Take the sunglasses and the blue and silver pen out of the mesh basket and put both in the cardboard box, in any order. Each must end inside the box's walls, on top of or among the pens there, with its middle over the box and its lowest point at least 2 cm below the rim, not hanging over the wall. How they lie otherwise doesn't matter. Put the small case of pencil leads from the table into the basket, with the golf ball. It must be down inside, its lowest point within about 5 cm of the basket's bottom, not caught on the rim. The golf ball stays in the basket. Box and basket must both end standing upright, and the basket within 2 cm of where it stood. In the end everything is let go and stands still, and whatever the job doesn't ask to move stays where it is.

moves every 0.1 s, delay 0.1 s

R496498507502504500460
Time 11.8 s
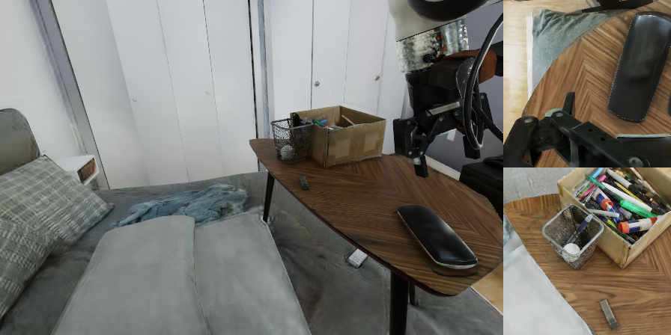C524 R579551351526595484404523482088e616455260

R492496515504507500460
R482491534509516499460
R474487551513523499460
R467483567517529498460
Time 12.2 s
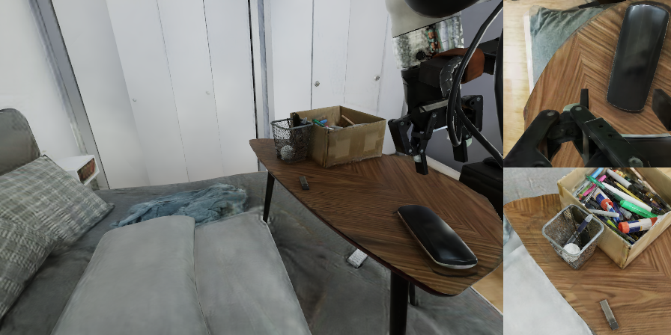C524 R576549355525596486403524491059e615454263

R464482577519533497466
R461481582520536497476
R460481584520537497486
R459481585520537498500
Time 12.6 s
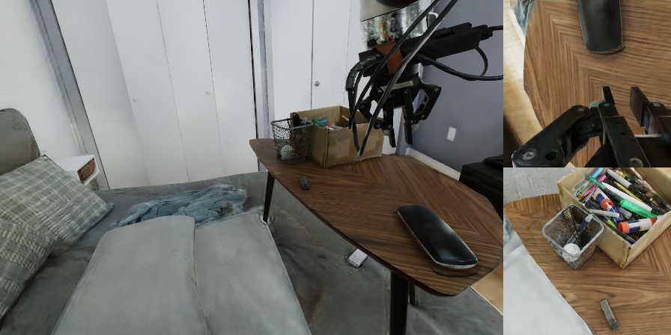C524 R566544374524597498407524527022e610454274

R458481585520537498500
R458482586520538499500
R458482585520538499500
R459486583519539498500
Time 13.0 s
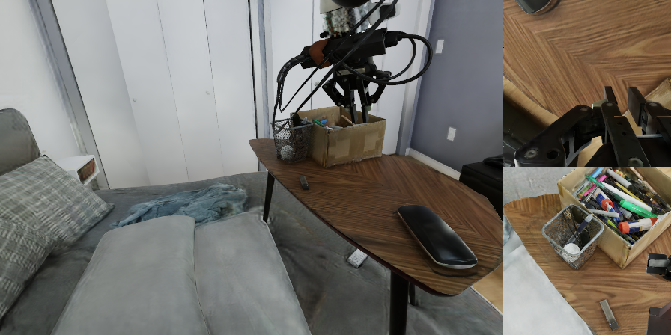C524 R555538398527596510423515562020e605457293

R458490582519539498500
R456499581519539498500
R456506582519539499500
R460511576517536499500
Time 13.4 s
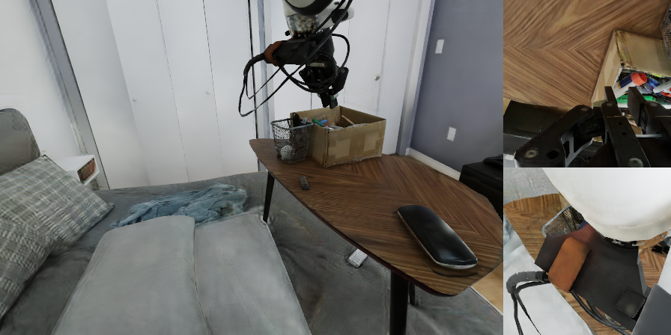C524 R544535421534592519451500587020e596467313

R465512567515531499500
R474507550511523500500
R479496541511518501500
R485486533509515502500
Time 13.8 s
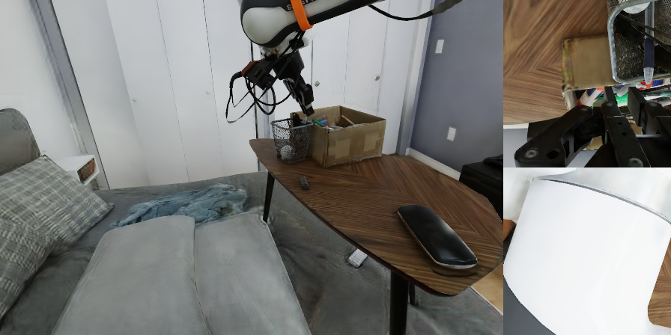C524 R535542438542588520476489596020e582487330

R492487521506511501500
R494493512504507501500
R496498507502504500500e483534506
R498498504e491519503
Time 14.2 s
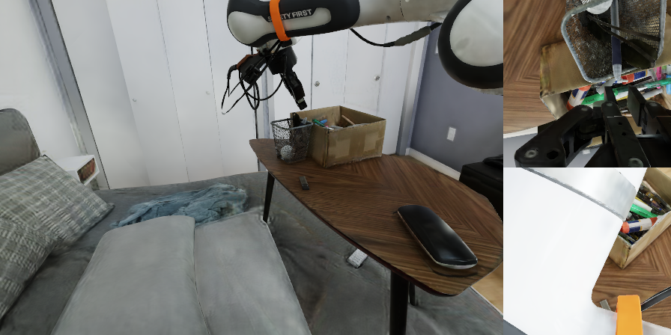C524 R533539444543587522486482597020e573503335

R499497501e496508501
R498494500e499502501
R497493501e502498500
R499495502e505495501
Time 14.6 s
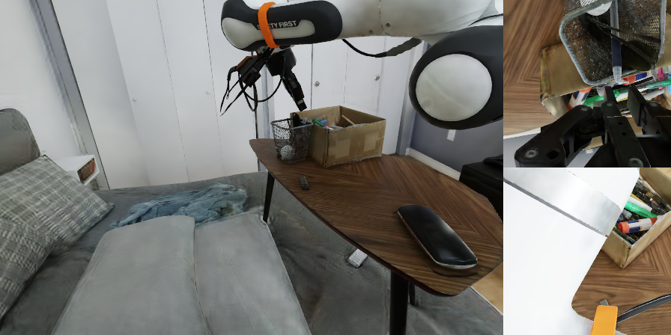C524 R532540444544587521487483598020e570508335

R502498504e507492502
R506499504e509490503
R506498504e510489502
R502498502e508488501
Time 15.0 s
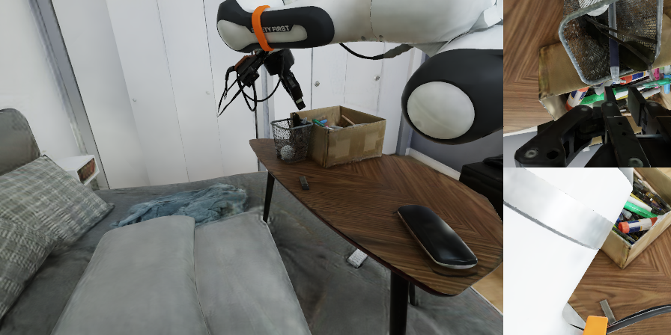C524 R532539444545587522486482597020e569510335

Re508488501
Re507488500
Re507488500
Re507488500
Re507488500
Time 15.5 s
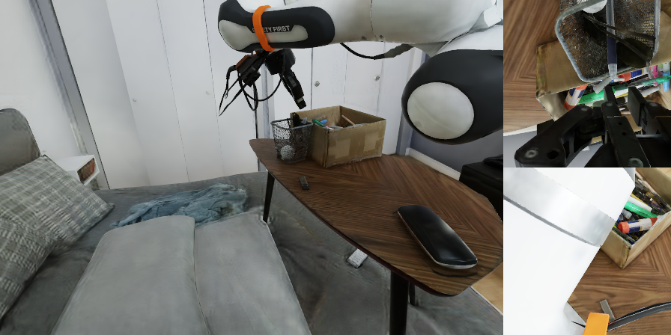C524 R533539445544587523486482597020e570509335

Re507488500
Re507488500
Re506489500
Re506489500
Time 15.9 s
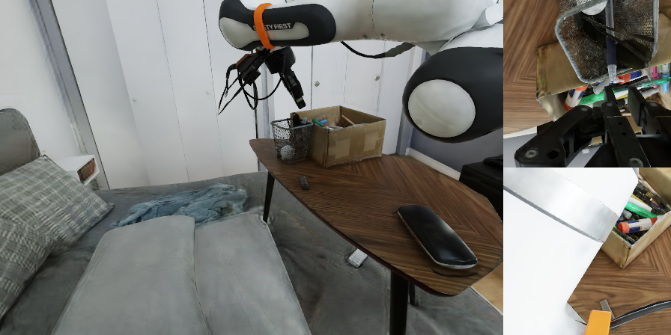C524 R532539445543587522486482597020e570509335

Re506490500
Re506491500
Re506491501
Re506492501
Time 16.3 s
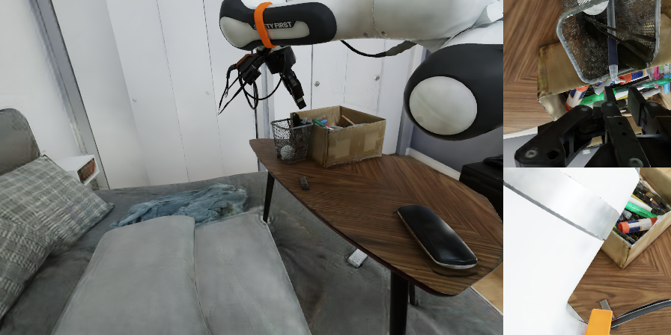C524 R533539445543588522486482597020e570509335

Re506492501
Re506492501
R502505501
R504511502499501499500
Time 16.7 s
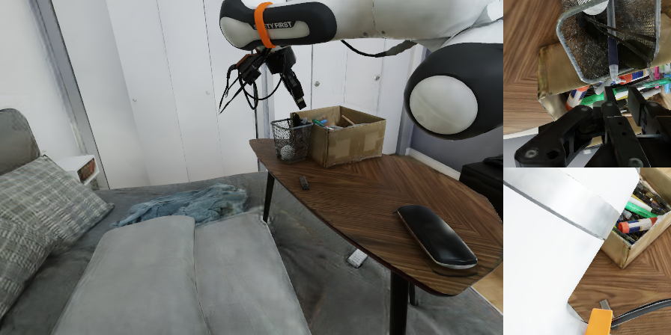C524 R533539444543588522487482598020e570508335

R506515503
R508517504499502499500
R508517505
R509515505
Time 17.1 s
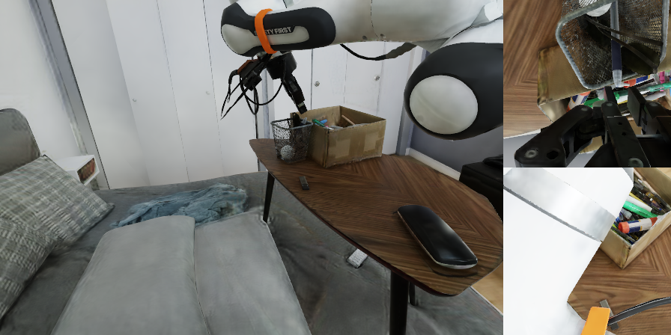C524 R534543445544587520488483598020e570508335

R510513503e503473488
R510511501e503474488
R510510499
R510510499
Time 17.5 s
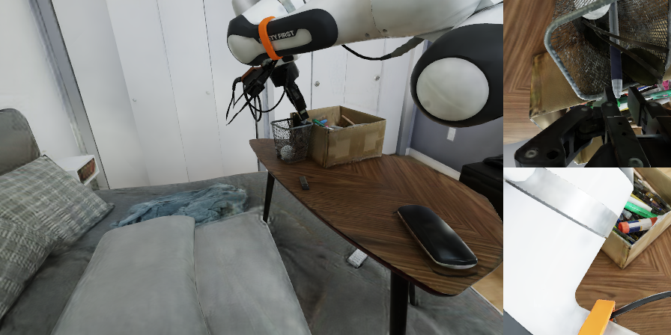C524 R536548447544588520489483598020e571504334

R508506499
R507502500
R505499500
R504497501
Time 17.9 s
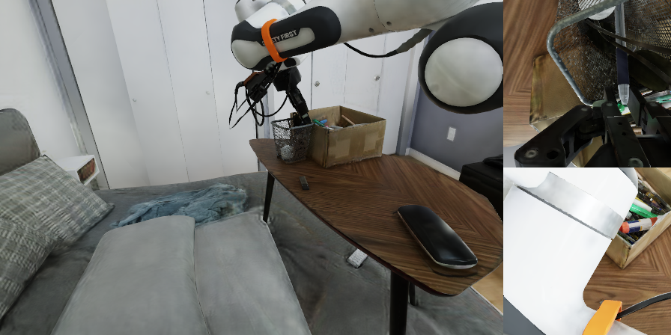C524 R537551447544588519489484598020e571500332

R504498502501500498480
R504498502501499498480
R503498502501499499484
R502499502501500499492
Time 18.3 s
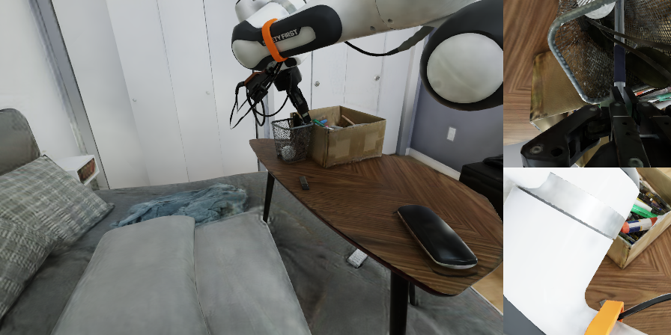C524 R537550446544588519489484598008e571500331

R501499501500500500492
R501499501500500500492
hold
hold
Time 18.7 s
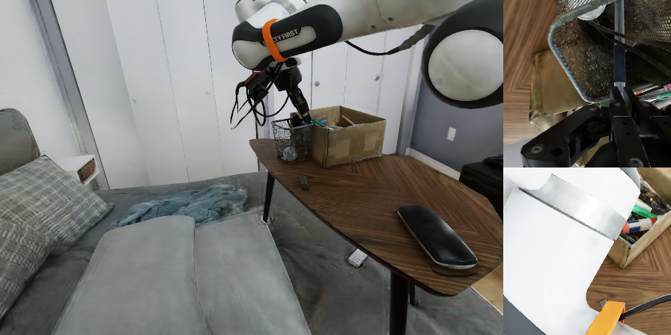C524 R538550447544587520488484598008e571499331

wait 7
R502492500
R504484500
R511469498
R517457496
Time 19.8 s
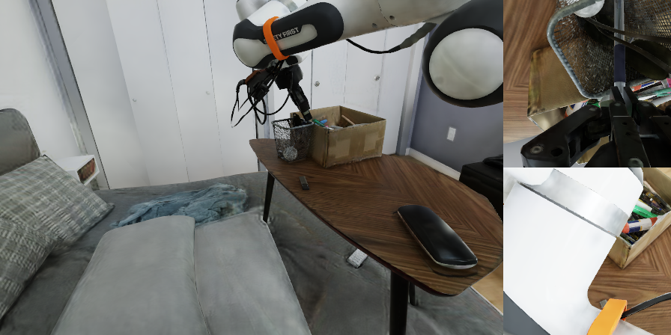C524 R538548447544587520489483598008e572498331

R523447493
R525442492
R526442491
R525444492
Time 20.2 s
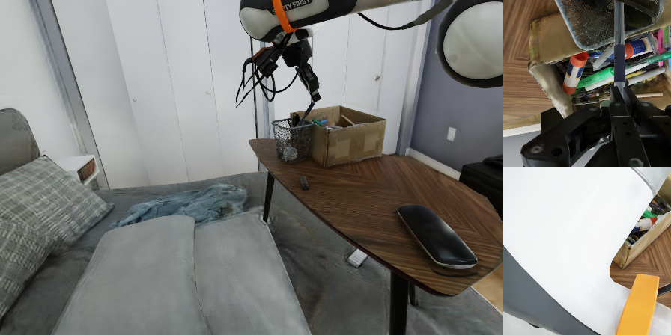C524 R545533446544587521490482598008e574493330

R519457493
R514468495
R507483497
R503494498
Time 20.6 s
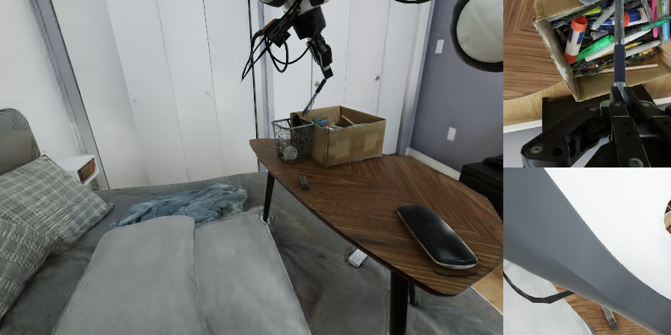C524 R551519444543588520490482598008e577490330

hold
R499503500
R499503500
R499503500
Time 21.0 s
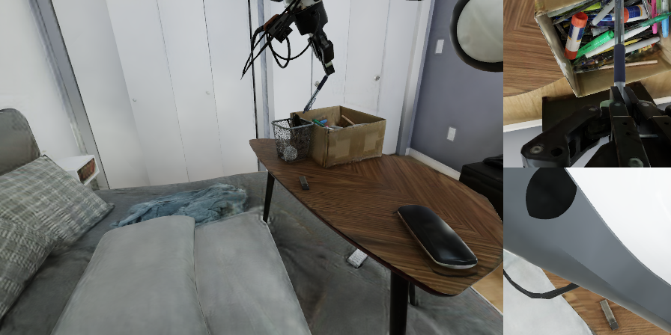C524 R551517444543588520490483598008e578491330

R499503501
R499502502
hold
hold
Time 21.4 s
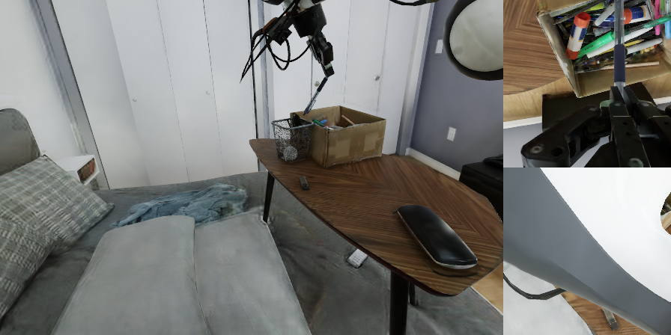C524 R551519444544587520488484598008e577493331

hold
hold
hold
hold
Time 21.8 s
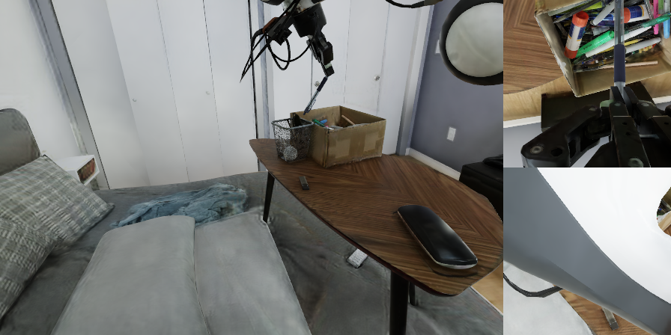C524 R551518444545587520488484598008e577493332

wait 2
R504503502500501504492
R508506505500502508492
R516514513501504517492
R523520517501505527492
R529527519500508536492
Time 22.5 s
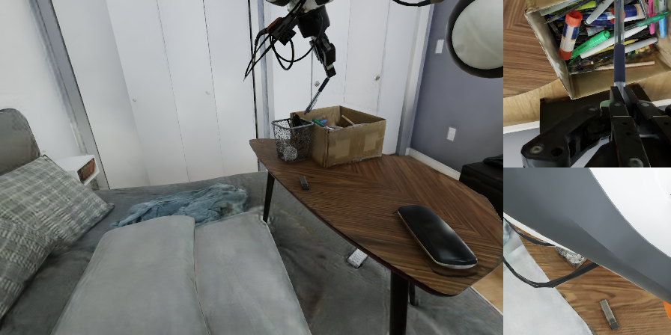C524 R554520449540589521490482598008e580491331

R533531516500509541492
R528539510500510544492
R522546505500509544492
R514555499500508543492
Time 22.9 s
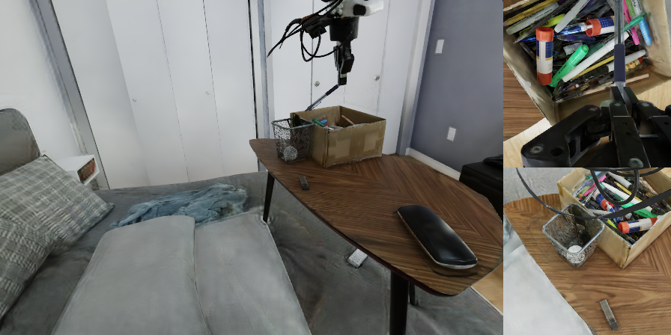C524 R566529459506598521505479598008e593481330

R509560496500508541492
R505555493500507535492
R503548492501507529492
R499537490501506520492
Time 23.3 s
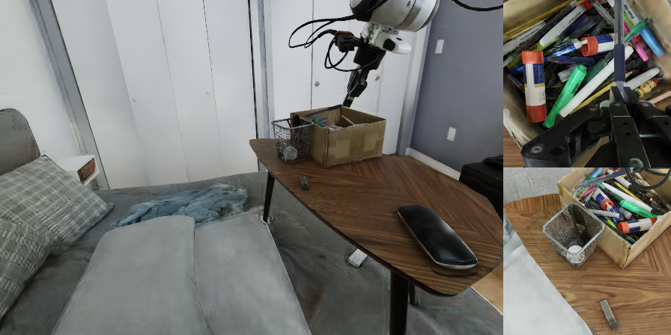C524 R571546463470593521519484597008e602476329

R496528489501504513492
R494521489501503507492
R494518491502503504492
R496511492502503503492
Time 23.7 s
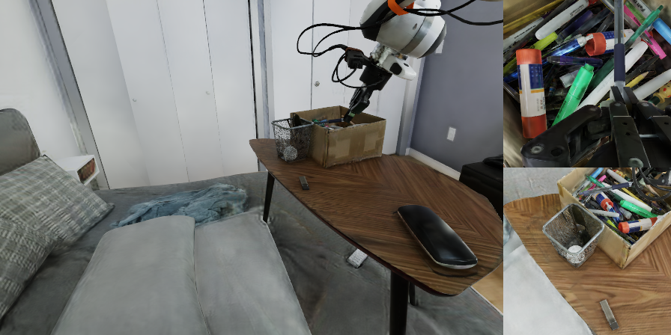C524 R572556462460589522523487596008e604476329

R498506492501502503492
R499503492501502502520
R499502492500502502520
R499501492500502502519
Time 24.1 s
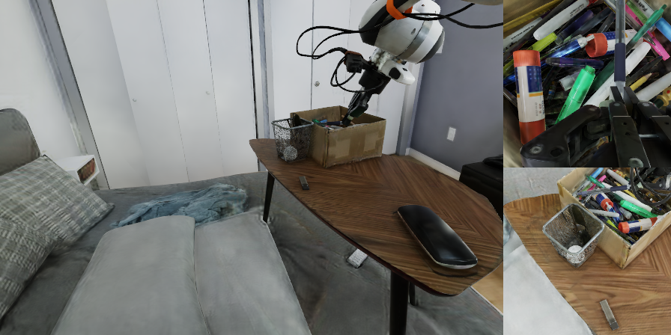C524 R571558462459588523523486596013e604476329

R499500493501502502510
R500499493
R500499494
R501499496
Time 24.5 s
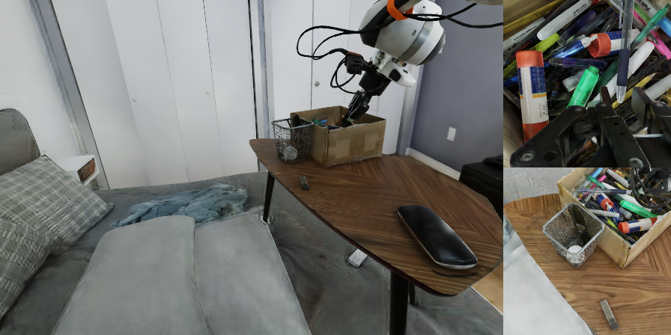C524 R571559461458588524525486596028e604475328

R501499498
hold
hold
R500501502
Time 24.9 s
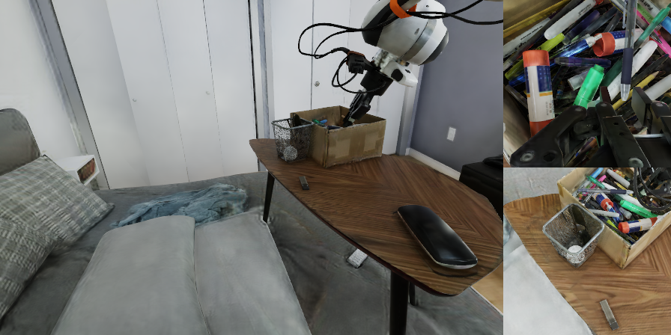C524 R571558460458587524525486596028e605474327

R499501503
R499501503
R500501503
R500501503
R500501503
R500501503
R499501503
R499501503
R499501503
R500500503
R500500502
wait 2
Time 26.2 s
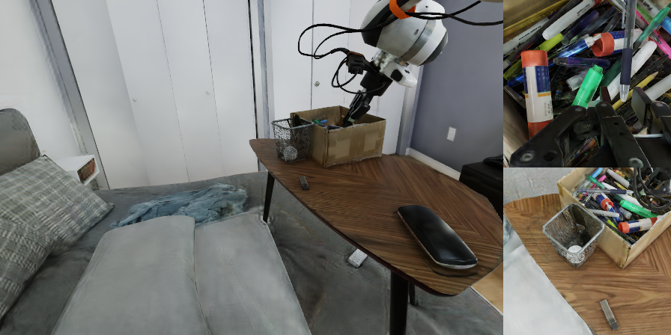C524 R571559460458587524525485596028e605474327

hold
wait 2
R500491499500496499500
R500483498502493498500
R499466496504484495522
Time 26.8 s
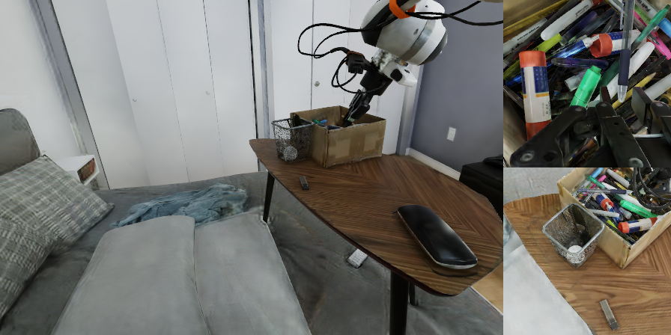C524 R571558461458587525524484596028e605474327

R499454492506476492522
R495454489507469489518
R490460487509465488509
R484472486510463487500
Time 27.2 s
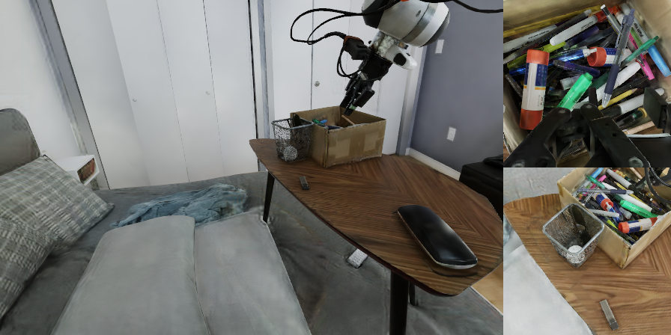C524 R569546461458588523501475597050e605474327

R481482486510462486500
R479488487510462486500
R479489488510462485500
R480490490510462485500
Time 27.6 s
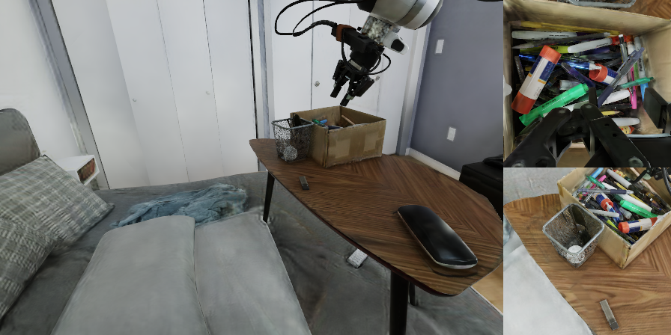C524 R562539458461590518463466586050e604474326

R480491491511462485500
R479491492511462485500
R479491493511462484500
R479490493511462484500
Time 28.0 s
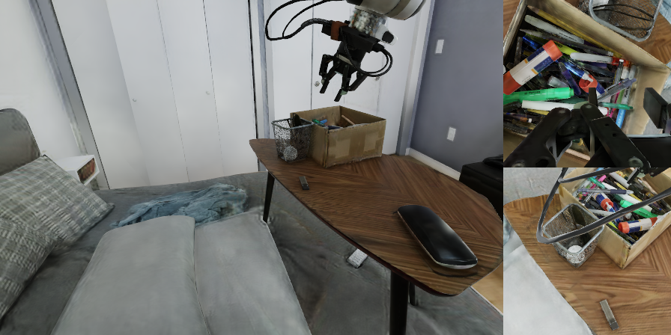C524 R554536456465592516430463561050e602475327

R479490493511462484500
R479492493511462484500
R479494493511462484500
R478499493512462484500
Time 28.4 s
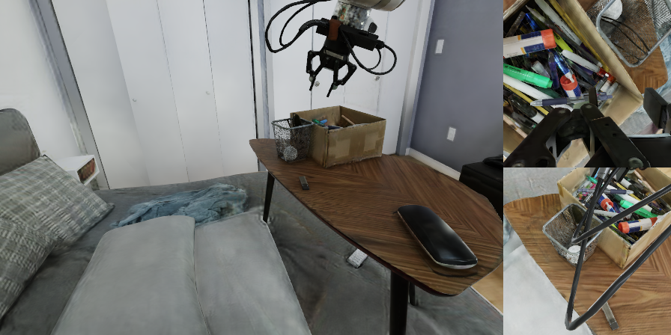C524 R546532454471594516409468525050e599476328

R477504493512462484500
R476508493512462484500
R475511495512462485500
R477510498512466486500
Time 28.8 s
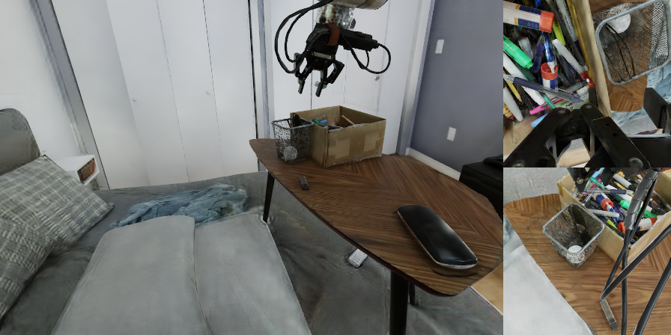C524 R538533451477596517403480484050e596477328

R480510499512469488500
R486507500510476490500
R491505500508482492500
R497503500505489493500
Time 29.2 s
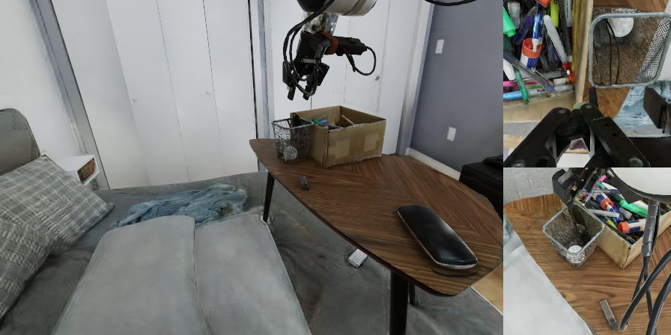C524 R531536450480596519411491455050e594478328

R501502500504494495500
R503501500503497496500
R503501500503499496500
R503501500502499496500
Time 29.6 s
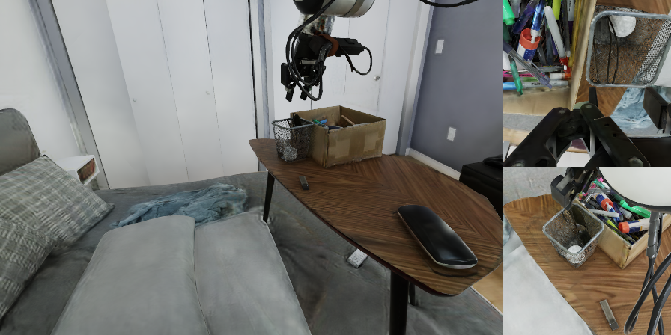C524 R530536450481596520414493449050e593478328

R503501500502499497500
R502501499502500497500
R502501499
R502501498
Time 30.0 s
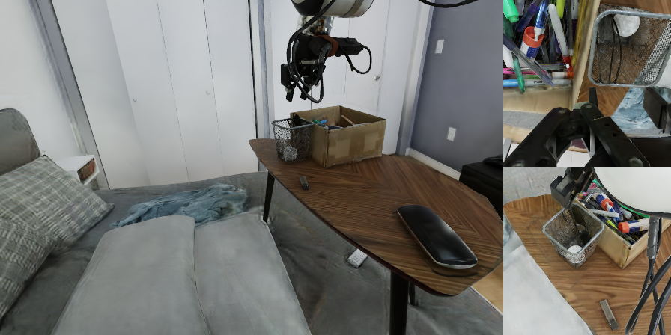C524 R530536450483596522415496448050e593478328

R503500498
R503499498
R503498498
R502498498
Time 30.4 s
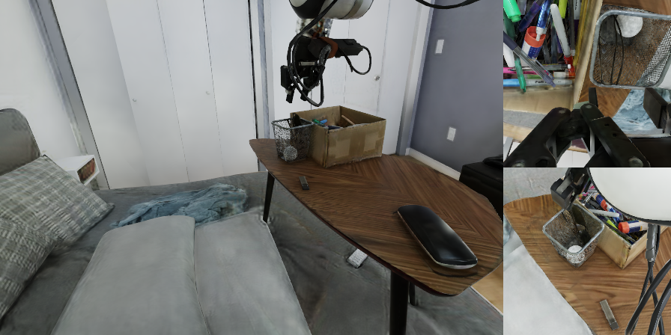C524 R530537451484596522415498448050e593478328

R500498498
R500499498
hold
hold
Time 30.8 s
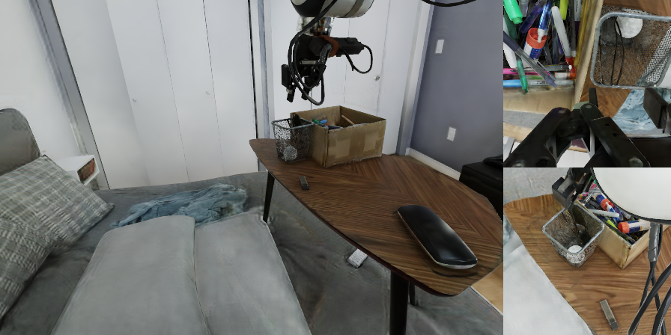C524 R531536450484596522414498448050e593478327

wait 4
R501506504499500502500
R503512507498501503500
R502518509498501503500
R499522510498500503500
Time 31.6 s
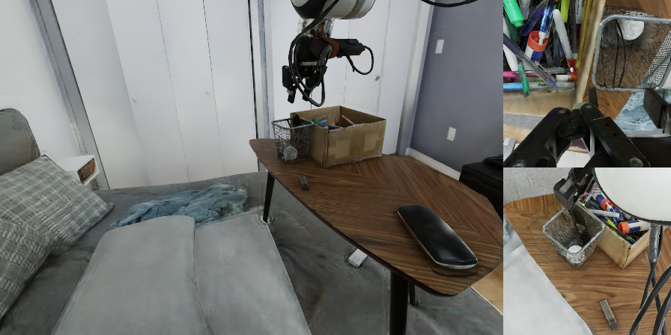C524 R532538450484596522414498449050e593478327

R495524510499500503500
R492525509499499503500
R491524509499499503500
R491523508499499503500
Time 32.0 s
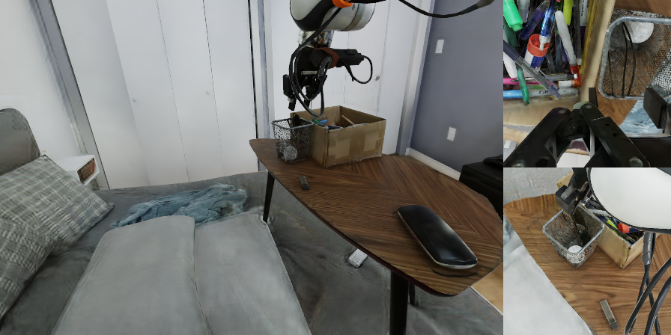C524 R532544452485596522413497450050e593479329

R492516506499499503500
R493510505499499503500
R493504503499499503483
R493502503499499503483
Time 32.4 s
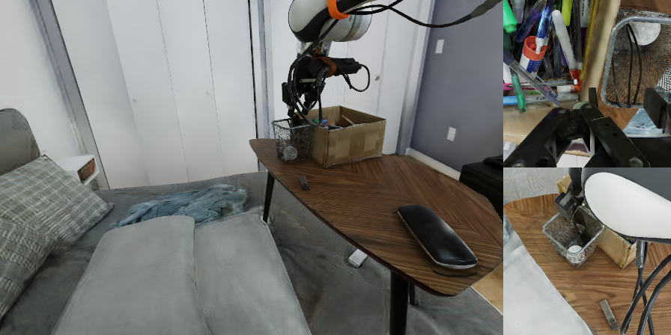C524 R532548453485596522413497450048e592481330

R493501502499499503476
R493501502499499503486
R494501503499499503485
R496501503500499502492
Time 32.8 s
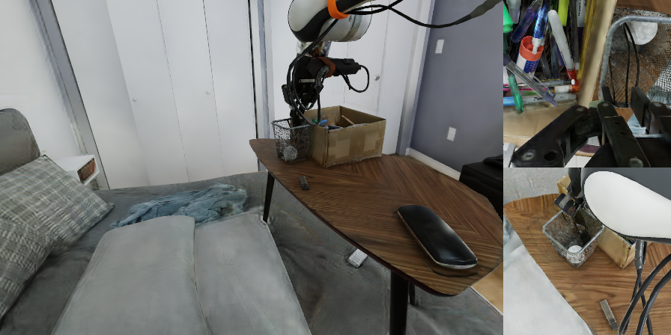C524 R531549453483596521413496450024e592481330

R497501504500499501493
R499500504
R500500503
hold
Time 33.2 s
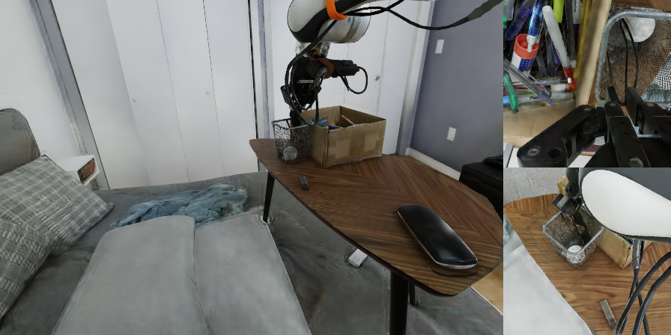C524 R530549454482596521413495450015e592482331

R500500500
hold
R500500498499499500485
R501500498499500500485
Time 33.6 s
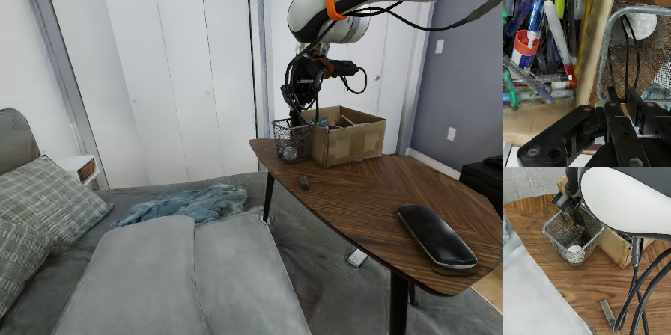C524 R530549454482596521414495450014e592482331

R501500498499500500488
R501500498499500500488
R501500497499500500488
R501500498
R501499498
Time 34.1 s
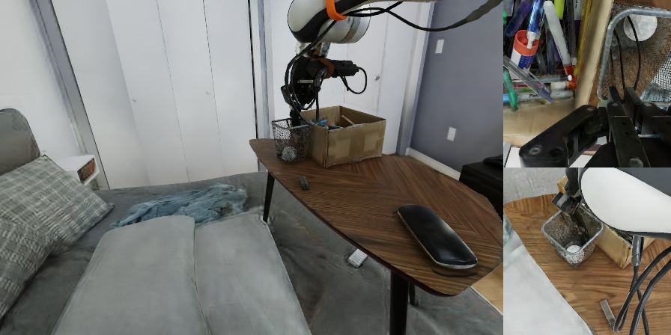C524 R530549454481596521414494450012e592482331

hold
hold
hold
hold
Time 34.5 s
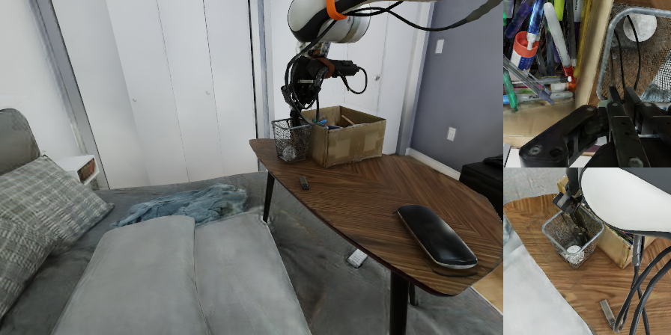C524 R530549454481596521414494450012e592482331

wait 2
R501497498503500501490
R502495496505500502490
R503483495505500502490
R504472493504500501490
R504452493
R503439493
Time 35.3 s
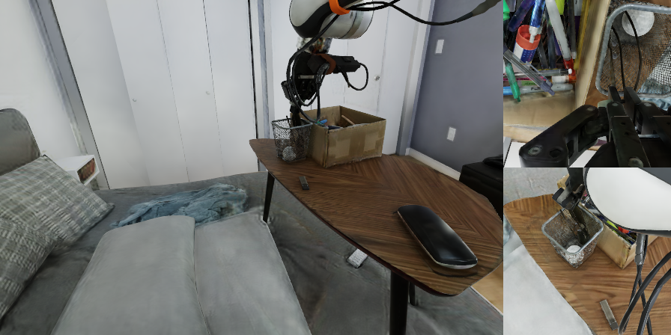C524 R530544454480595524414494449011e593480330

R503432494
R502431497
R501446500
R500461503
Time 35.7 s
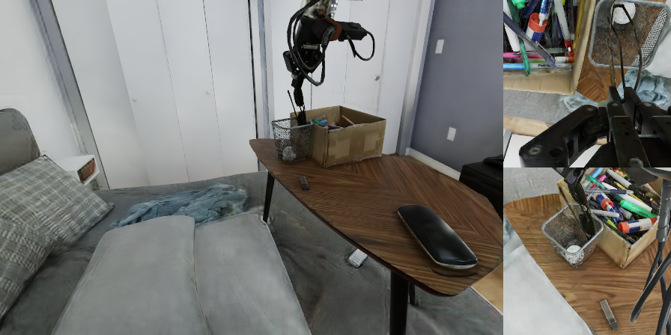C524 R530524451479595524415494448011e594478327

R499481505
R498495508
R498503509
R498506508
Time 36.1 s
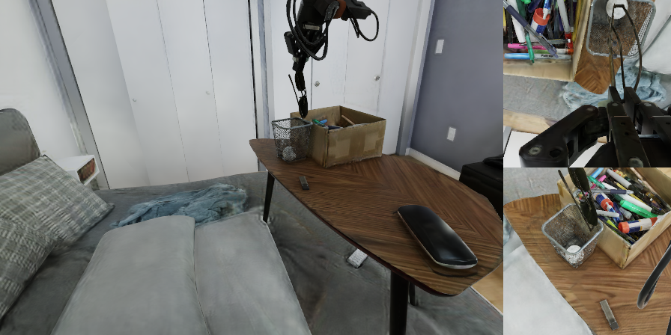C524 R531515450479595524415494447011e594478328

R499505507
R499503506
R500502505
R500501504
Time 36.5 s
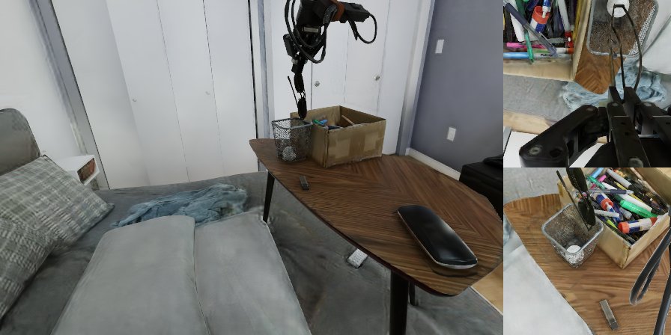C524 R530517452479595524415494448011e593480329

R501500502
hold
hold
hold
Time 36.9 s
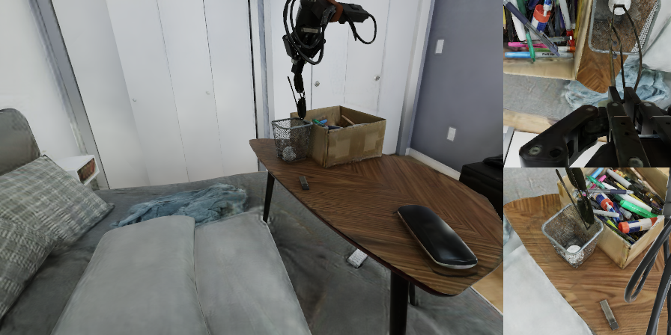C524 R530517453480595524414495449011e593480330

hold
hold
hold
hold
hold
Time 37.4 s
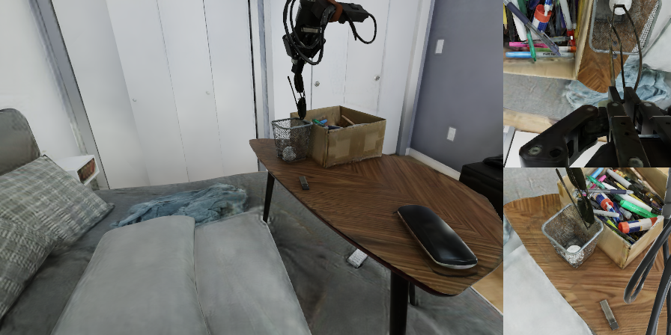C524 R530517453480595525414495449011e593480330

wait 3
R505501500500498497490
R509503500499496494490
R518505501499492486490
R525506503499487479490
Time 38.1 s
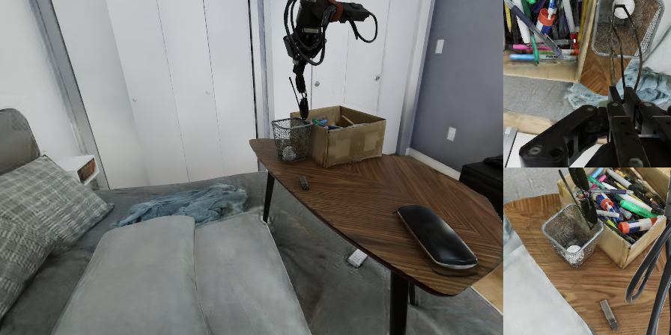C524 R532517452483596524414498449011e592481330

R531508507499482473490
R534511510499479469490
R533516512499478467490
R531521513499477466490
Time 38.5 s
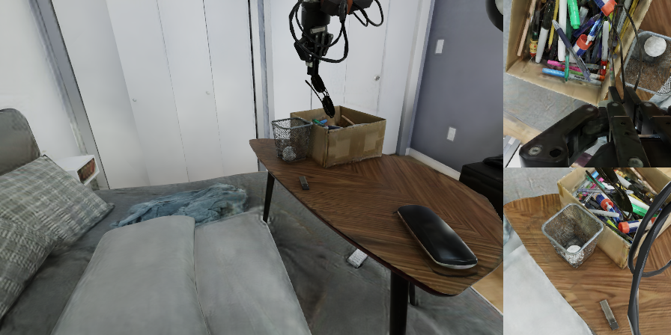C524 R543519451507598520425518437011e588489335

R525530511498477466490
R520534509497478467490
R513527506498483475490
R511531504497483475490e490483484
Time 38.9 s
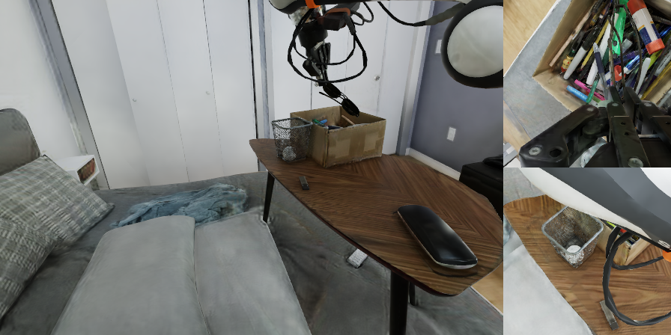C524 R551527453535591522448538424011e581499338

R513535503497482474490
R514537501496482475490e494473479
R514538498496483477490
R512534496496487484490
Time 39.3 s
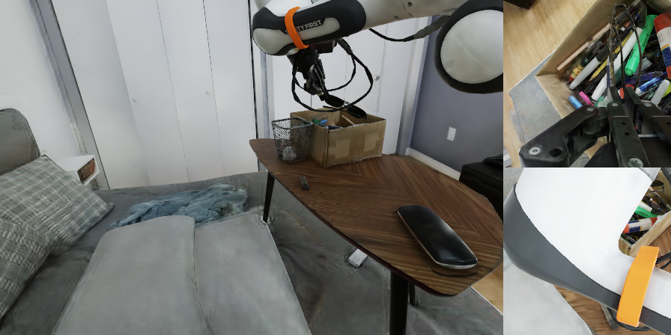C524 R553538455554580528470548418011e577499335

R510529494496491490490
R508524494496494495490
R507520495497496498490
R505513496498496500490
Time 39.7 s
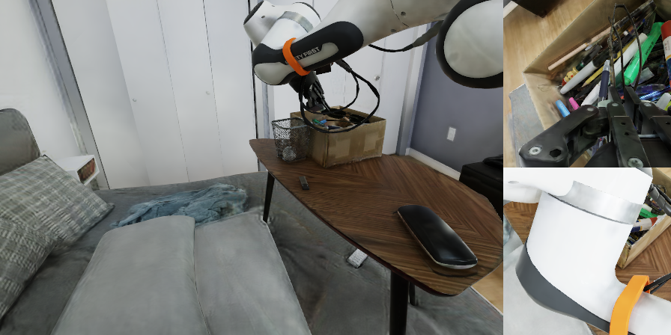C524 R555548455561574529482549415011e576497333

R503507497499497500490
R502502497500497501519
R501500497500498501519
R501500497500498501518
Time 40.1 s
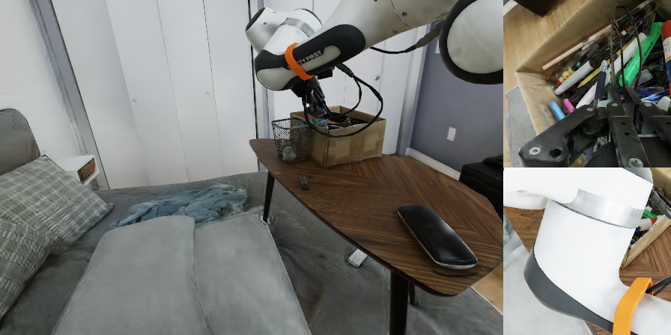C524 R556550455561574530483548414016e576495333

R500501497500498501509
R501502497
R501503497
R501503498
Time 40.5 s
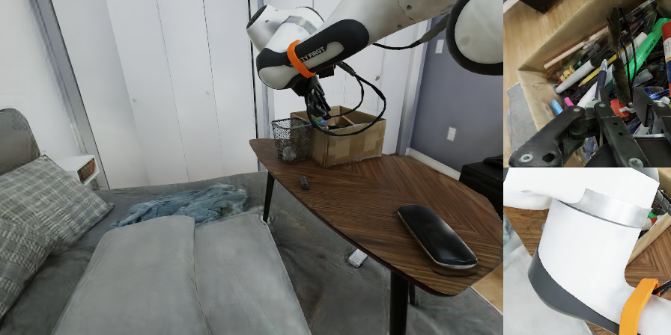C524 R556549454560574531484548414030e577493331

R500502499
hold
hold
hold
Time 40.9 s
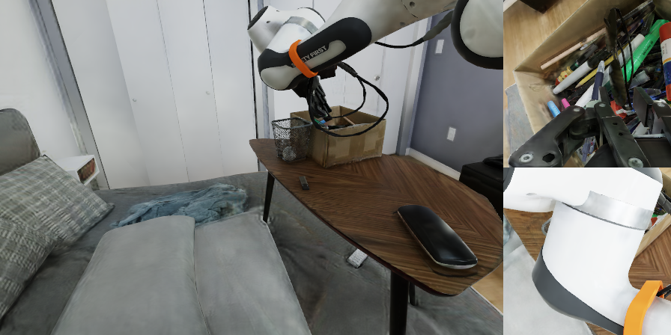C524 R556550454560574531485548414030e577492331

hold
hold
hold
hold
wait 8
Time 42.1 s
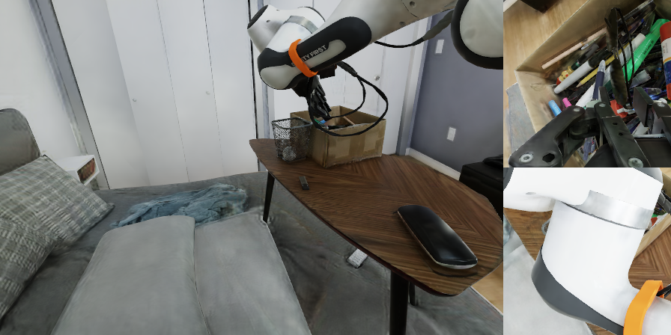C524 R556550454559574531484548414030e577492331

hold
R500493498499502501500
R499484495499503501500
R496471484499509504500
R492462473498513507500
R480470456497522511500
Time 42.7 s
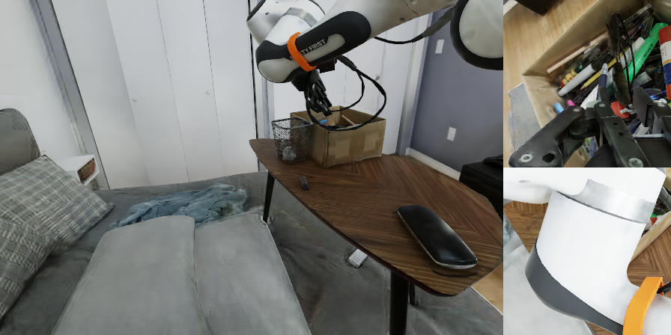C524 R556545453559575529480549415030e577492331

R470481443497528515500
R462494434497533517500
R458503431497536518500
R459510432497537519500
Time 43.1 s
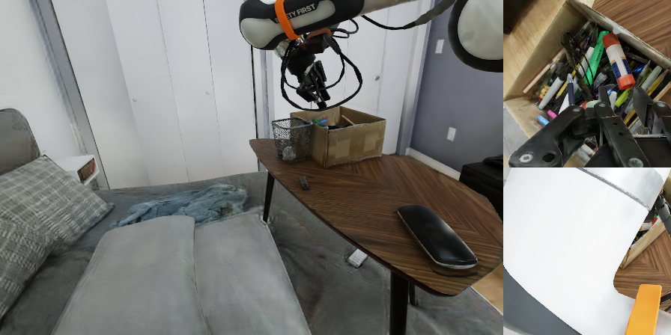C524 R547538437553584512451542424030e575492330

R461512434497538519500
R469521440496538519500
R476528443495539519500
R485542452495539520500
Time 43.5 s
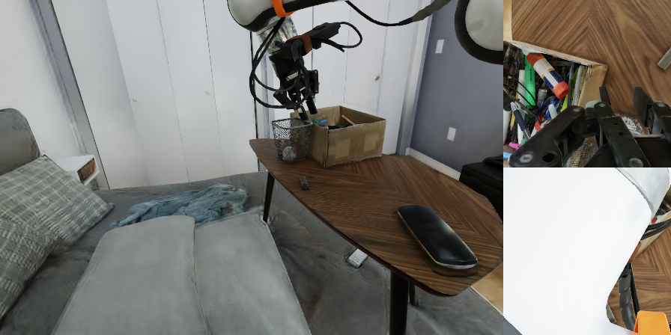C524 R533543421537593495420529448030e575490328

R491554461495539520500
R498557466495535519500
R501555468495532517500
R502542470496524514500
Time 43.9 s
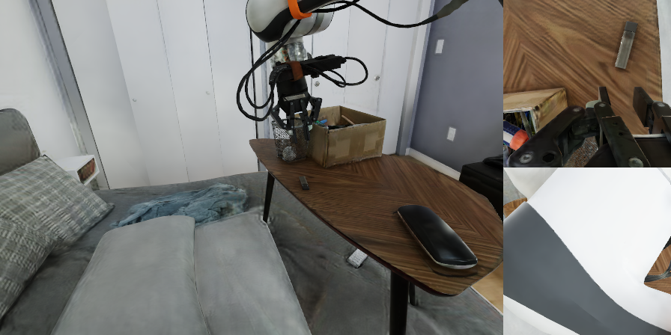C524 R528558415514598483402511481030e581482325

R501529471497519511500
R501513474498511507500
R500502478498506505500
R500496482498503503500
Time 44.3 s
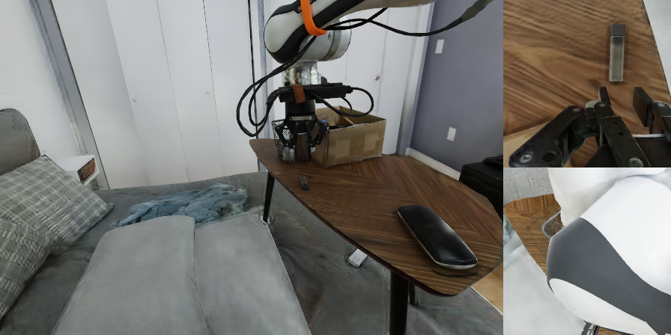C524 R529569412503598480400503499030e585478323

R499495485499502503500
R500496487499501503500
R500497488499501503500
R501498489
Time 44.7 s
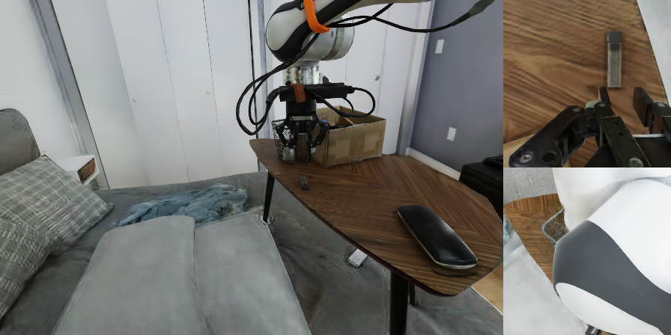C524 R528568410501598480400501501030e586476321

R502499492
R501500496
hold
hold
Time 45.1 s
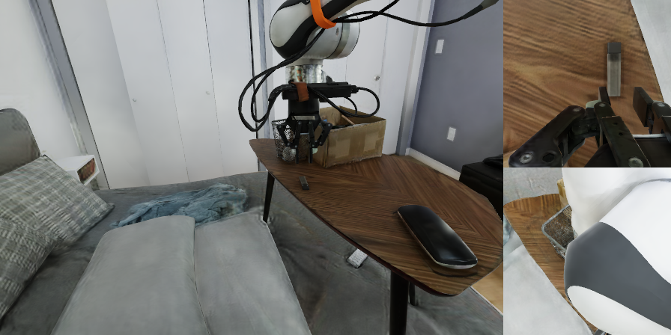C524 R529567408499598479400499501030e587474320

R499502502
R499501502
R499501502
R499501502
R499501502
R499501502
R499501502
R499501502
R499501502
R499501502
R499501502
R499500502
R499500502
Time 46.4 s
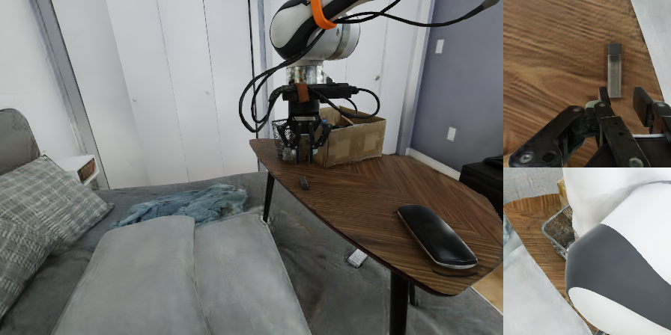C524 R529568408499598479400499501030e587474320

hold
hold
hold
hold
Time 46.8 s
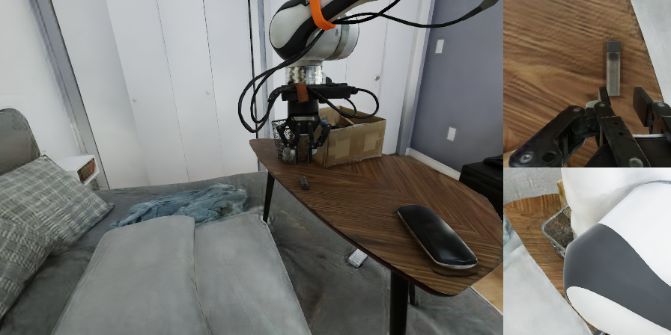C524 R528568408499598479400499501030e587475320

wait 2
R501508497496498499500
R500517495493496499500
R500526495492496499500
R499531497493495500500
R500527498495496501500
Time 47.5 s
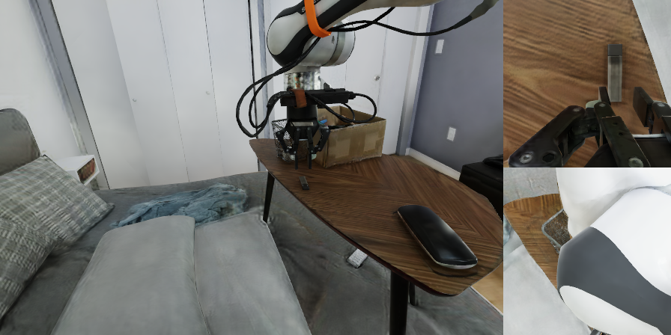C524 R528572407500597475400501501030e586477322

R500520499497496501500
R500509500498497501500
R499502500500497502500
R499499500500497502500
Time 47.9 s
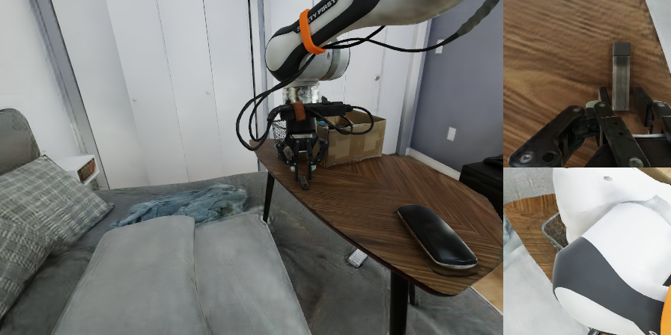C524 R528579407501596472400501499030e584480325

R499500499500497502500
R500500500500497502470
R500500500500497502470
R500500500500498502474
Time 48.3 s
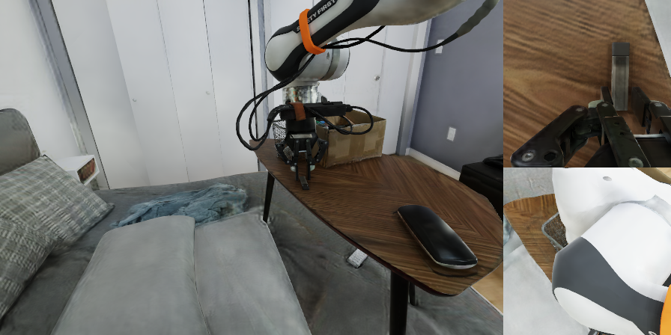C524 R528579407501596472400501498021e584480325

R500500500500499501484
R500500499500500501485
R500500499500500500485
R500500499500500500485
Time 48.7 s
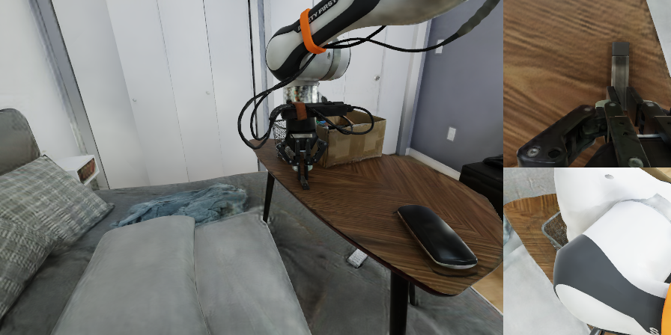C524 R528579407500596472400500497015e585480325

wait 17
R501490499
R501481499
R500459504504497501490
R500439508508495502490
R501419514513491502490
R502408517517489502490
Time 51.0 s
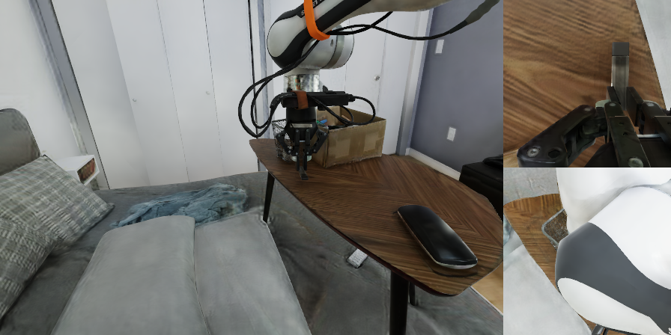C524 R527570409498597477400497495015e587477322

R501408527522485503490
R499413537525483503490
R498434556530481505490
R496453571533480505490
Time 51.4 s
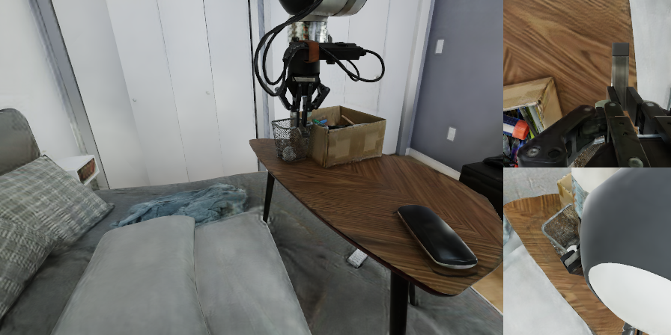C524 R527543417494600499402494481015e592469315

R496479575530482504490
R497497573525484502490
R499508558518488501490
R498511547513491500490
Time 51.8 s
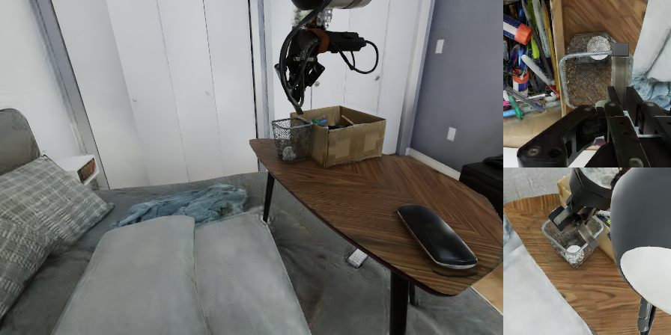C524 R526534437485595526407496464015e593468314

R498508531507494499490
R496504519504496498490
R496499512502497499490
R495496510502498499490
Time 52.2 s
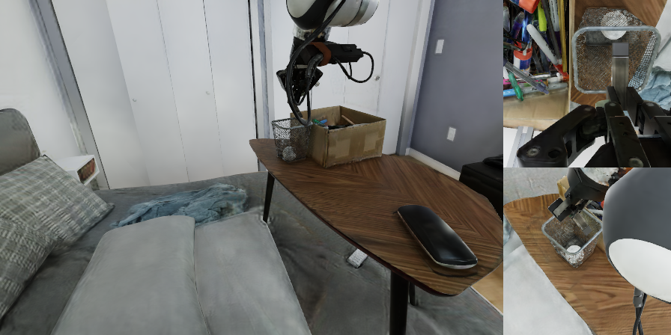C524 R527537444484593532409498459015e593470317

R495496509
R495497509
R496498508
R497500507
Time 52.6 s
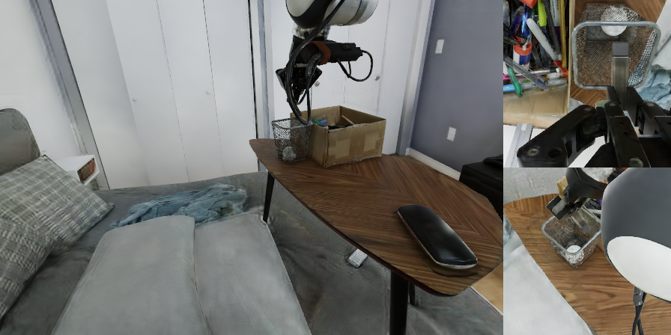C524 R526536445483593533409499458015e592470317

R499501504
R500501502
hold
R502499499
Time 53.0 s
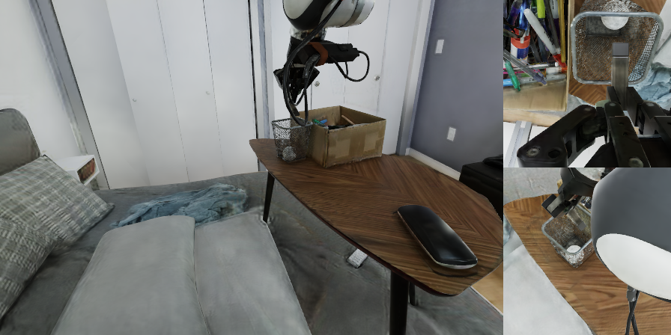C524 R525536447484593534410500457015e591471318

R502499498
R503499497
R502500497
R502500497
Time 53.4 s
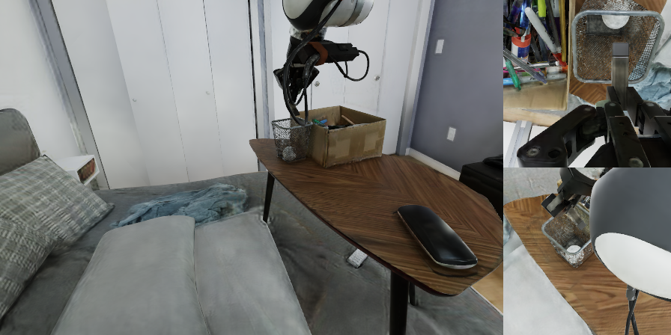C524 R525536447484593534410500457015e591472318

R502500498
R501499498
R501499498
R501499498
R501499498
R501499498
R501499498
hold
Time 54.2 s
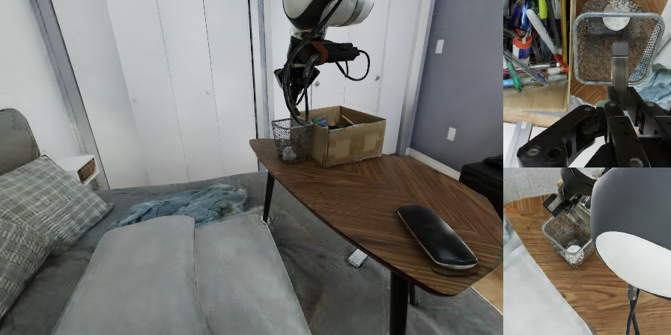C524 R526536447484593534409500457015e591472318

hold
hold
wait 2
R499512500
R498521502500502500490
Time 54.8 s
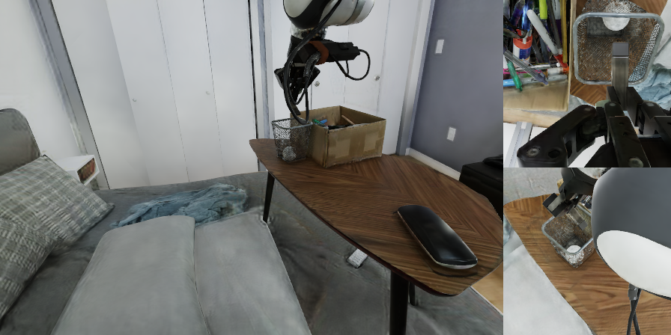C524 R526536447484593533409500457015e591471318

R496537504
R494549508501503501490
R493552510502502501490
R492551510502502501490
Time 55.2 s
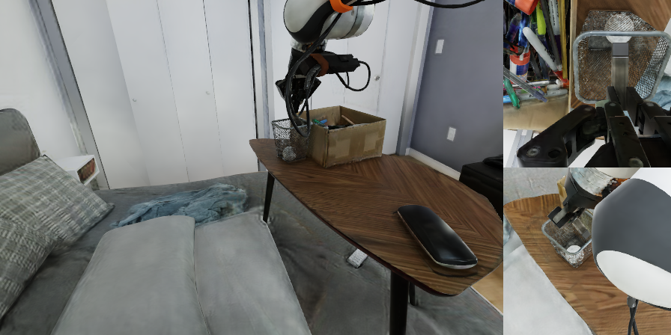C524 R527545446486594532409500458015e591472319

R492541509503502501490
R492531508503501502490
R493517507503501502490
R493508506503501502490
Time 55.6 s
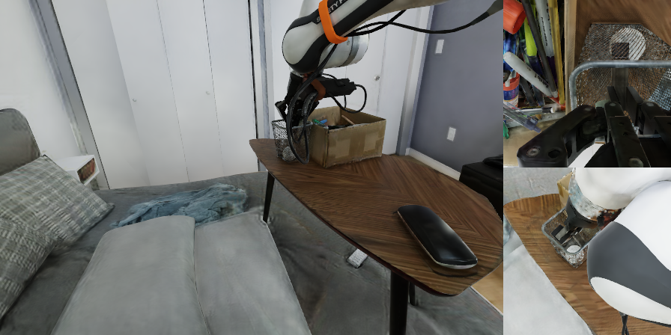C524 R526558446486594532409500459015e589475322

R493502506503501502514
R493501506502501502508
R493501506502501502508
R493501506
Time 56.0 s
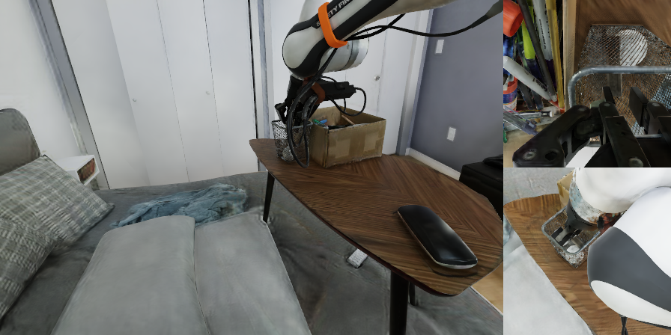C524 R526559447486594532409500459023e589475322

R494502505
R495503504
R497503503
R498502502
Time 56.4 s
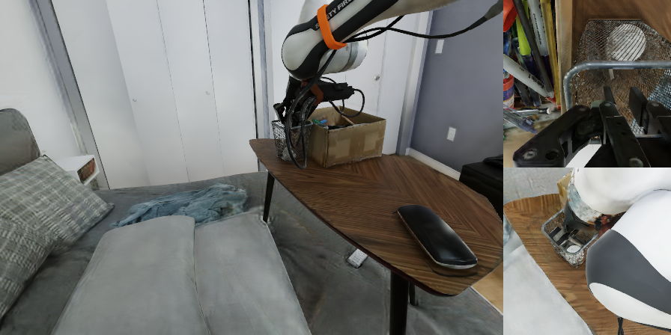C524 R525559447485593534408500460022e589475322

hold
R499498501
R499498501
R499498501
R499498501
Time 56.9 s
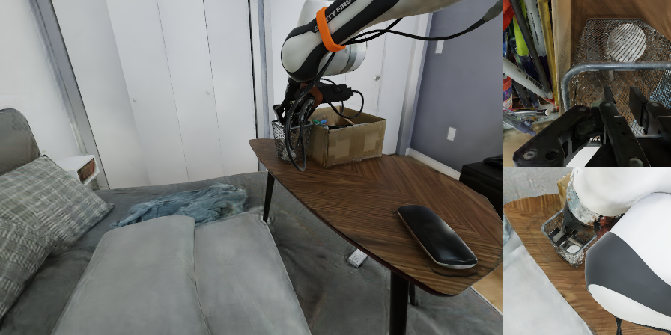C524 R525560448485593534408500460022e589476322

hold
hold
hold
R501491498
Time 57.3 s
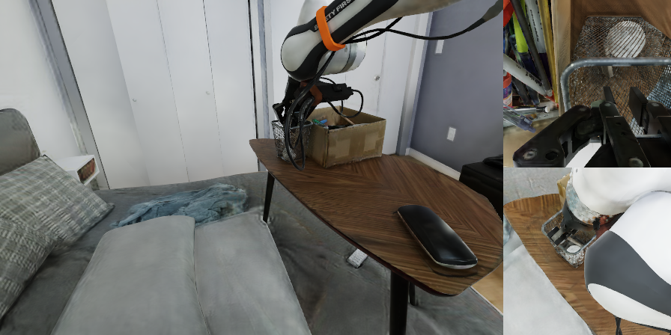C524 R524559448484593534408500460022e589476322

R502482497
R504462493499500499537
R506447488499500499537
R509434482499500499534
R512429478499500499524
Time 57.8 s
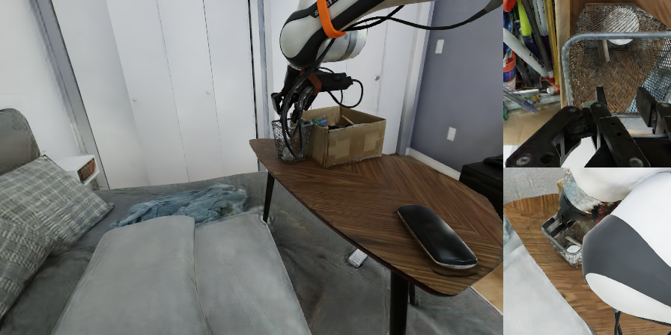C524 R524550448484592535408499460040e589474321

R513441478498500498514
R513455480498500498505
R511476486
R509491491
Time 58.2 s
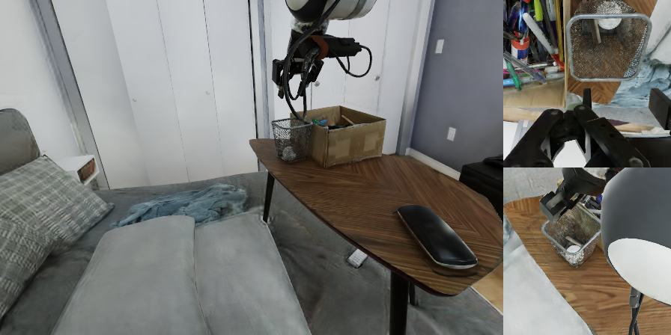C524 R525532444483592535409498460059e592469316

R508500494
R507502495
R507502495
R506501496
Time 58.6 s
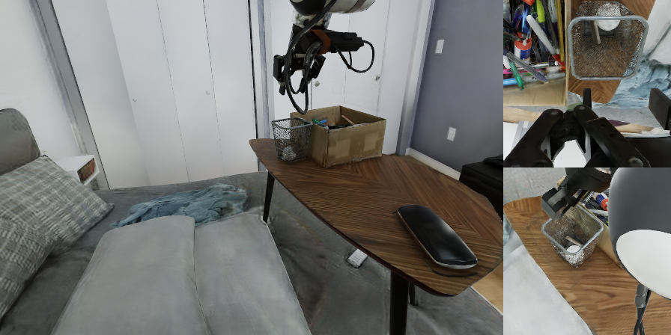C524 R526530443483593534409498460059e593469315

R505500497
R504499497
R502499497
R502499497
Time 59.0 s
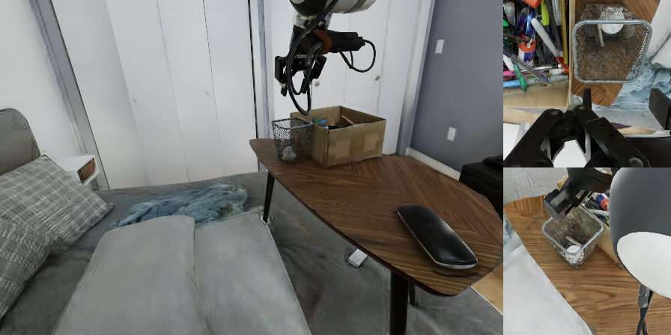C524 R527531443485593534409500460059e593468315

R501499497
R501499498
hold
hold
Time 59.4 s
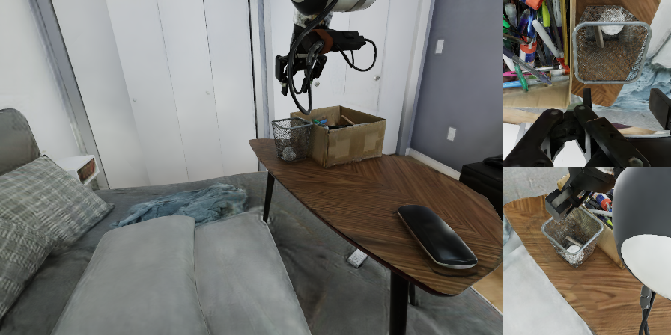C524 R527530442485593534409500460059e593468314

hold
hold
hold
hold
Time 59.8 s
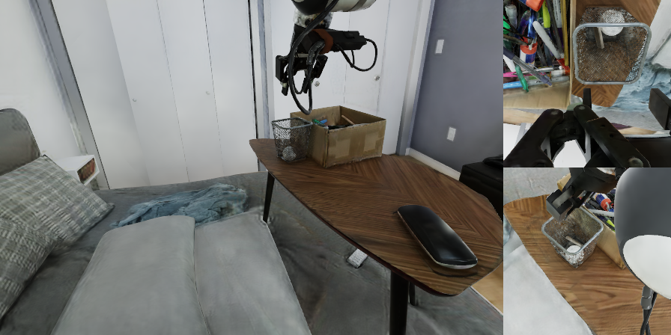C524 R527530442485593534408500460059e594468314

hold
hold
hold
hold
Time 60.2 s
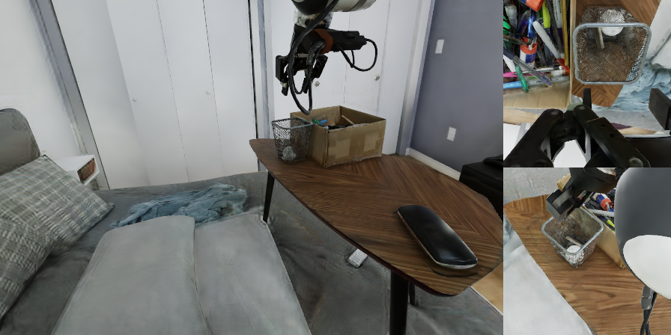C524 R527530442485593534408500460059e594468314

hold
hold
hold
hold
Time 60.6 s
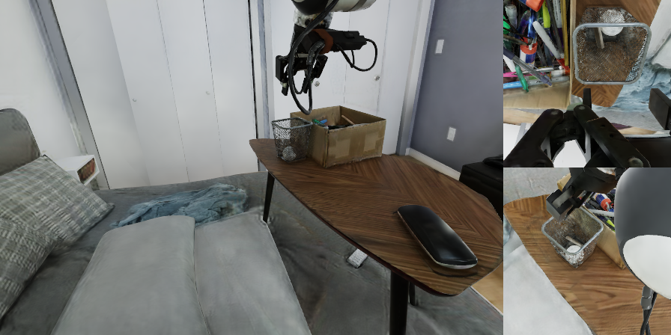C524 R527530442485593534408500460059e594468314

done
